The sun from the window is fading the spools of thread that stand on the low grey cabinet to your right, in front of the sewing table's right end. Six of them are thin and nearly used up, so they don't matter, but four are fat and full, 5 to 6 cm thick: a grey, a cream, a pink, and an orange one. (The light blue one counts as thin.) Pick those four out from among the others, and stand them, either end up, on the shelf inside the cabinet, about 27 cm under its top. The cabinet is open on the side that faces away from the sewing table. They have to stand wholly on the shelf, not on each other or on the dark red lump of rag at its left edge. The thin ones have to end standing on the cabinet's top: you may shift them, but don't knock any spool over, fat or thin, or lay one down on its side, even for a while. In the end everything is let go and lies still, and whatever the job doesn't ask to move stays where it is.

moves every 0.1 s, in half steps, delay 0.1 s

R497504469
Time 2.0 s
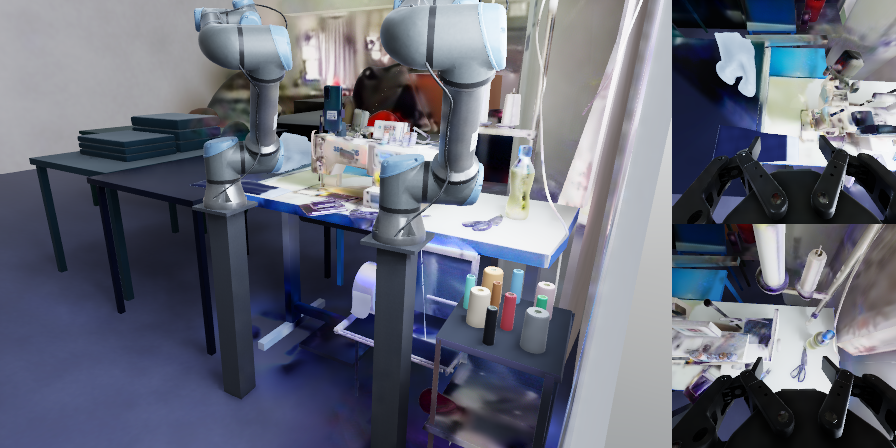C518 R606500626526588540586497449088 L436502727526588540586498449087

R492508438502502499500
R482516381505502496500
R475520351506502495500
R465522324509500495500
R464522323509502495500
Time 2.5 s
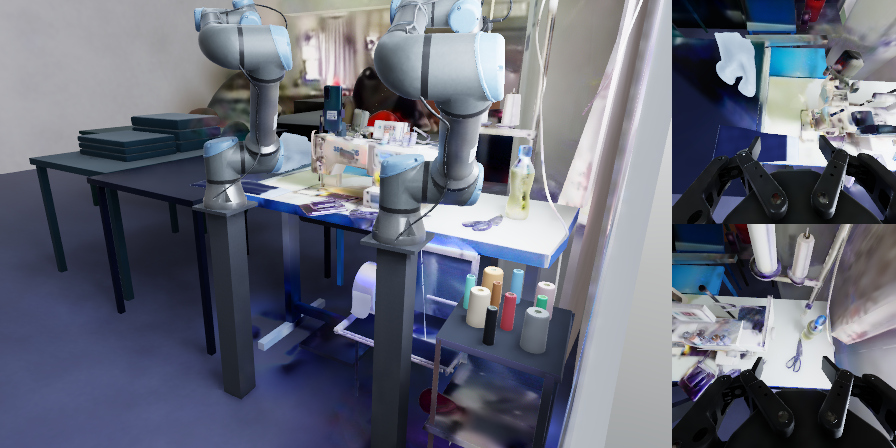C518 R602503601529586543586497448088 L436502727526588540586498449087

R461522323509502495500
R460522324509502495500
R457522324509502495500
R454524323509502495500
R451522323509502495500
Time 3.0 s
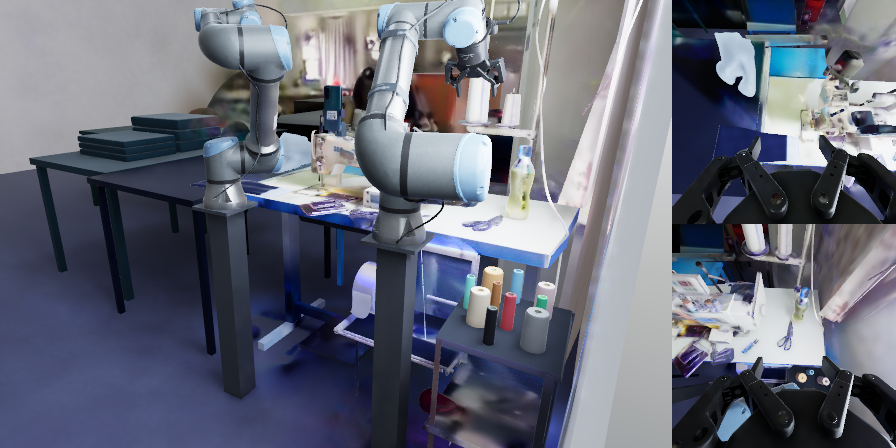C518 R592509560532582548585498447088 L436502727526588540586498449087

R450520324509502495500
R445520326509502495500
R445520326507502496500
R441520324509502495500
R440520325509502495500
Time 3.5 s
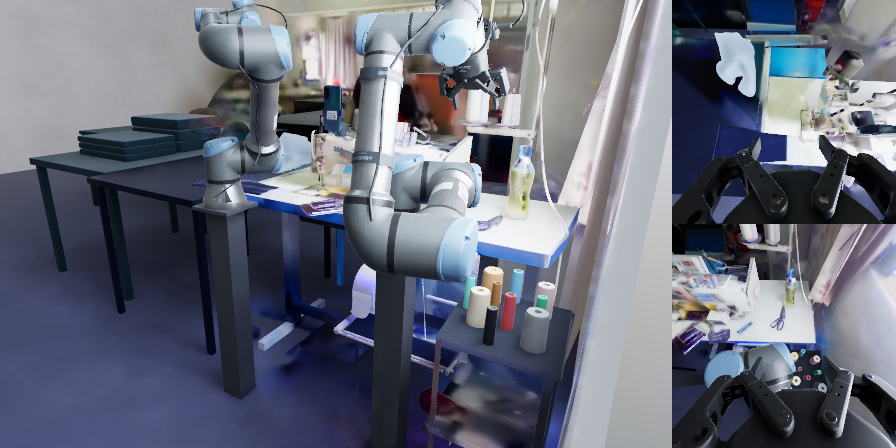C518 R580514521536577552584498446088 L436502727526588540586498449087

R436520326509502495500
R434520327509500495500
R431520330509500495500
R430522329509502495500
R427522331507502496500
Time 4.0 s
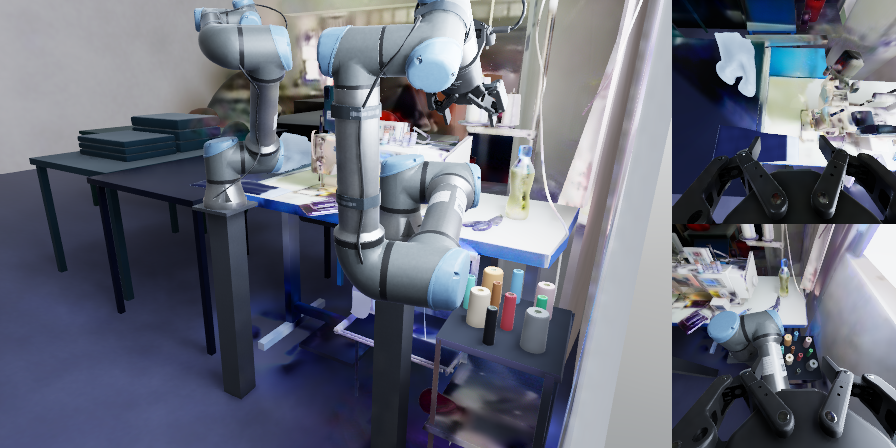C518 R565518482539572557583499445088 L436502727526588540586498449087

R425522330507502496500
R422520332507502496500
R419518332509502495500
R423516345507502496500
R426514355507500496500
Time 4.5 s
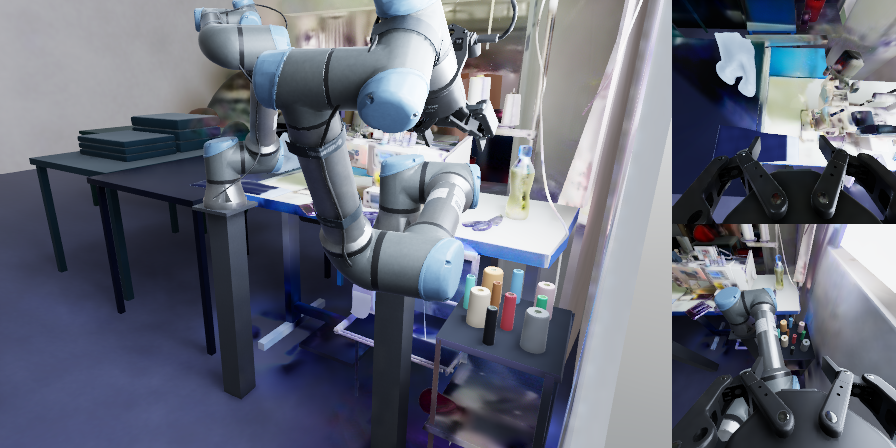C518 R548523444542567561583500444088 L436502727526588540586498449087

R436512379505500496500
R443510393505500496500
R457528416
R465546425
R476576444
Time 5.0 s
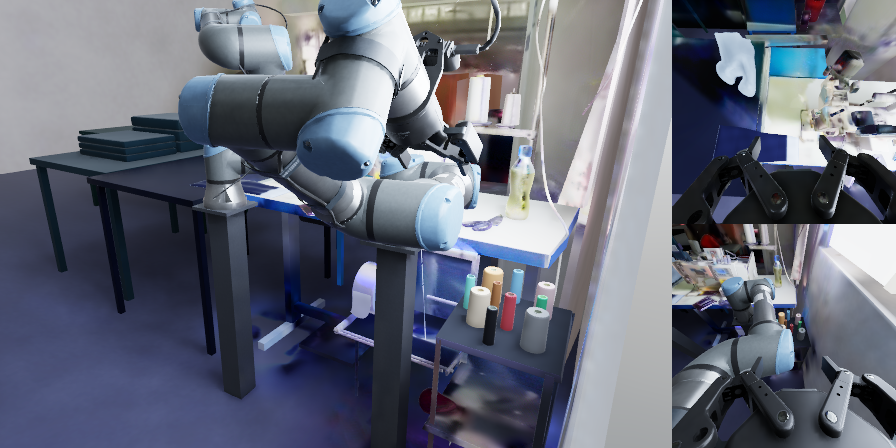C518 R536530420544564563582500443088 L436502727526588540586498449087

R481588456
R489576478504500499500
R494550490512500495500
R499536498515500495500
R500544497515500495500
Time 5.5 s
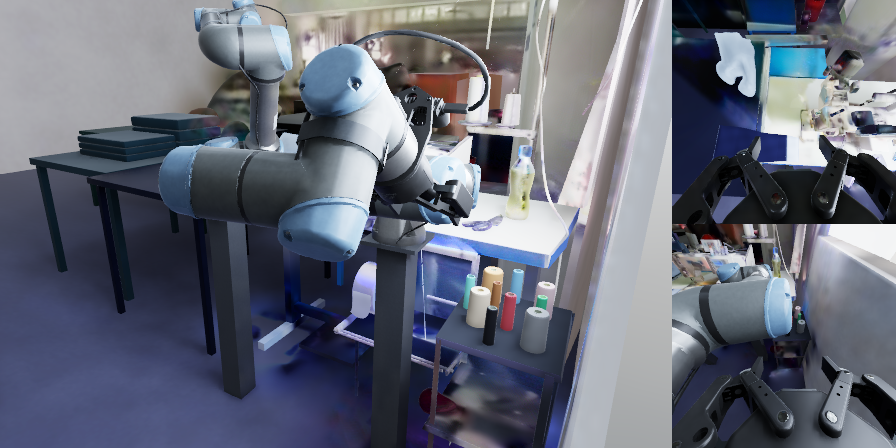C518 R534544415545560566582501443088 L436502727526588540586498449087

R502566506509500498500
R506586516506500498500
R555588537498500501500
R600580546491498505500
R634570570488498508500
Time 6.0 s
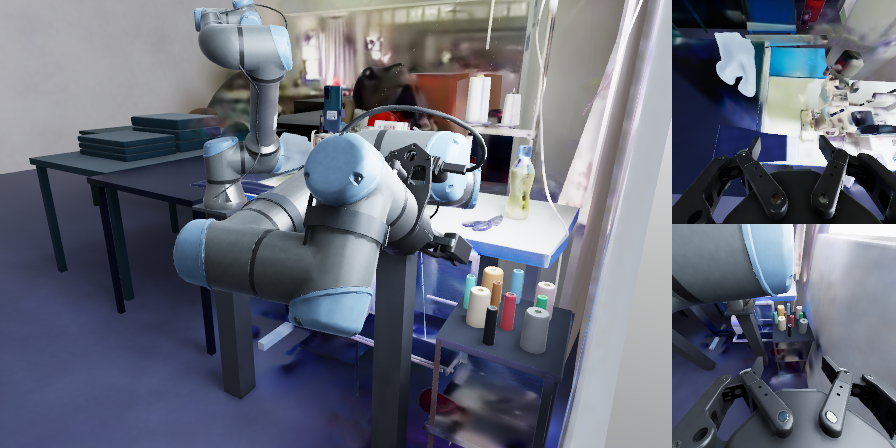C518 R542562420545558568582502443088 L436502727526588540586498449087

R630570581488498508500
R617562597490498506500
R609554599488498505500
R586542595490500503500
R573534585491500502500
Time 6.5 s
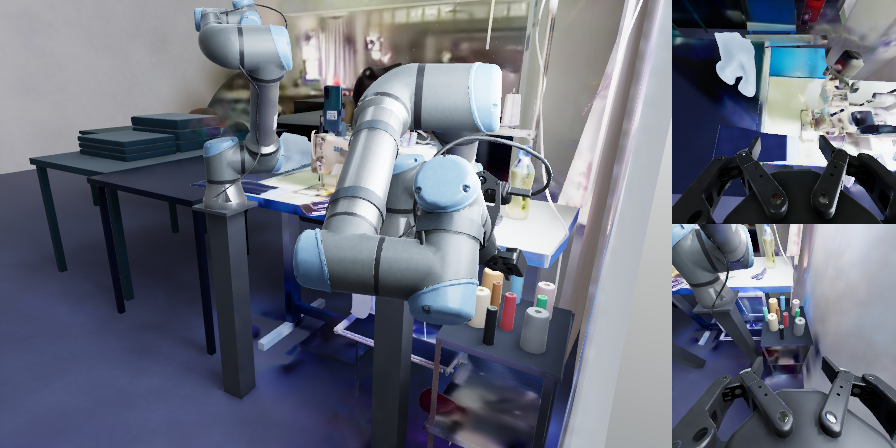C518 R568576440541566563583501445088 L436502727526588540586498449087

R549524563
R536516548
R517506523
R508502509
hold
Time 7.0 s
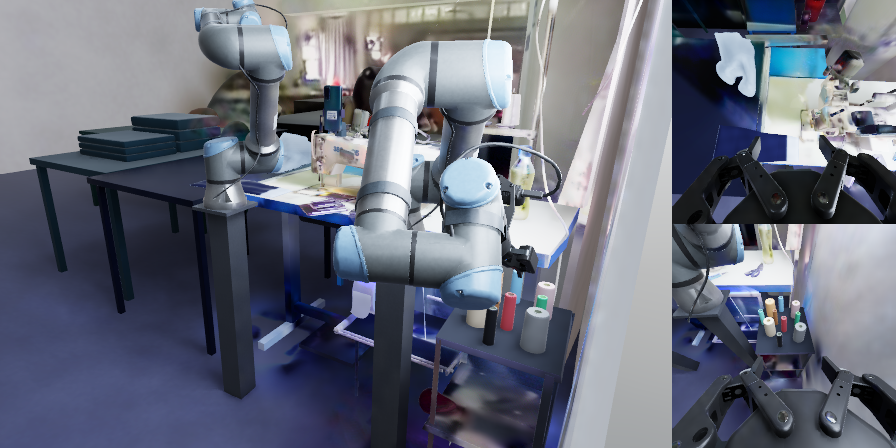C518 R575579450541567562583500445088 L436502727526588540586498449087

hold
R519514516502500499500
R538530528505500496500
R565556552512502492493
R578570560516502489493
R591582572521500487489
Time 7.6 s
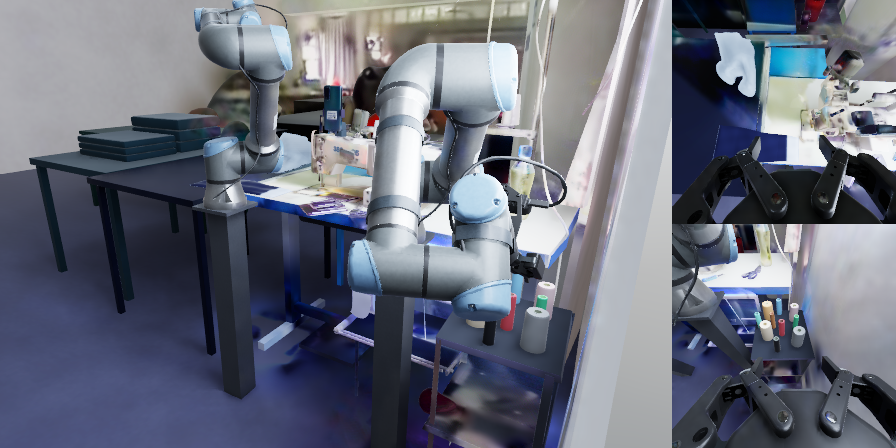C518 R584588457544562565583500444081 L436502727526588540586498449087

R592582574520500486500
R595584577521498487493
R592582574520498486500
R580570563516496489500
R567560553515498490500
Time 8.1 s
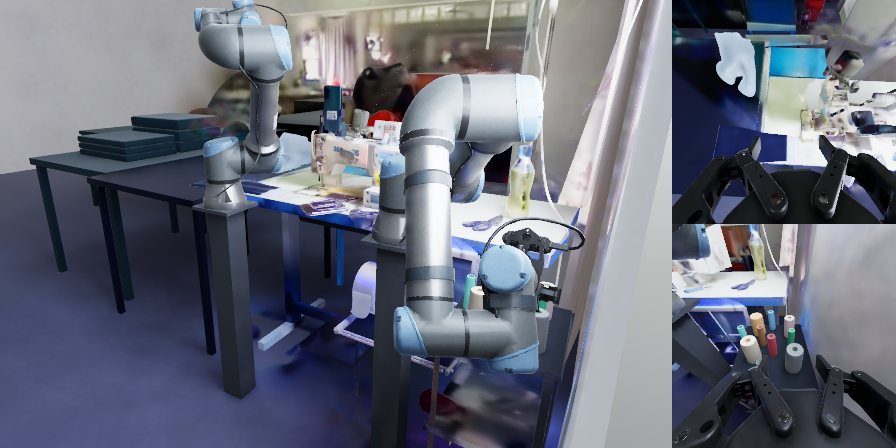C518 R605606473548547574584500445073 L436502727526588540586498449087

R548542538510498494500
R537536531509498495500
R520518517
R508510509
hold
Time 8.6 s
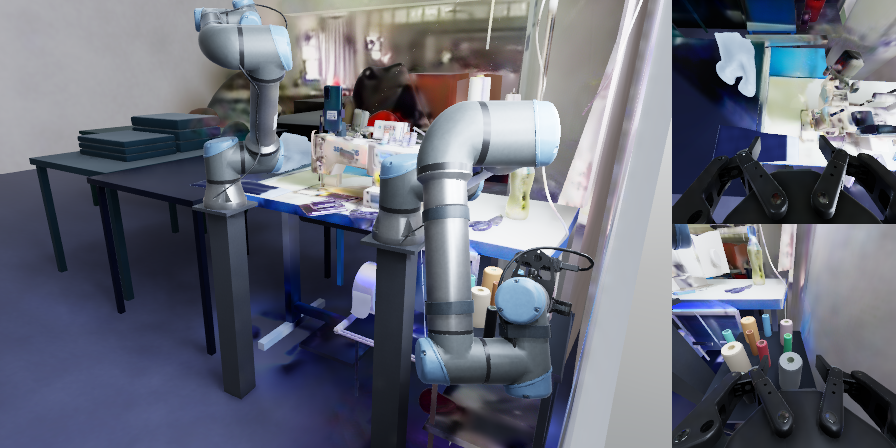C518 R612612479549541577584500446073 L436502727526588540586498449087

hold
R511510516
R522520531
R529536543
R529546543
R519562528
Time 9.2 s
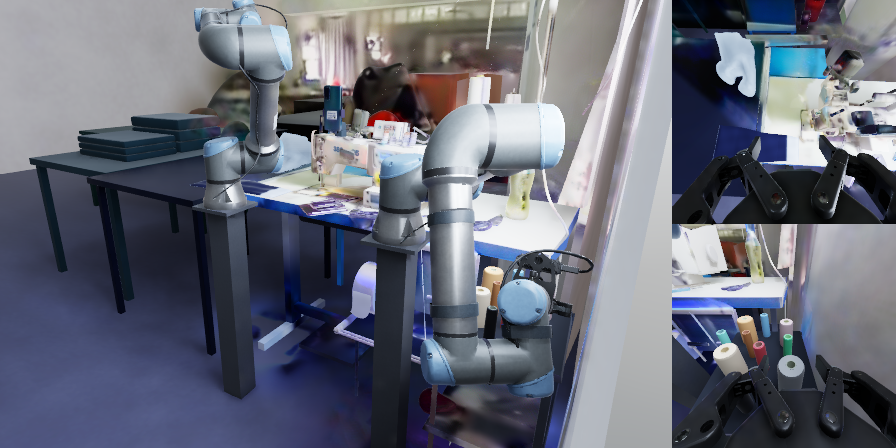C518 R616618485549541577584500446073 L436502727526588540586498449087

R510570515
R501564502
R500552500
R500536500
R500528500
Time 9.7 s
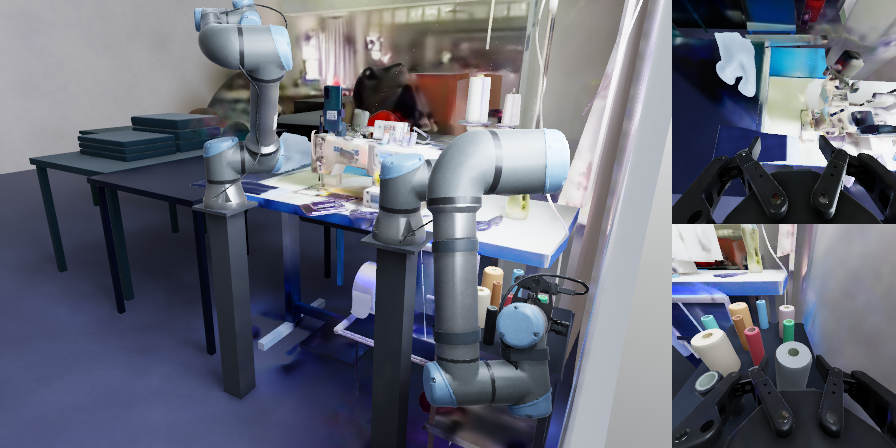C518 R617630487549541577584500446073 L436502727526588540586498449087

R500514500502500499460
R500506500502500499460
R500500500502500499460
R500500500500500500460
R500500500500500500460
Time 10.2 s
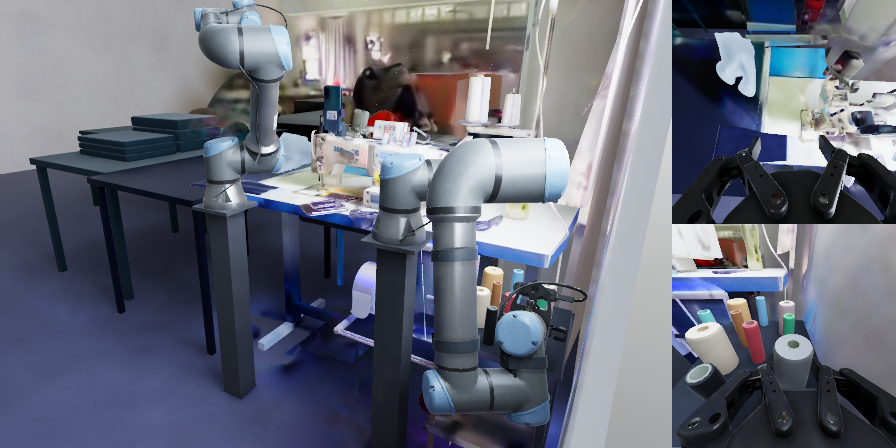C518 R617632487549540577584500446055 L436502727526588540586498449087

R500500500500500500460
R494488490500500500460
R487476479
R479456466
R475444458
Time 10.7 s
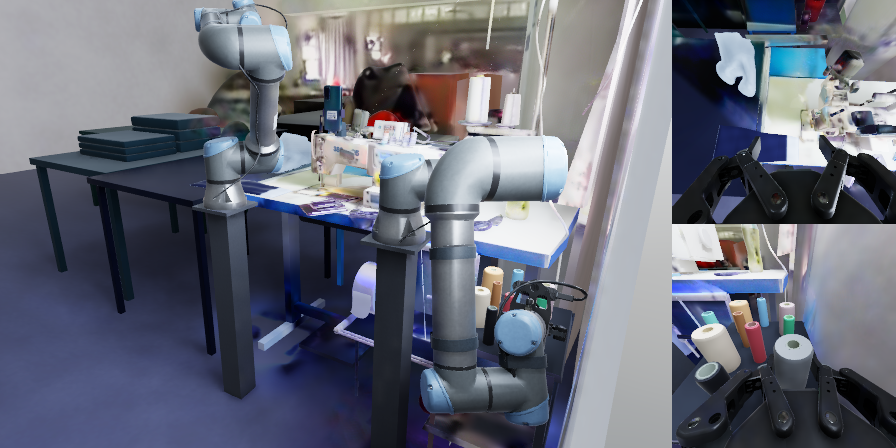C518 R615629484549540577584500446055 L436502727526588540586498449087

R482458470
R493480485
hold
hold
R479494479500496500490
R458488460500490500490
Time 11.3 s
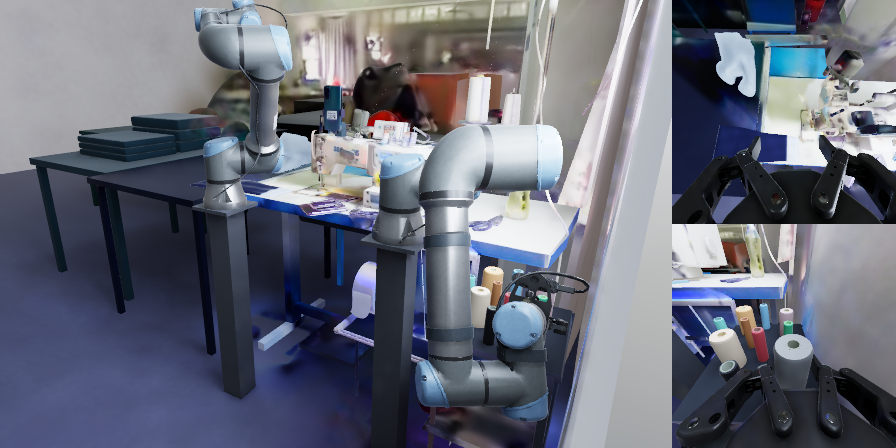C518 R613624480549540577585500447055 L436502727526588540586498449087

R415488444500492500490
R392494445
R384520454500504500490
R398540467500506500490
R417586486
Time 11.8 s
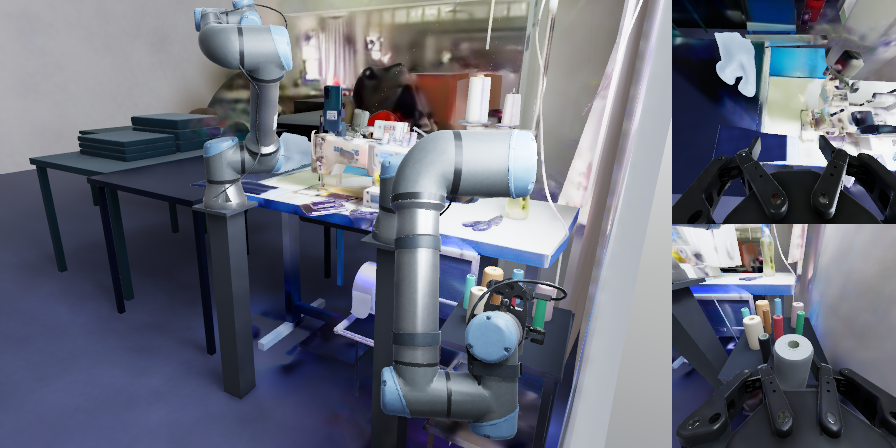C518 R591625469547541578586500448055 L436502727526588540586498449087

R430614495
R451646510
R466654519501498502490
R486660536501494502490
R495658546500492500490
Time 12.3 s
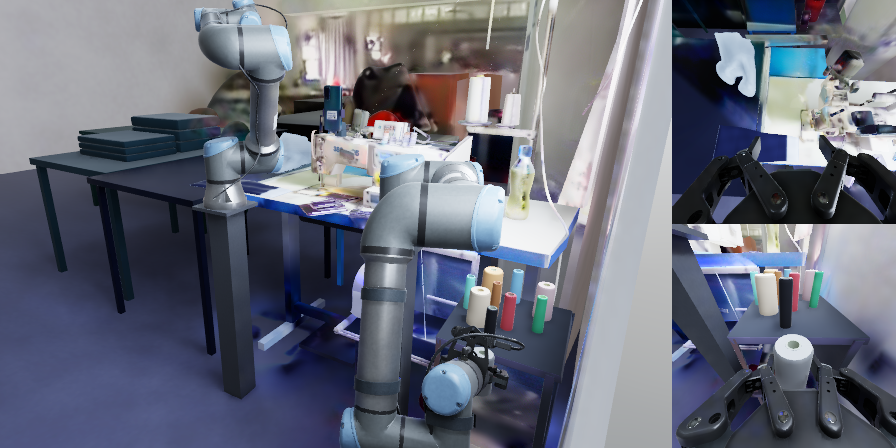C518 R580655470547541578586500449055 L436502727526588540586498449087

R509650566502490499490
R518644577502490499490
R531632592501488502490
R539624601500486500490
R545598601500486500490
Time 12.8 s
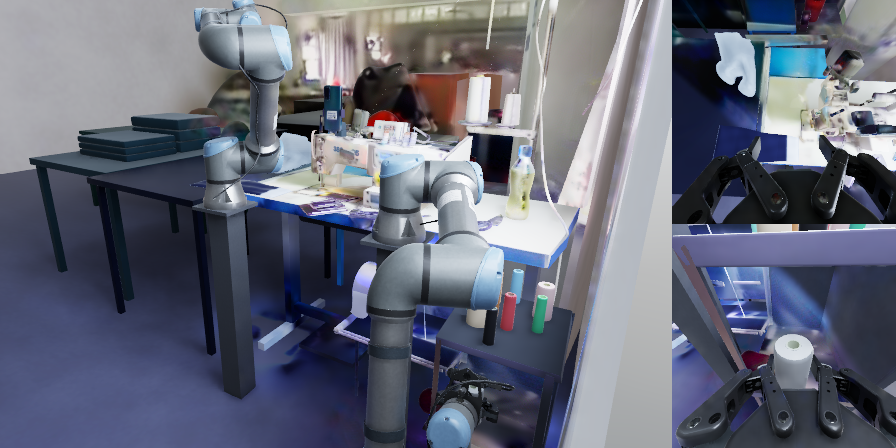C518 R585686488540541582590500456055 L436502727526588540586498449087

R545582599502488499490
R538548581500494500490
R531530571
R520510548
R516508537
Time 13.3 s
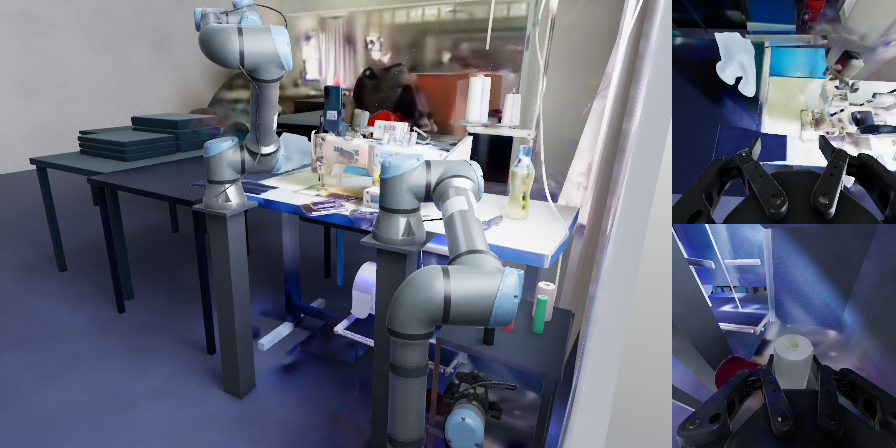C518 R593698505536541584592500461055 L436502727526588540586498449087

R510508523
R507510520
R503508510
R501504507
hold
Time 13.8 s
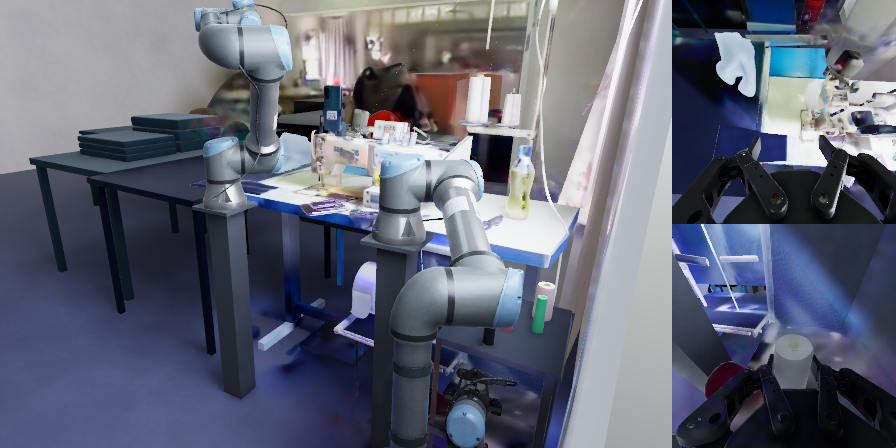C518 R594699508536541584592500461055 L436502727526588540586498449087

R501500504
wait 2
R501500502501498502515
R501500502501498502515
R500500500500498500515
R498500501500500500511
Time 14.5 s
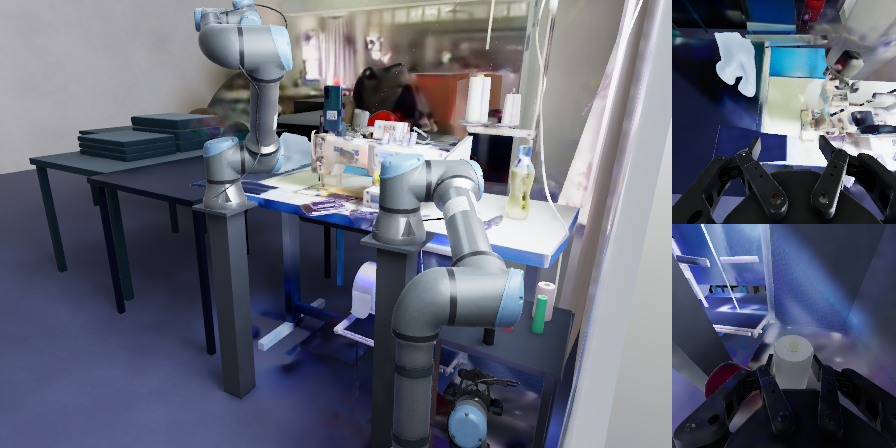C518 R594699508535541584592501461070 L436502727526588540586498449087

hold
hold
hold
hold
R491498474
R479496447
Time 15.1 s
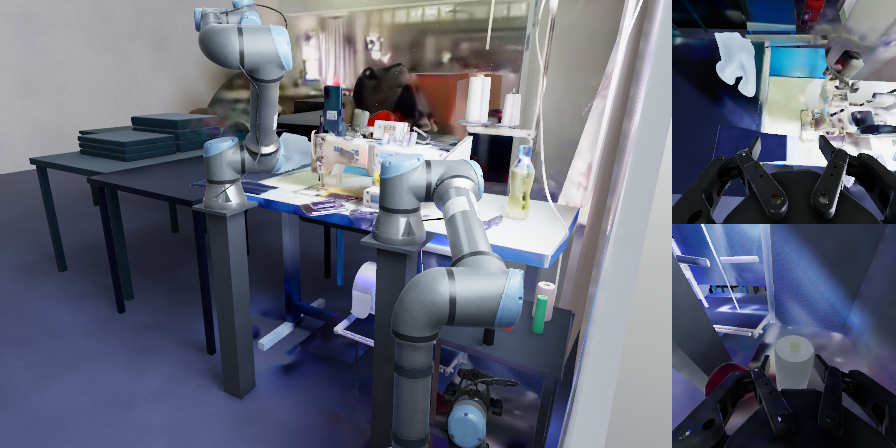C518 R594699508535541584592501462069 L436502727526588540586498449087

R465482422
R457468419502498499500
R450432417
R444406416502496499500
R448378424500500500500
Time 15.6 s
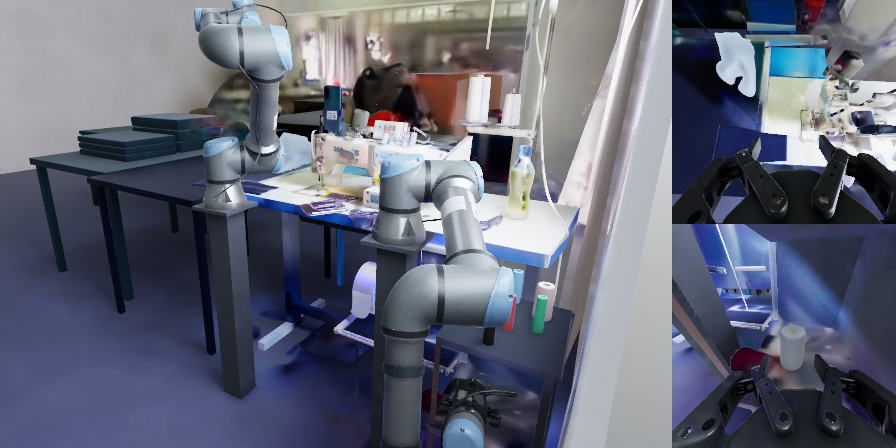C518 R584689490534540585593501463069 L436502727526588540586498449087

R452372428500502500500
R465360441497510500500
R473354450497516500500
R489348465494524502500
R496348474493528504500
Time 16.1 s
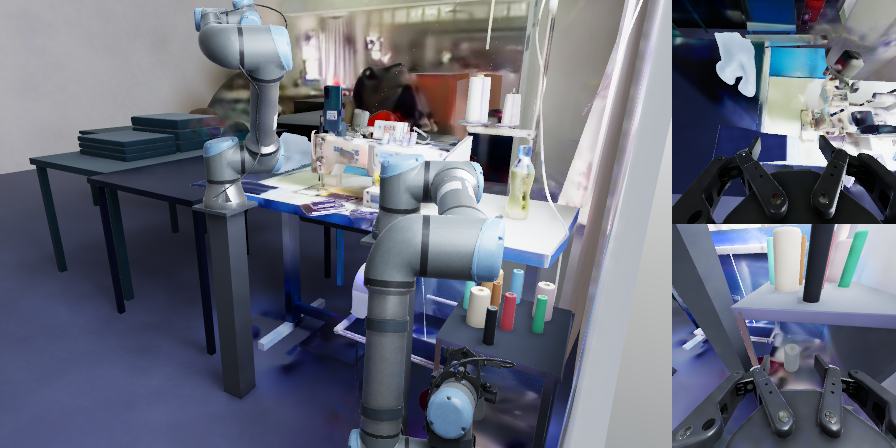C518 R577658477541541582589500455069 L436502727526588540586498449087

R511346491491530505500
R517346501493532504500
R526358528494518505500
R529370546495504504500
R536396579497476503500
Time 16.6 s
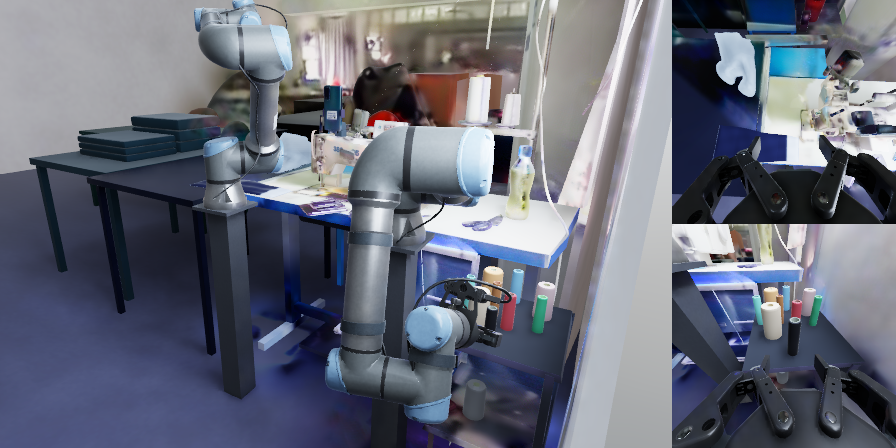C518 R581625480552546572581501441069 L436502727526588540586498449087

R539414601499460498500
R537448605500448497500
R531468595502450499500
R523488570502458499500
R517490557502468499500
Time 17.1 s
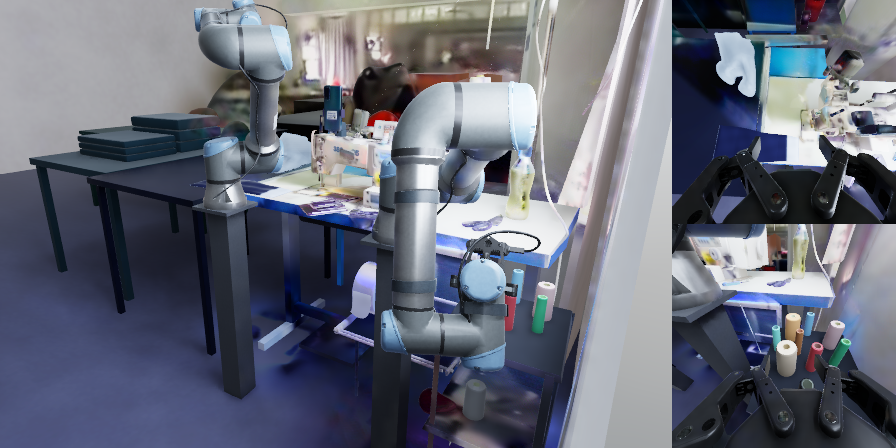C518 R589612501526545585596500471069 L436502727526588540586498449087

R508496528502484499500
R503496513500494500500
hold
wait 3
R504510517500500500493
R509520535500500500493
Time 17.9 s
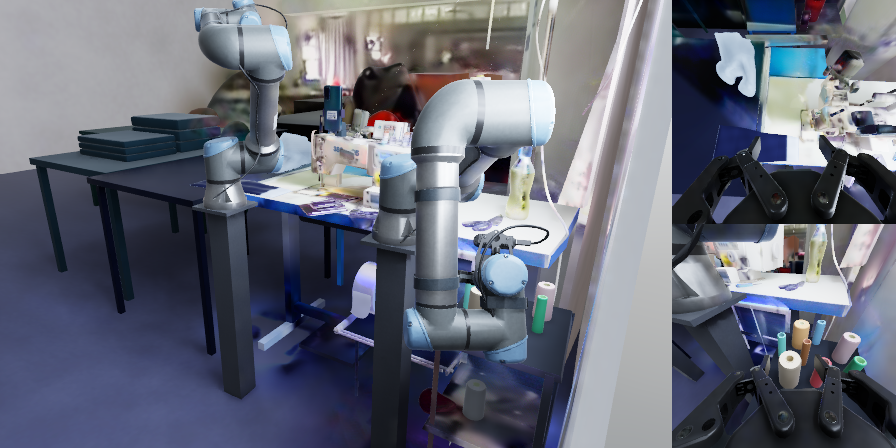C518 R590612505520545587598500478069 L436502727526588540586498449087

R512536551500500500493
R512544551
R509548535
R504544517
R501536504
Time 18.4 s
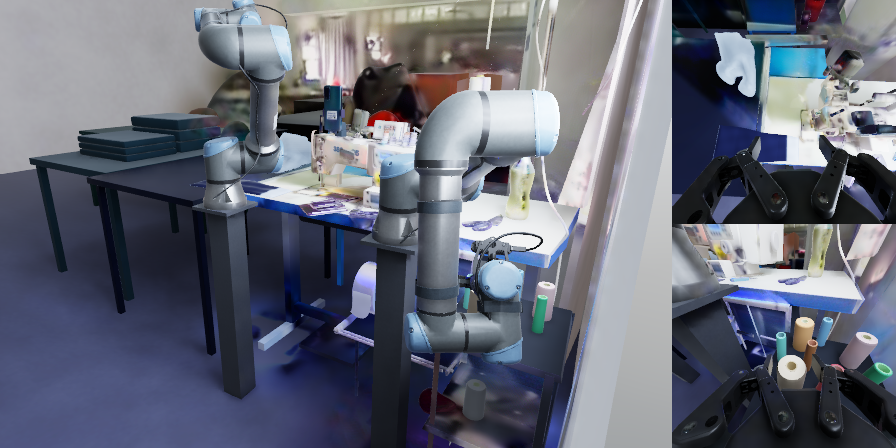C518 R592621514520545587597500478062 L436502727526588540586498449087

R500528503
R501516502501500502460
R500508500501500502460
R500502500500500500460
R500502500500500500460
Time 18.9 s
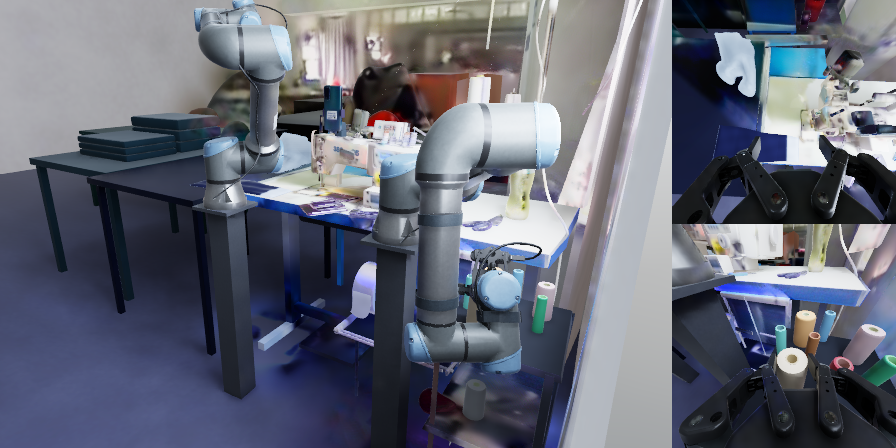C518 R592624514520545587597500478051 L436502727526588540586498449087

R501500502500500500460
R501500502500500500460
R492492499
R482484494
R461474486
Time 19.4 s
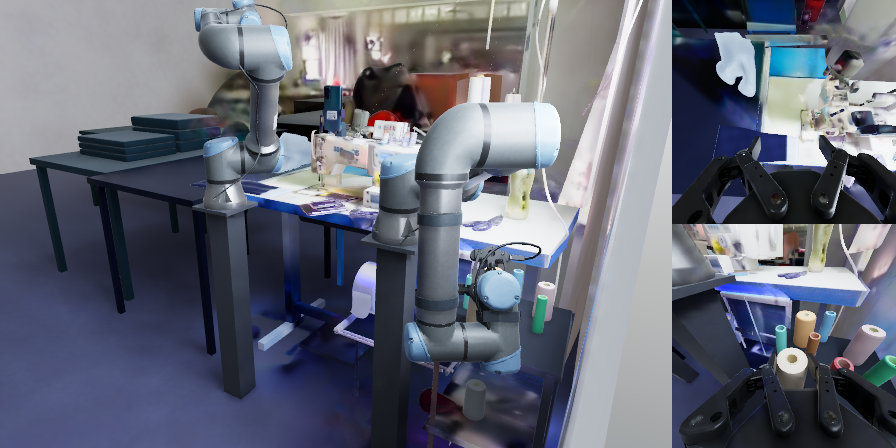C518 R590623514520545587597500478051 L436502727526588540586498449087

R448468479
R445464479
R450460482
R472472489
R488486495
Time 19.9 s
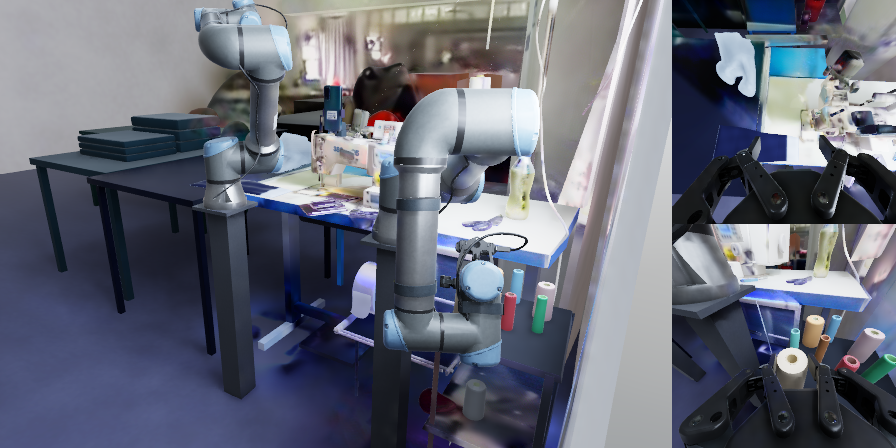C518 R580616510520545587597500478051 L436502727526588540586498449087

hold
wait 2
R496504477500514500490
R492508454500528500490
R476508410500536500490
R463504387500534500490
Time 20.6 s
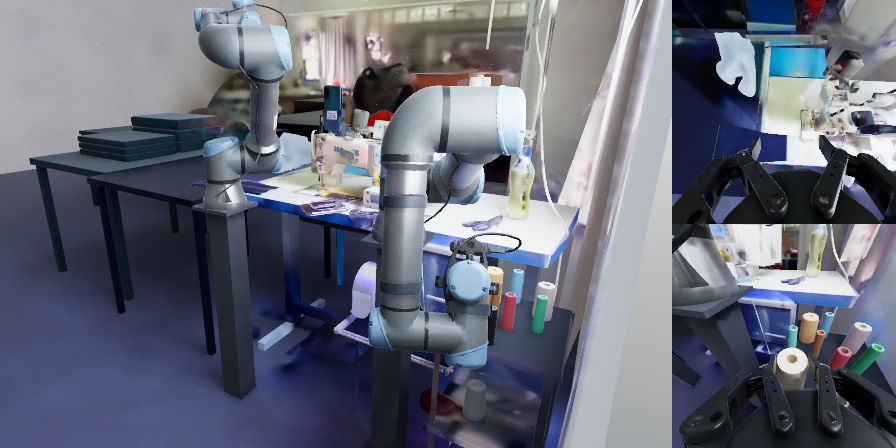C518 R579617503531545583594500465051 L436502727526588540586498449087

R456502377500516500490
R457500392503502500490
R476524413503490500490
R490548424503492500490
R517592440502496499490
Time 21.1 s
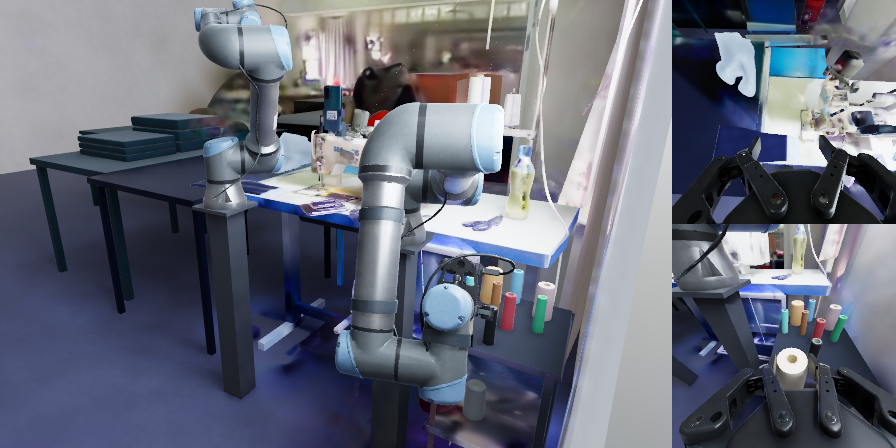C518 R571620479534545582592500461051 L436502727526588540586498449087

R532618449503500497490
R549640466504504499490
R556644476504506499490
R562644492504508499490
R564644501504508499490
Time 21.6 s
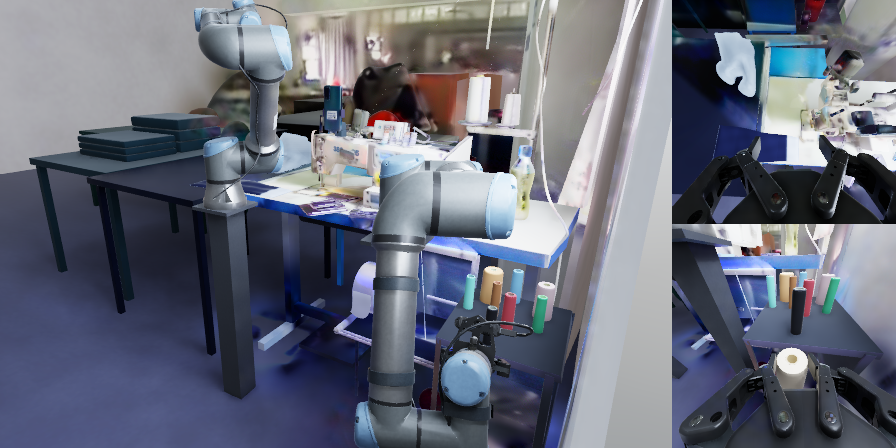C518 R581650470537543582591500459051 L436502727526588540586498449087

R568642515504510499490
R572640525504512499490
R576630546502514499490
R578624560502514499490
R570596572500514500490
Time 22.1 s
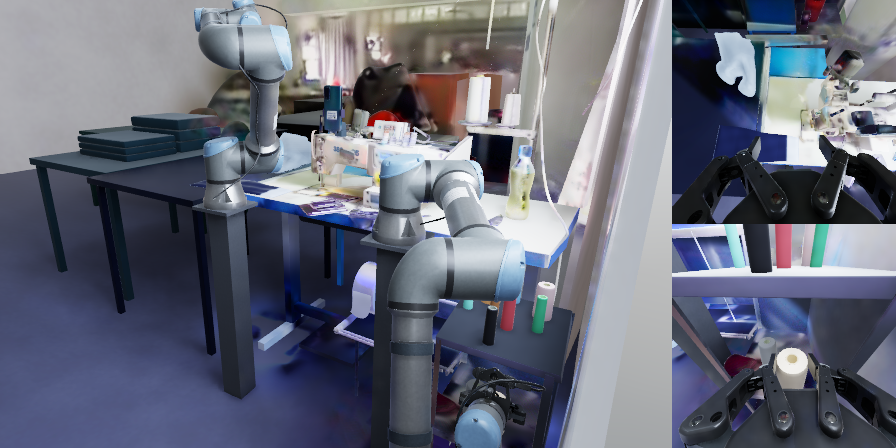C518 R598679477545541579587500451051 L436502727526588540586498449087

R561576574503512500490
R546540566501508502490
R538526557
R527510540
R520508530
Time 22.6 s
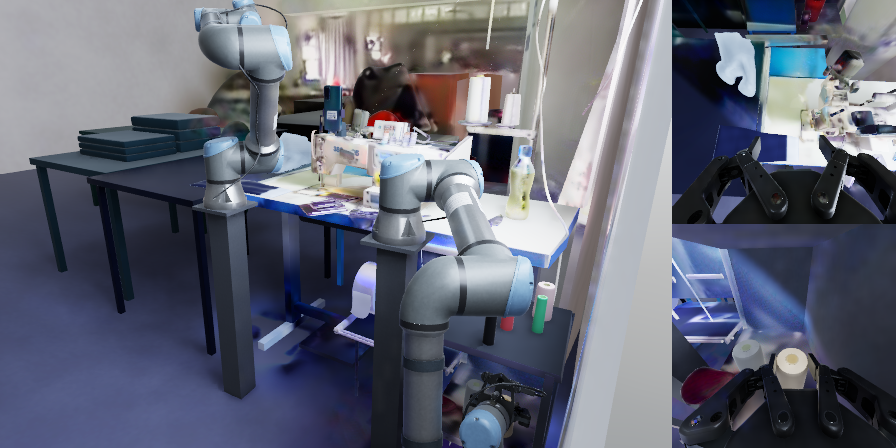C518 R608690491549540577584501446051 L436502727526588540586498449087

R511508519
R507510515
R504508507
R502504506
hold
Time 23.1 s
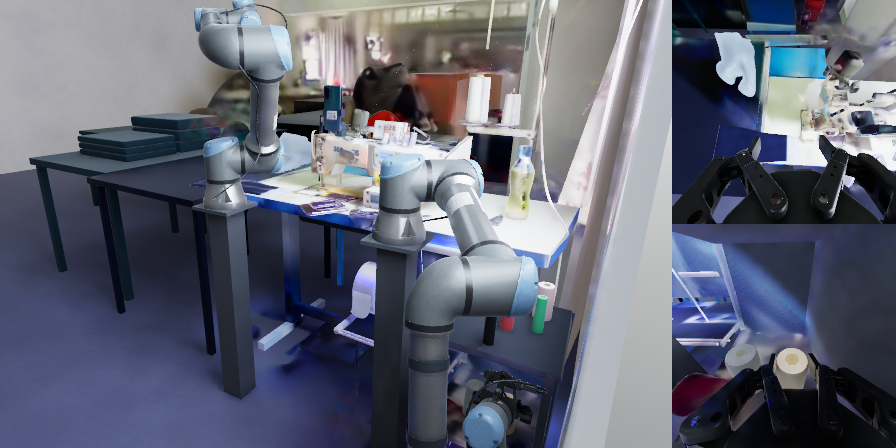C518 R610691493549541577584500446051 L436502727526588540586498449087

hold
hold
R501502502500500500514
R500502500500500500512
R500500500500500500512
R500500500500500500508
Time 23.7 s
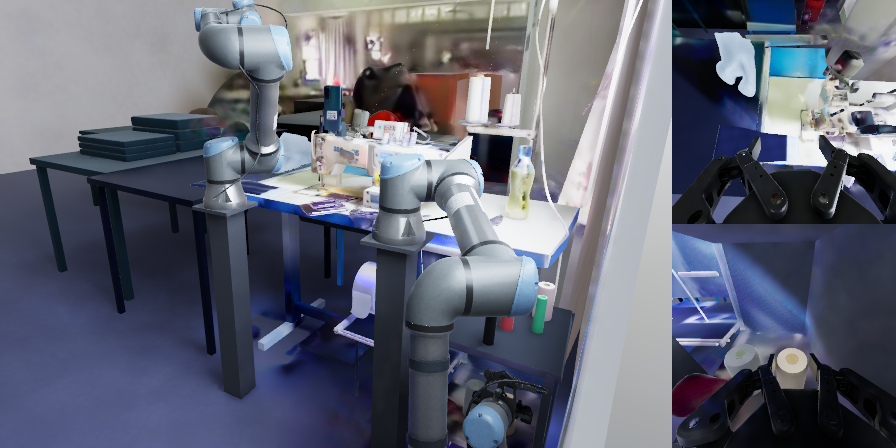C518 R610691493549541577584500446063 L436502727526588540586498449087

hold
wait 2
R484498475
R468496451
R447478419499498498500
R440460409500496500500
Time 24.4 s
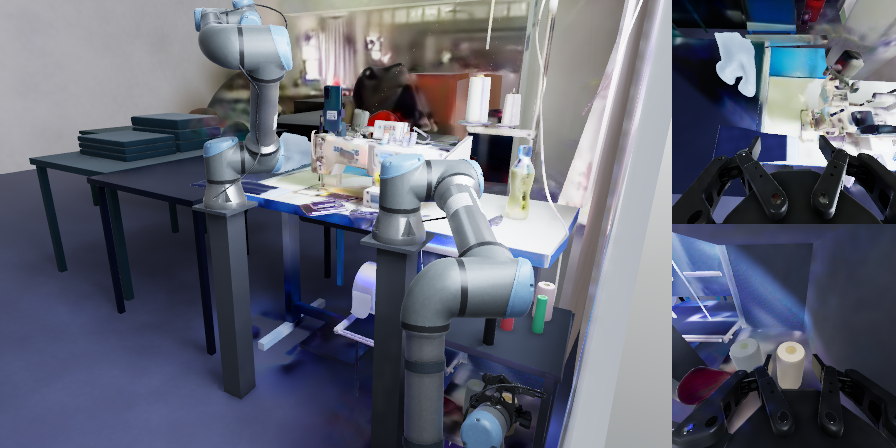C518 R605690486549541577584500446063 L436502727526588540586498449087

R440422402500494500500
R445396402498494501500
R462364428
R476352450497502500500
R494338474497508500500
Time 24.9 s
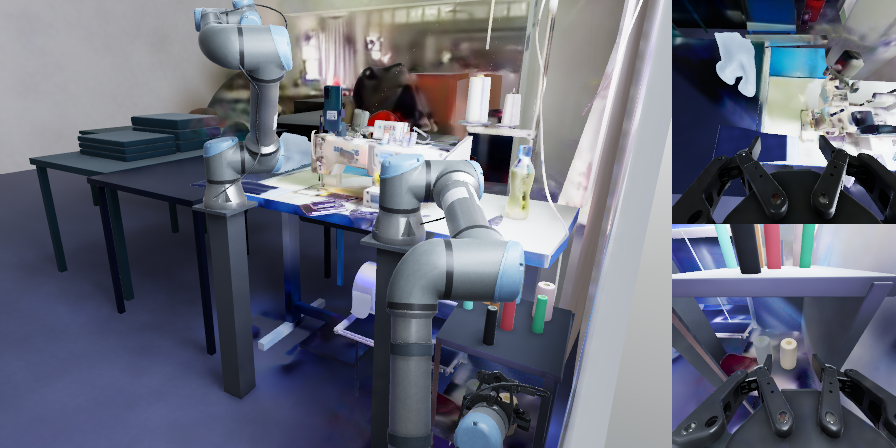C518 R595667468546541578586501449063 L436502727526588540586498449087

R500338482497512500500
R506336492497512503500
R508336493497512503500
R520346514495512504506
R532356531494512502506
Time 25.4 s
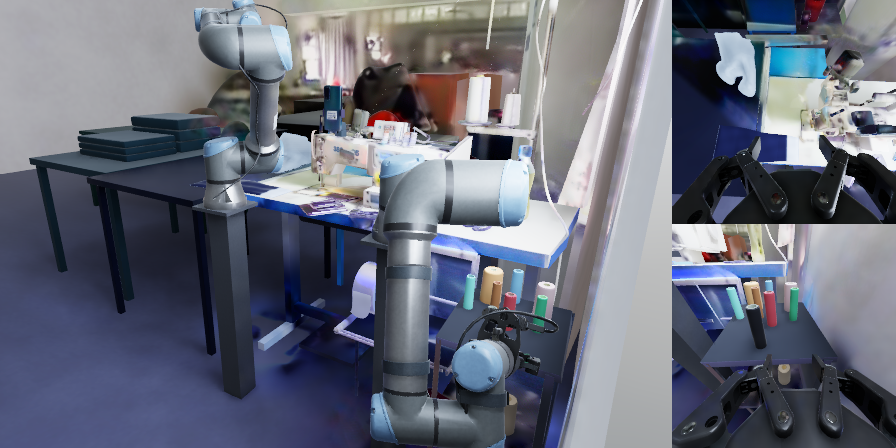C518 R596630466553543573581500441063 L436502727526588540586498449087

R552386564493510504506
R566406580491510505500
R583444606491508508500
R589464619489508509500
R595490629489506509500
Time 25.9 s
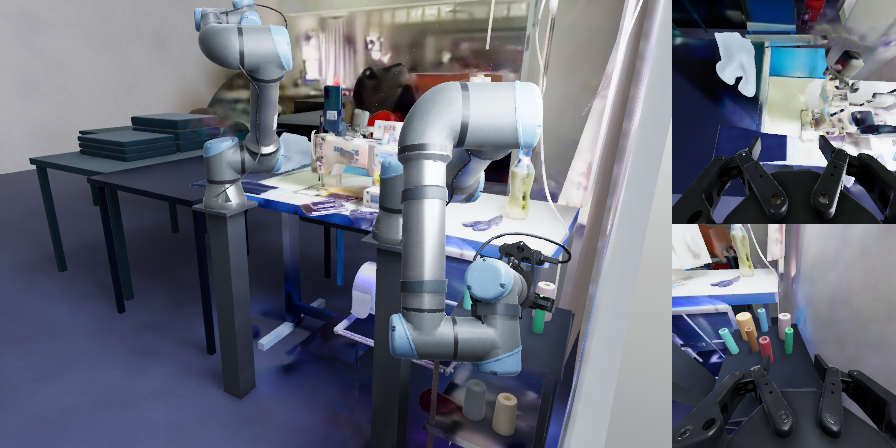C518 R611612486556550566576500435069 L436502727526588540586498449087

R593496631489506509500
R583502613492504507500
R570502598494504505500
R553502571495502504500
R541500557495502504500
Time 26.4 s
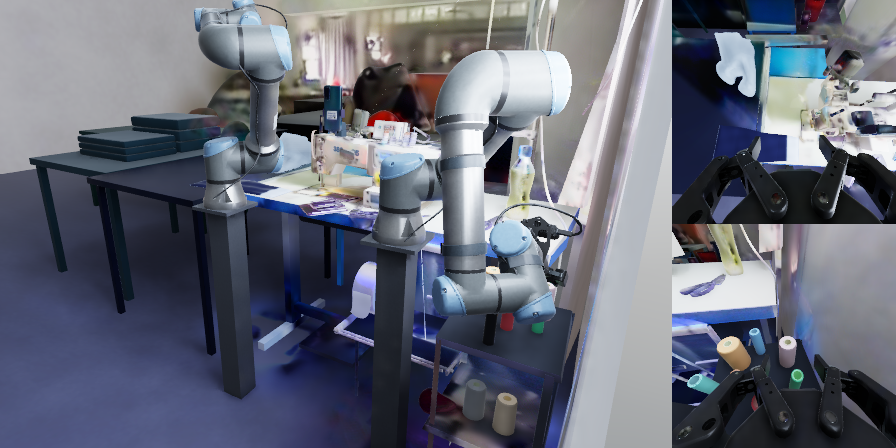C518 R629612510555557561574500432069 L436502727526588540586498449087

R522500529
R509498513
hold
hold
R512510514
R525520526
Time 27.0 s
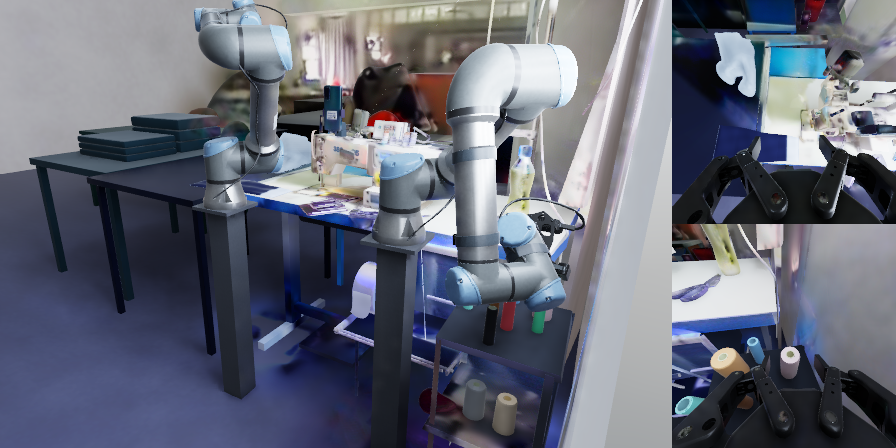C518 R632612514555559560573500432069 L436502727526588540586498449087

R535536538
R535542538
R522546526
R512544514
R503534503
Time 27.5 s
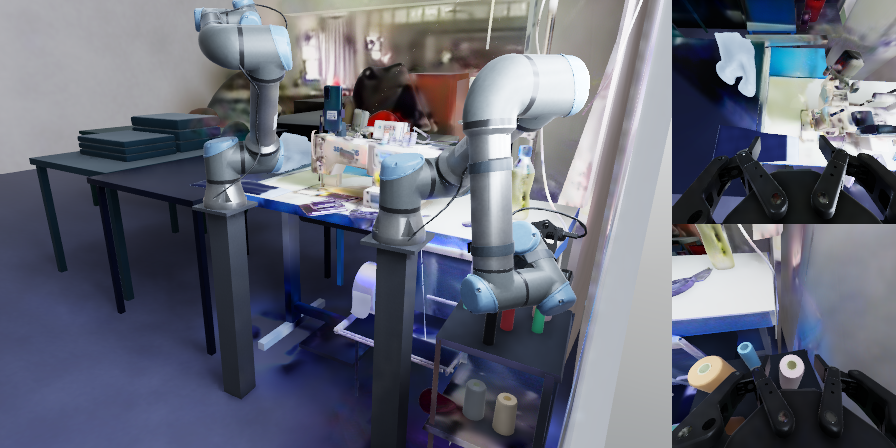C518 R638621521555559560574500432069 L436502727526588540586498449087

R501528502
R500514500500500500460
R500508500500500500460
R500502500500500500460
R500502500500500500460
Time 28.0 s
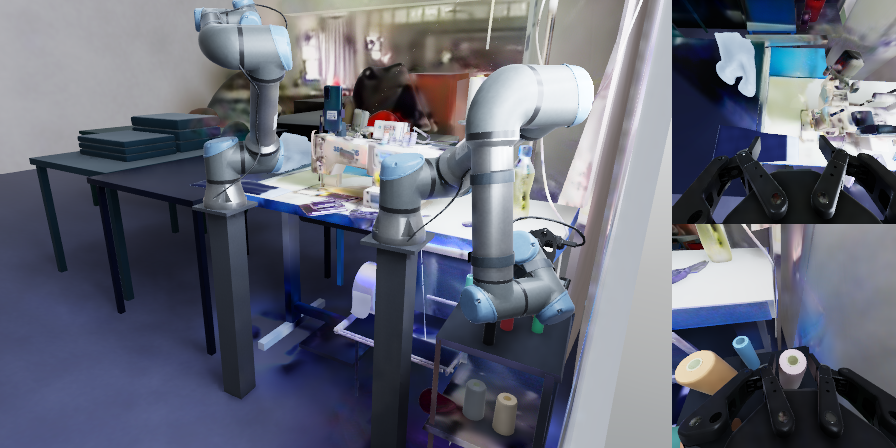C518 R638624521555559560574500432045 L436502727526588540586498449087

R500502500500500500460
R500500500500500500460
R500486500500500500460
R500470500
R500440500
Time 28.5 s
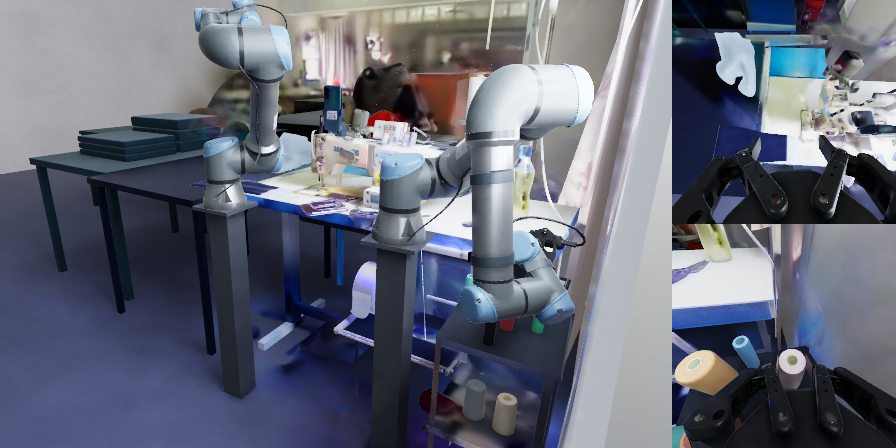C518 R638623521555559560574500432045 L436502727526588540586498449087

R500422500
R500410500
R500408500
R500414500
R500422500
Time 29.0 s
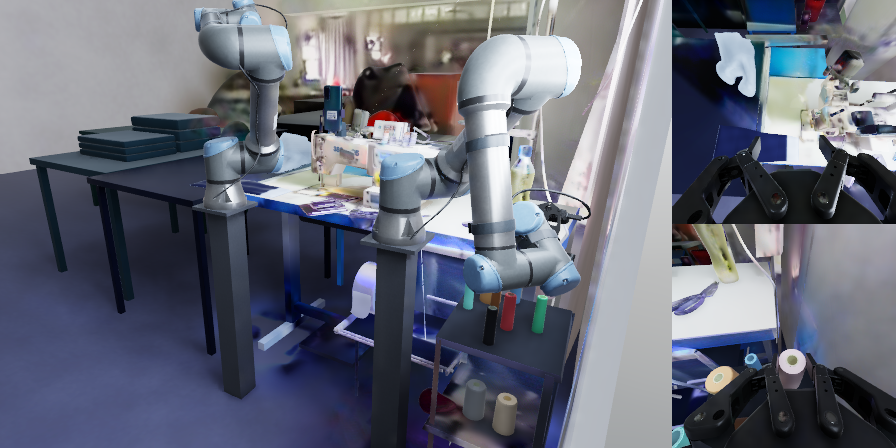C518 R638604521555559560573500432045 L436502727526588540586498449087

R500454500
R500478500
hold
hold
R487486479500496500490
R476472457500492500490
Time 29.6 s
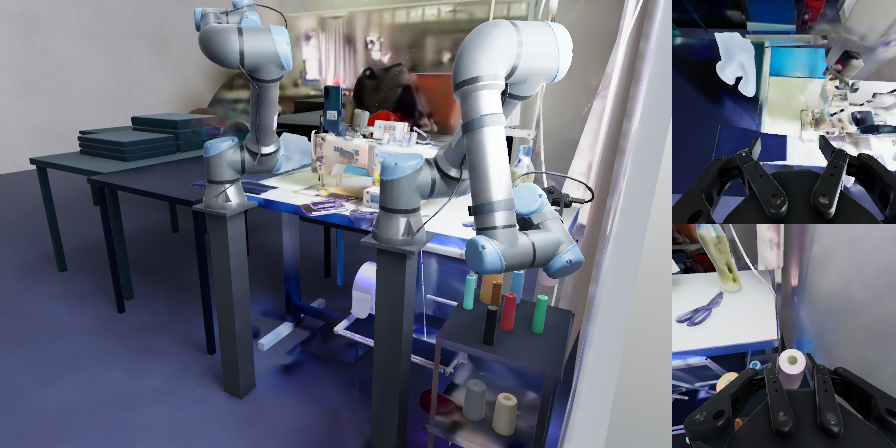C518 R638598521555558560574500433045 L436502727526588540586498449087

R451466415500488500490
R434468396500486500490
R414484378500488500490
R406498381500492500490
R399518381
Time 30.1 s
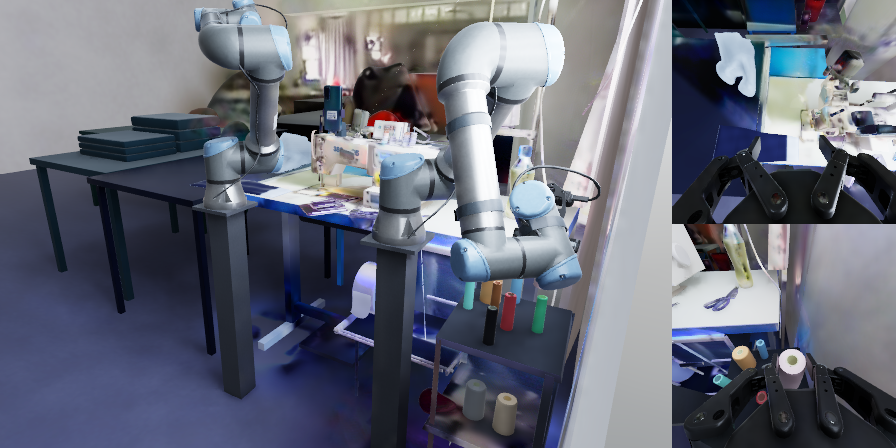C518 R623593498549559565580500439045 L436502727526588540586498449087

R397526383500498500490
R401548387
R406560393
R416590408502504499490
R425606419503508497490
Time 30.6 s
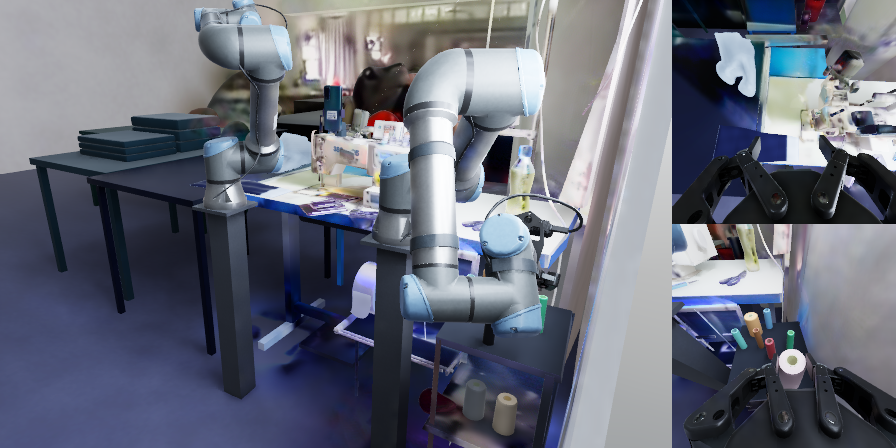C518 R601604473549559565580500440045 L436502727526588540586498449087

R445632439503510497490
R460642453503512497490
R479654473503512497490
R489656484503514497490
R500658494503514497490
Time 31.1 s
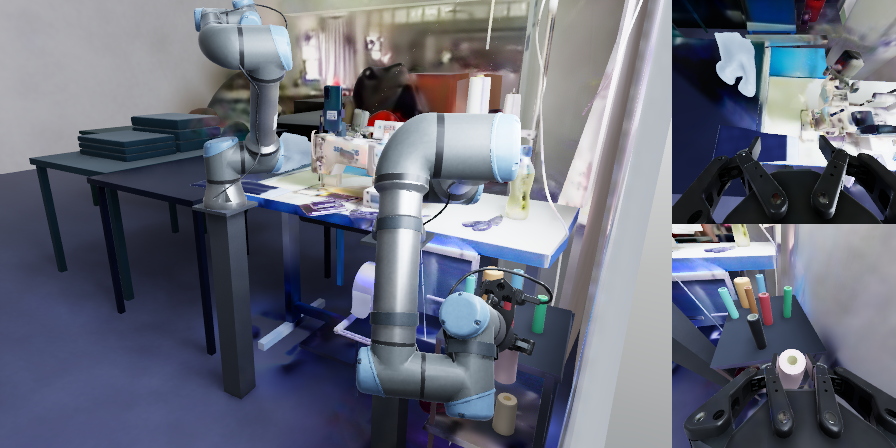C518 R592636463555556561574500433045 L436502727526588540586498449087

R503658500503516497490
R511658509503516497490
R513658515502516499490
R523650527502514499490
R529644533502514499490
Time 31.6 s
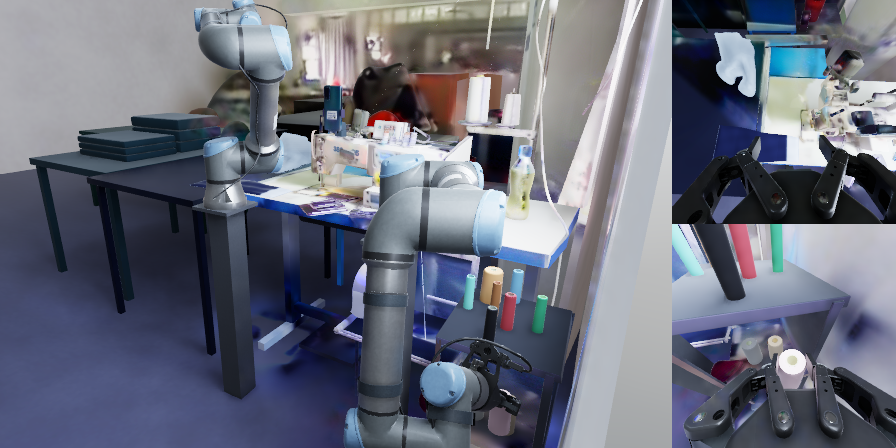C518 R594672465563555555566500425045 L436502727526588540586498449087

R538614541503512500490
R541590544503510500490
R545548543
R544528539
R539510530
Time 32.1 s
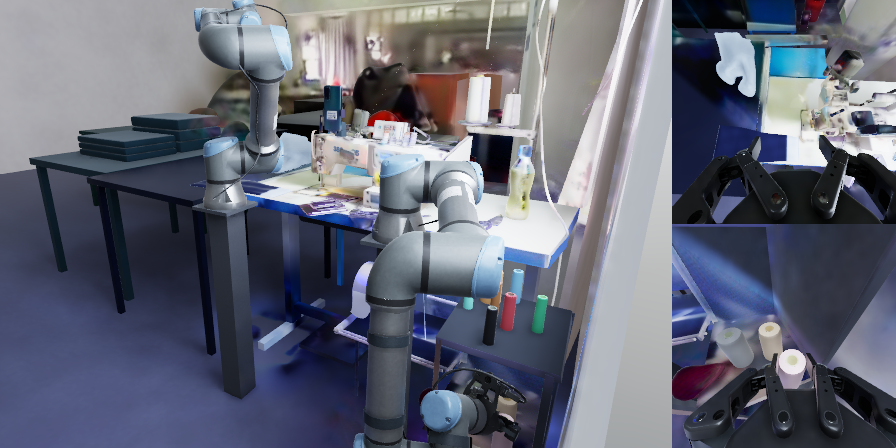C518 R603690474567554551561500421045 L436502727526588540586498449087

R529508522
R519508516
R513510512
R507508508
R505504503
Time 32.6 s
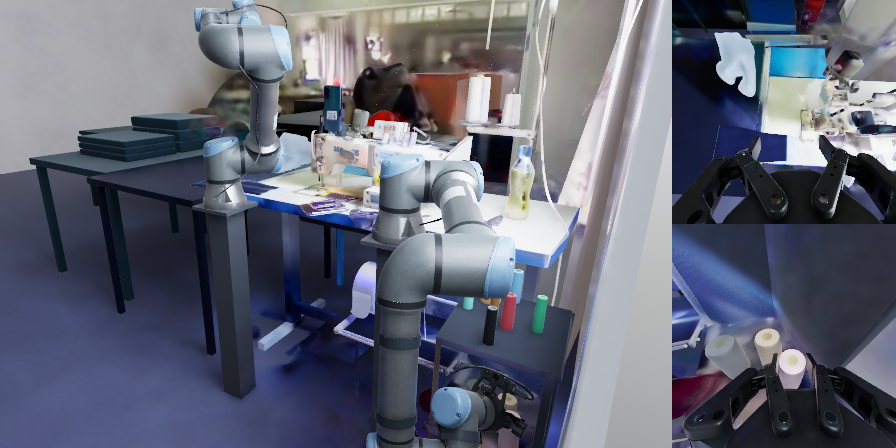C518 R608692477567554551561501421045 L436502727526588540586498449087

hold
hold
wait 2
R500500500500500500515
R500500500500500500515
R498500501500500500515
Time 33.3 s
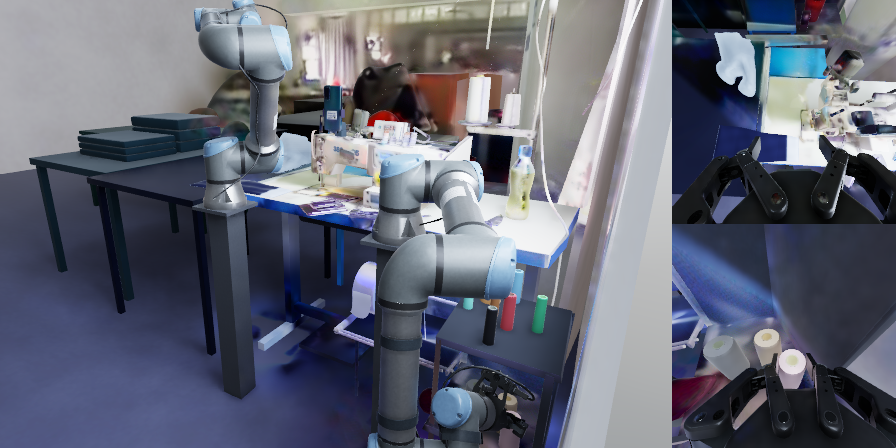C518 R608692477567554551561501421048 L436502727526588540586498449087

R498500501500500500511
hold
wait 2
R476498481
R453496464
R433476452500492497500
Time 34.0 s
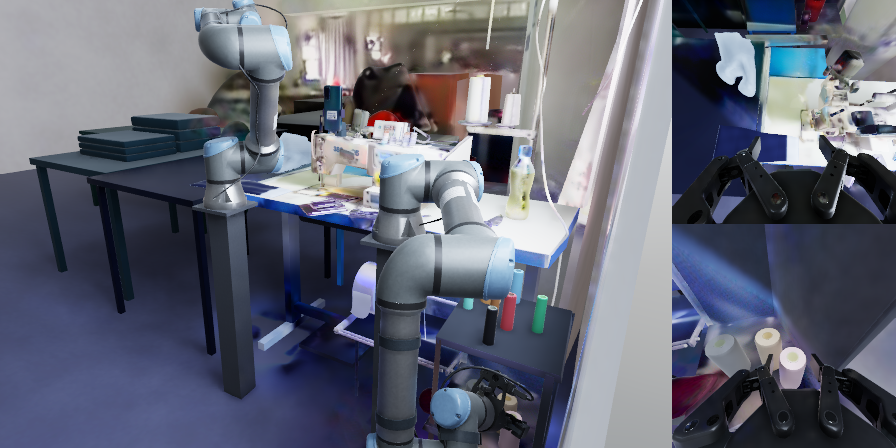C518 R604691474567554551561501421059 L436502727526588540586498449087

R431460459502484496500
R430416468508464491500
R430386473511450488500
R443354488508458491505
R453346501503476497505
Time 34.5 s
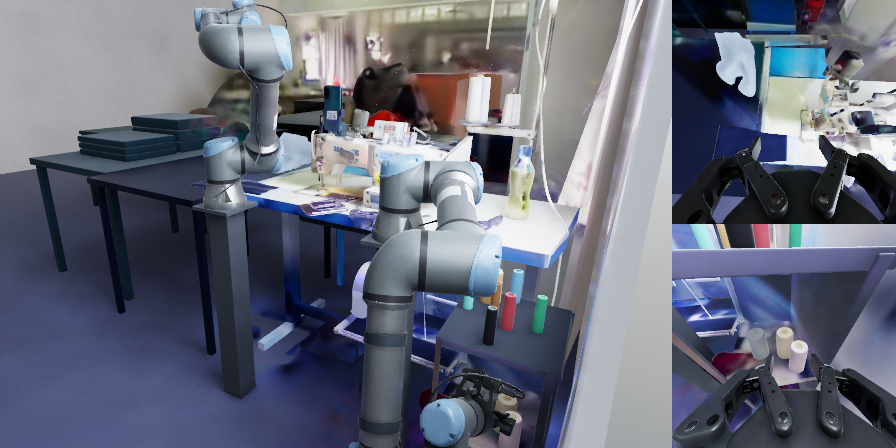C518 R589673468554546570579500439059 L436502727526588540586498449087

R472336516497504503511
R480336520494518505507
R489336530491528508512
R490338532489528509506
R500348552491522508511
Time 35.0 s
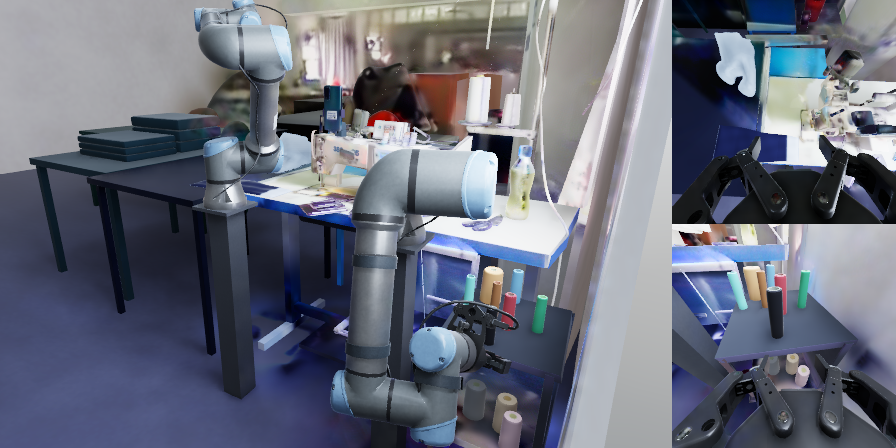C518 R584636474559552562572500431077 L436502727526588540586498449087

R509356569491518508506
R525384600492506507505
R534406616492500507500
R547446638495488504500
R554468646498482504500
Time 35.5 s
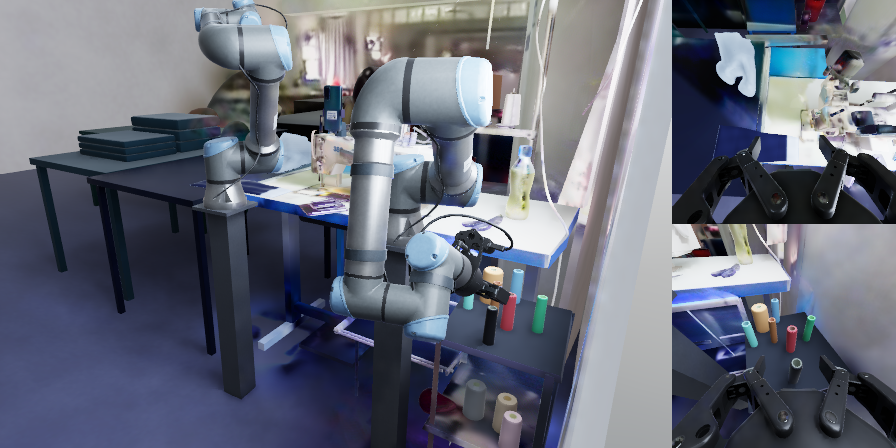C518 R590611496560558556568500427082 L436502727526588540586498449087

R560494654498474501500
R559502652498472501500
R553508633498476501500
R548506617498480501500
R535506584500486500500
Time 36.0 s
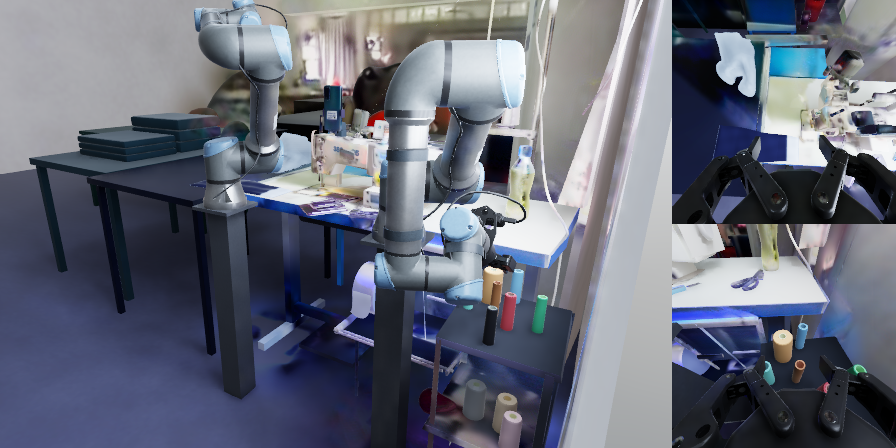C518 R602611528548559565581500441082 L436502727526588540586498449087

R527504566500488500500
R515502532500494500500
R507500515
hold
hold
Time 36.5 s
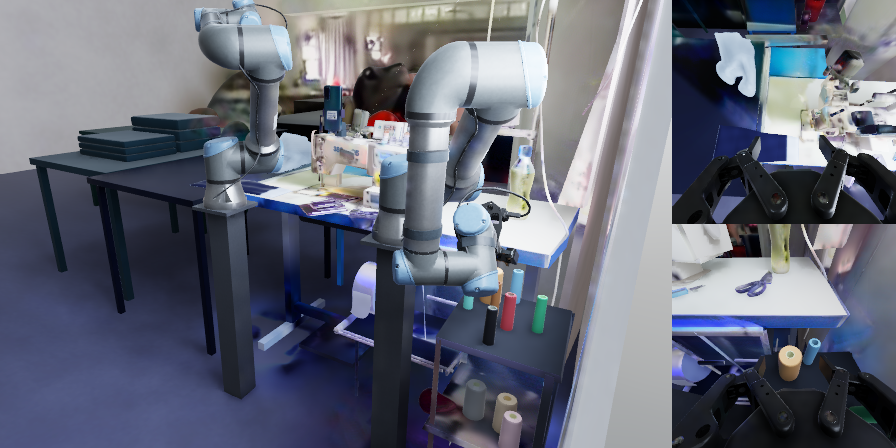C518 R606612537544559568584500446082 L436502727526588540586498449087

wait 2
R510510515
R520520530
R528536545
R528542545
R519546531
R510542518
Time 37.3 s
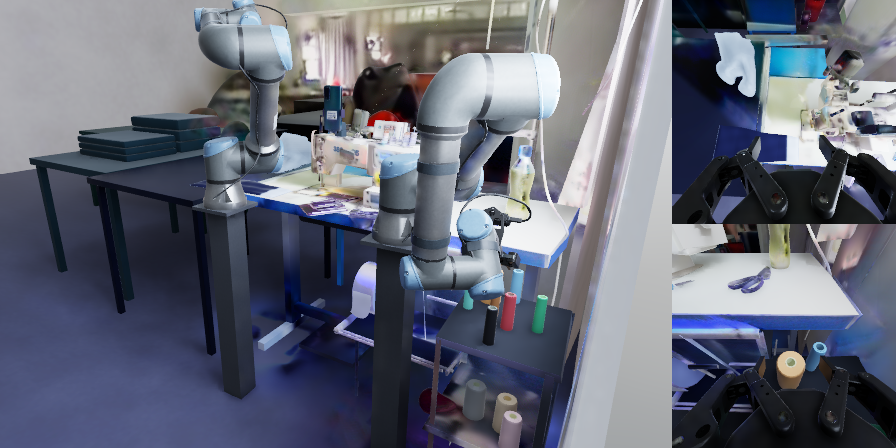C518 R611619544544559568584500446082 L436502727526588540586498449087

R501534504
R500528503
R500516500500500500460
R500508500500500500460
R500500500500500500460
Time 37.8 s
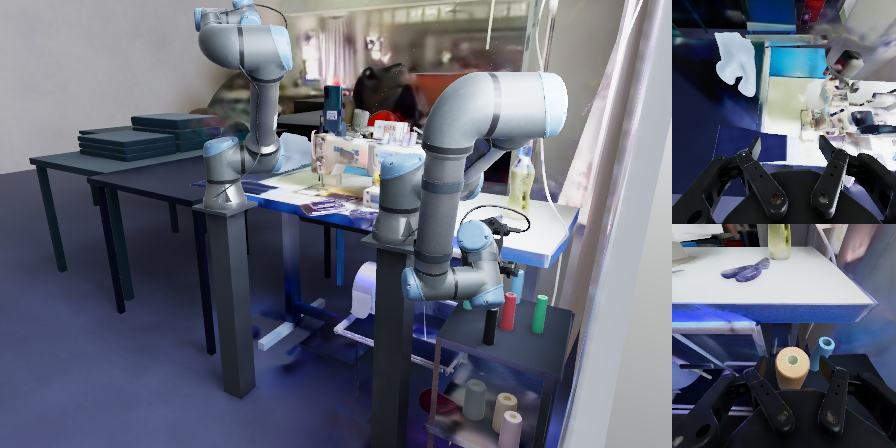C518 R611625544544559568584500446065 L436502727526588540586498449087

R500500500500500500460
R500500500500500500460
R500500500500500500460
R496488493500500500460
R491474487
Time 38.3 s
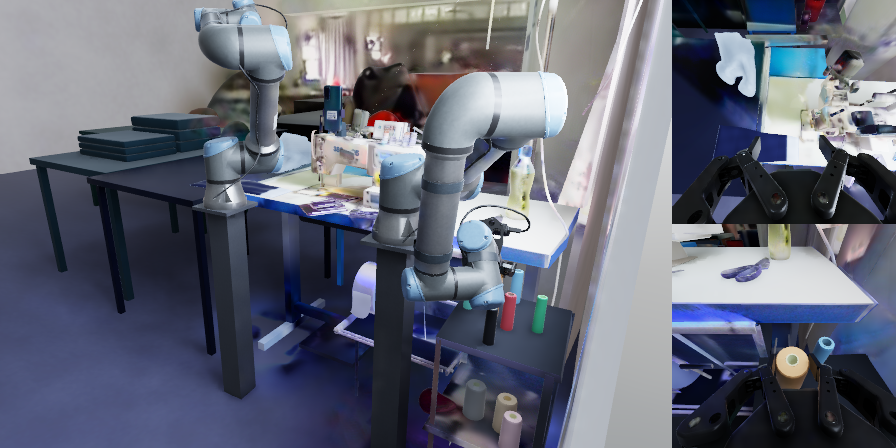C518 R611624544544559568584500446054 L436502727526588540586498449087

R486446478
R483428477
R487412482
R492406491
R497410497
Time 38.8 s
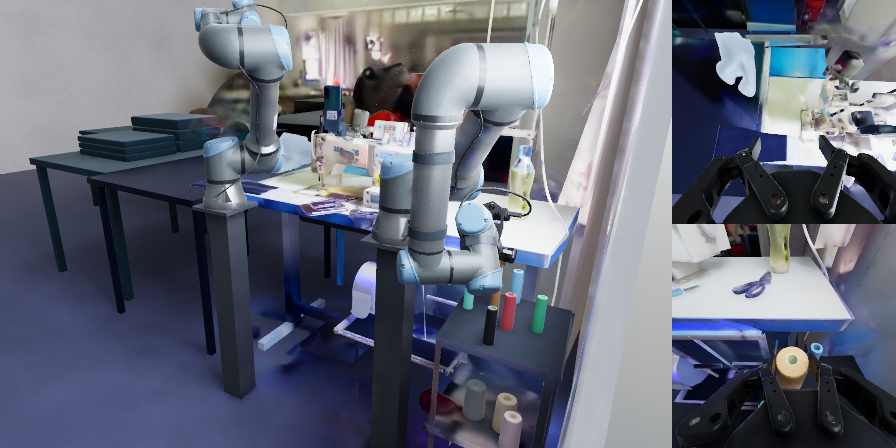C518 R608609540544559568584500446054 L436502727526588540586498449087

R499418498
R500452500
R500480500
hold
hold
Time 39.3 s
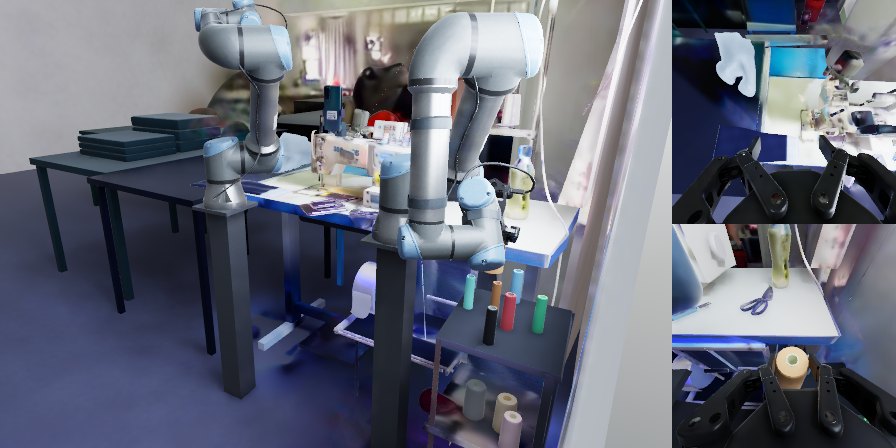C518 R608599540544559568584500446054 L436502727526588540586498449087

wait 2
R489484481501506502490
R475470461501512502490
R448462421500518500490
R430470399500518500490
R414486378500514500490
R412502375500510500490
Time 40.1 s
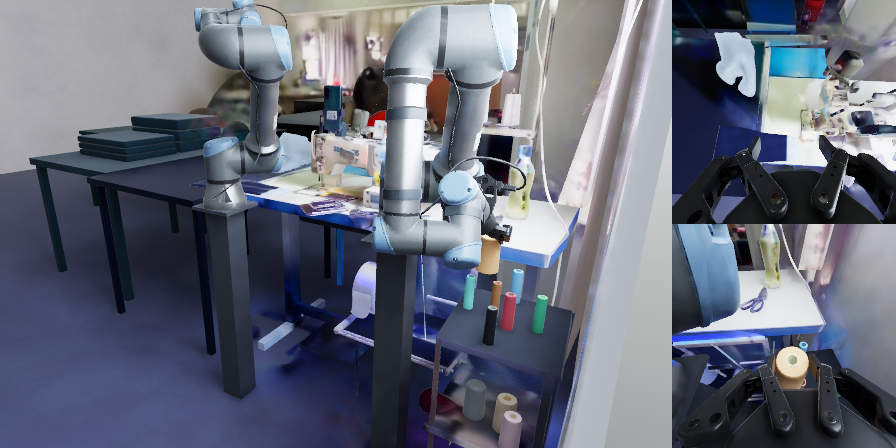C518 R596593523551559563577501436054 L436502727526588540586498449087

R409518372
R409526375
R414546378
R420562382500498500490
R437592393500496500490
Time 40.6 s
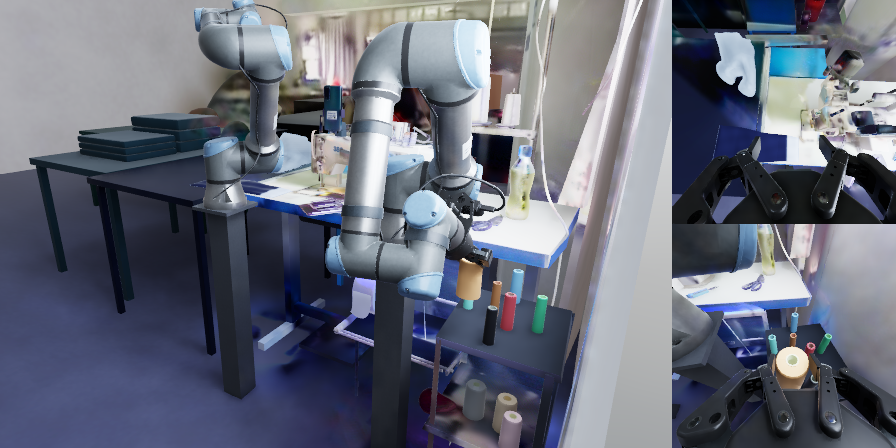C518 R577601494553559561576500435054 L436502727526588540586498449087

R449608407500494500490
R470630425500492500490
R482638439500492500490
R500650457502490499490
R508654467502490499490
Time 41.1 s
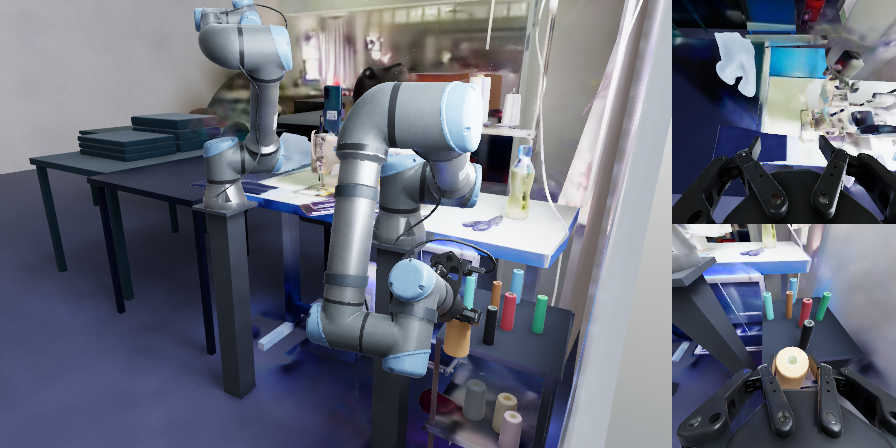C518 R569629477549559564579500439054 L436502727526588540586498449087

R519656479500490500490
R523654483500490500490
R531654497501492502490
R538654504503492500490
R548648525
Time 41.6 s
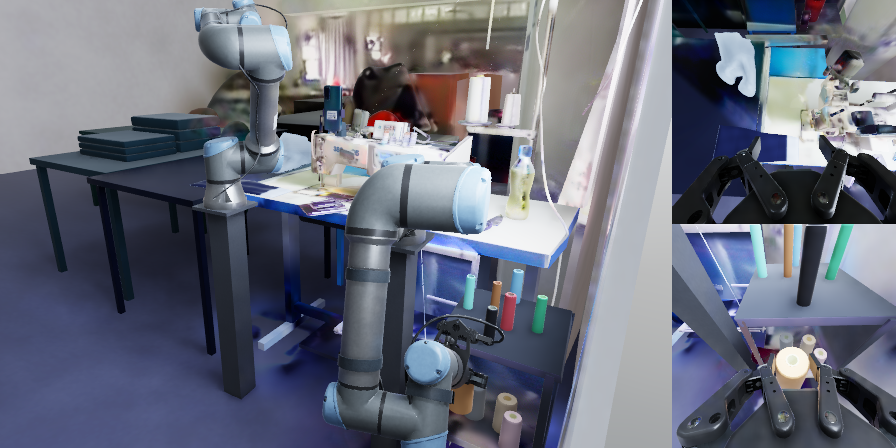C518 R575664474544559568584501445054 L436502727526588540586498449087

R555642537
R556616550
R554596551
R543556550
R537534547
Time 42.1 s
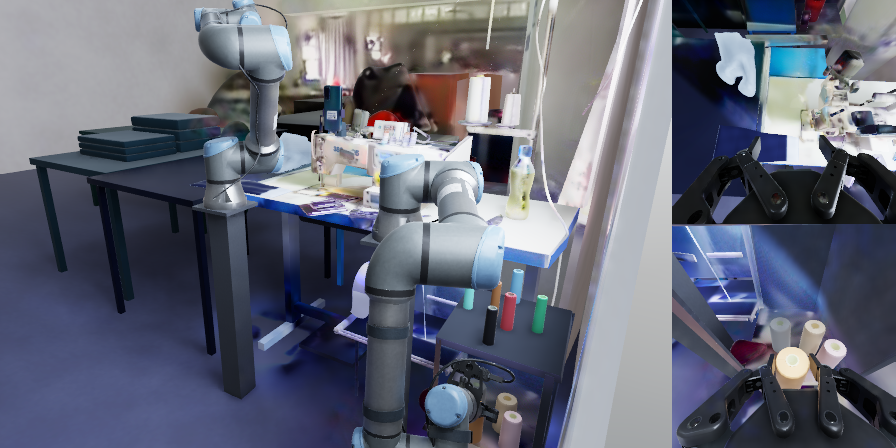C518 R587689484544558568584500446054 L436502727526588540586498449087

R525512539
R522510531
R513508521
R510510515
R505506509
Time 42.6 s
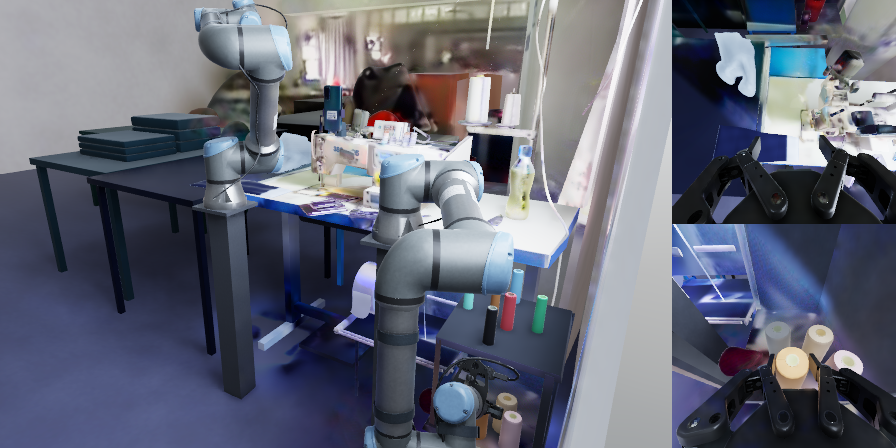C518 R591692490544558568584500446054 L436502727526588540586498449087

R504502505
hold
hold
hold
R500500500500500500515
R500500500500500500515
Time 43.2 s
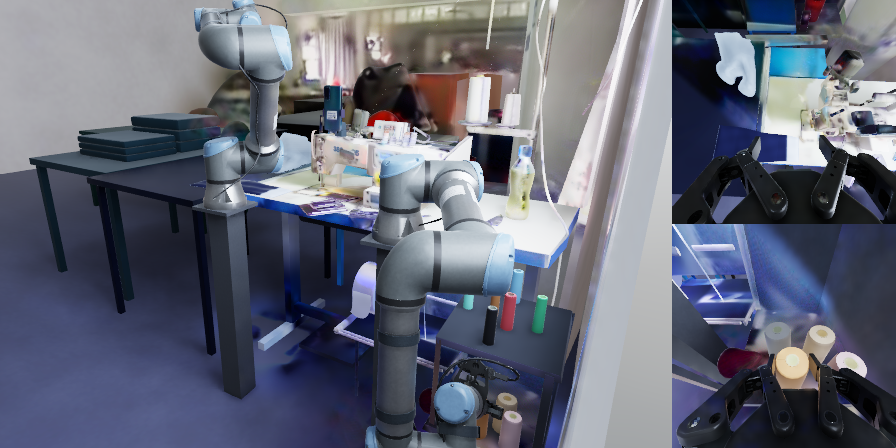C518 R591692491544558569584501446054 L436502727526588540586498449087

R500500500500500500515
R500500500500500500511
hold
hold
R486498478
R471496454
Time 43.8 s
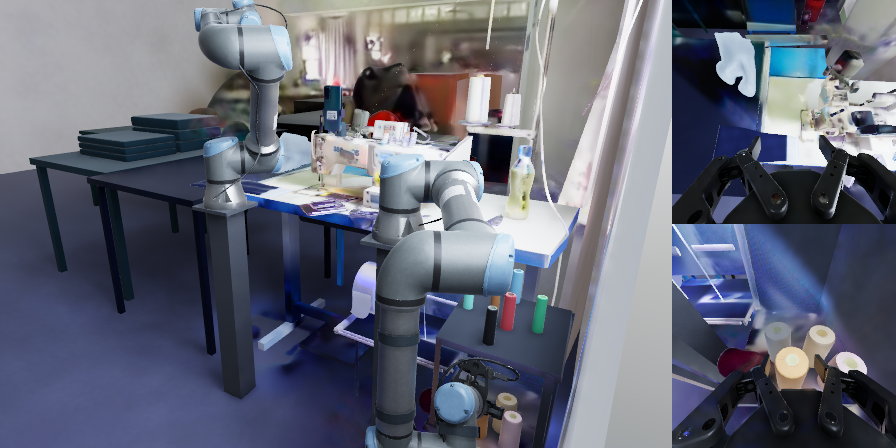C518 R591692490544558569584501446069 L436502727526588540586498449087

R447488419
R436480407
R435472406
R445470418
R459476440
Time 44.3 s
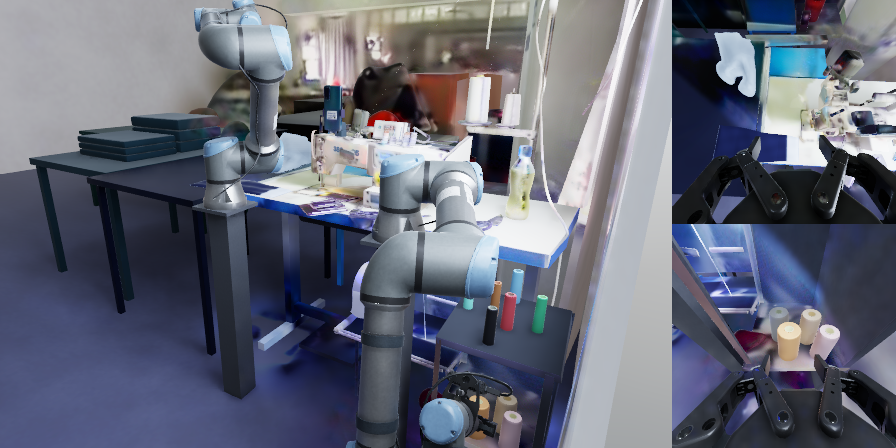C518 R578687471544558569584501446069 L436502727526588540586498449087

R468480451
R482490476
R492496488
hold
hold
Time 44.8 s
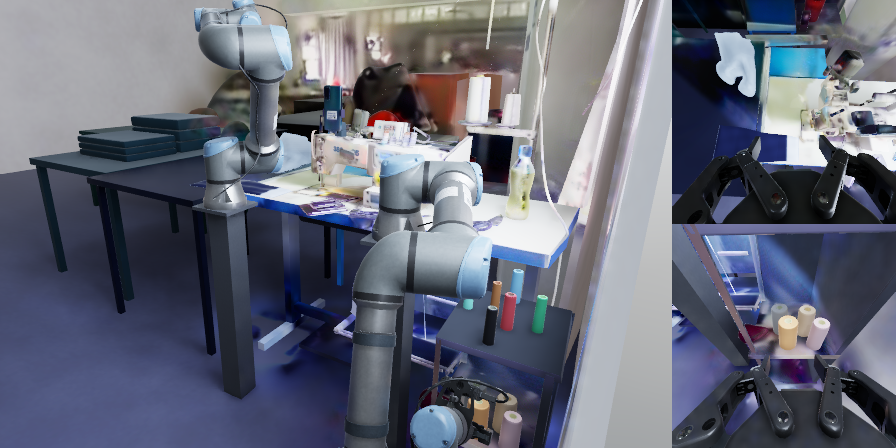C518 R574685465544558568584501446069 L436502727526588540586498449087

hold
hold
hold
hold
hold
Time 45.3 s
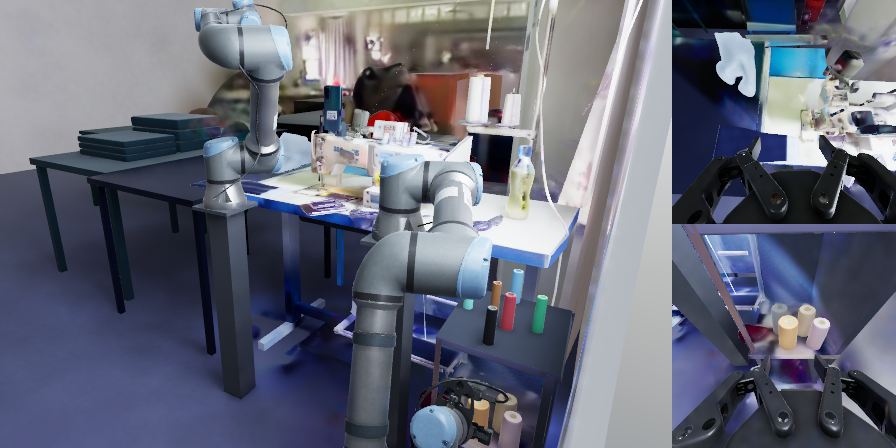C518 R575685465544558569584501446069 L436502727526588540586498449087

hold
hold
hold
hold
hold
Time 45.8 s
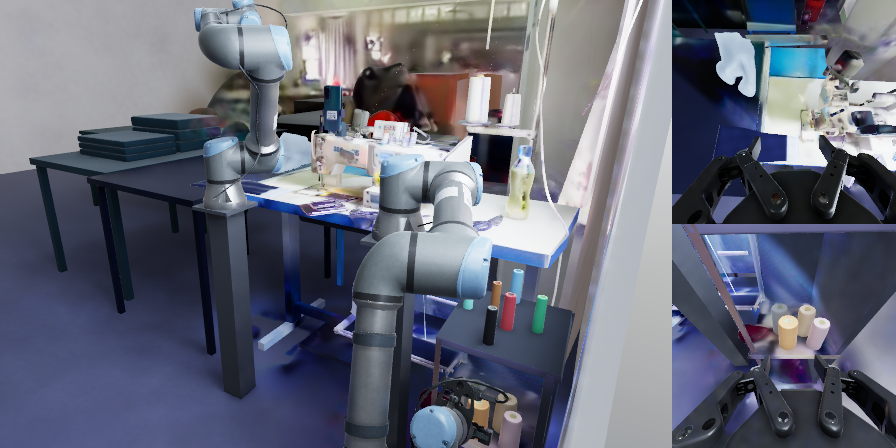C518 R575685465544558569584501446069 L436502727526588540586498449087

done
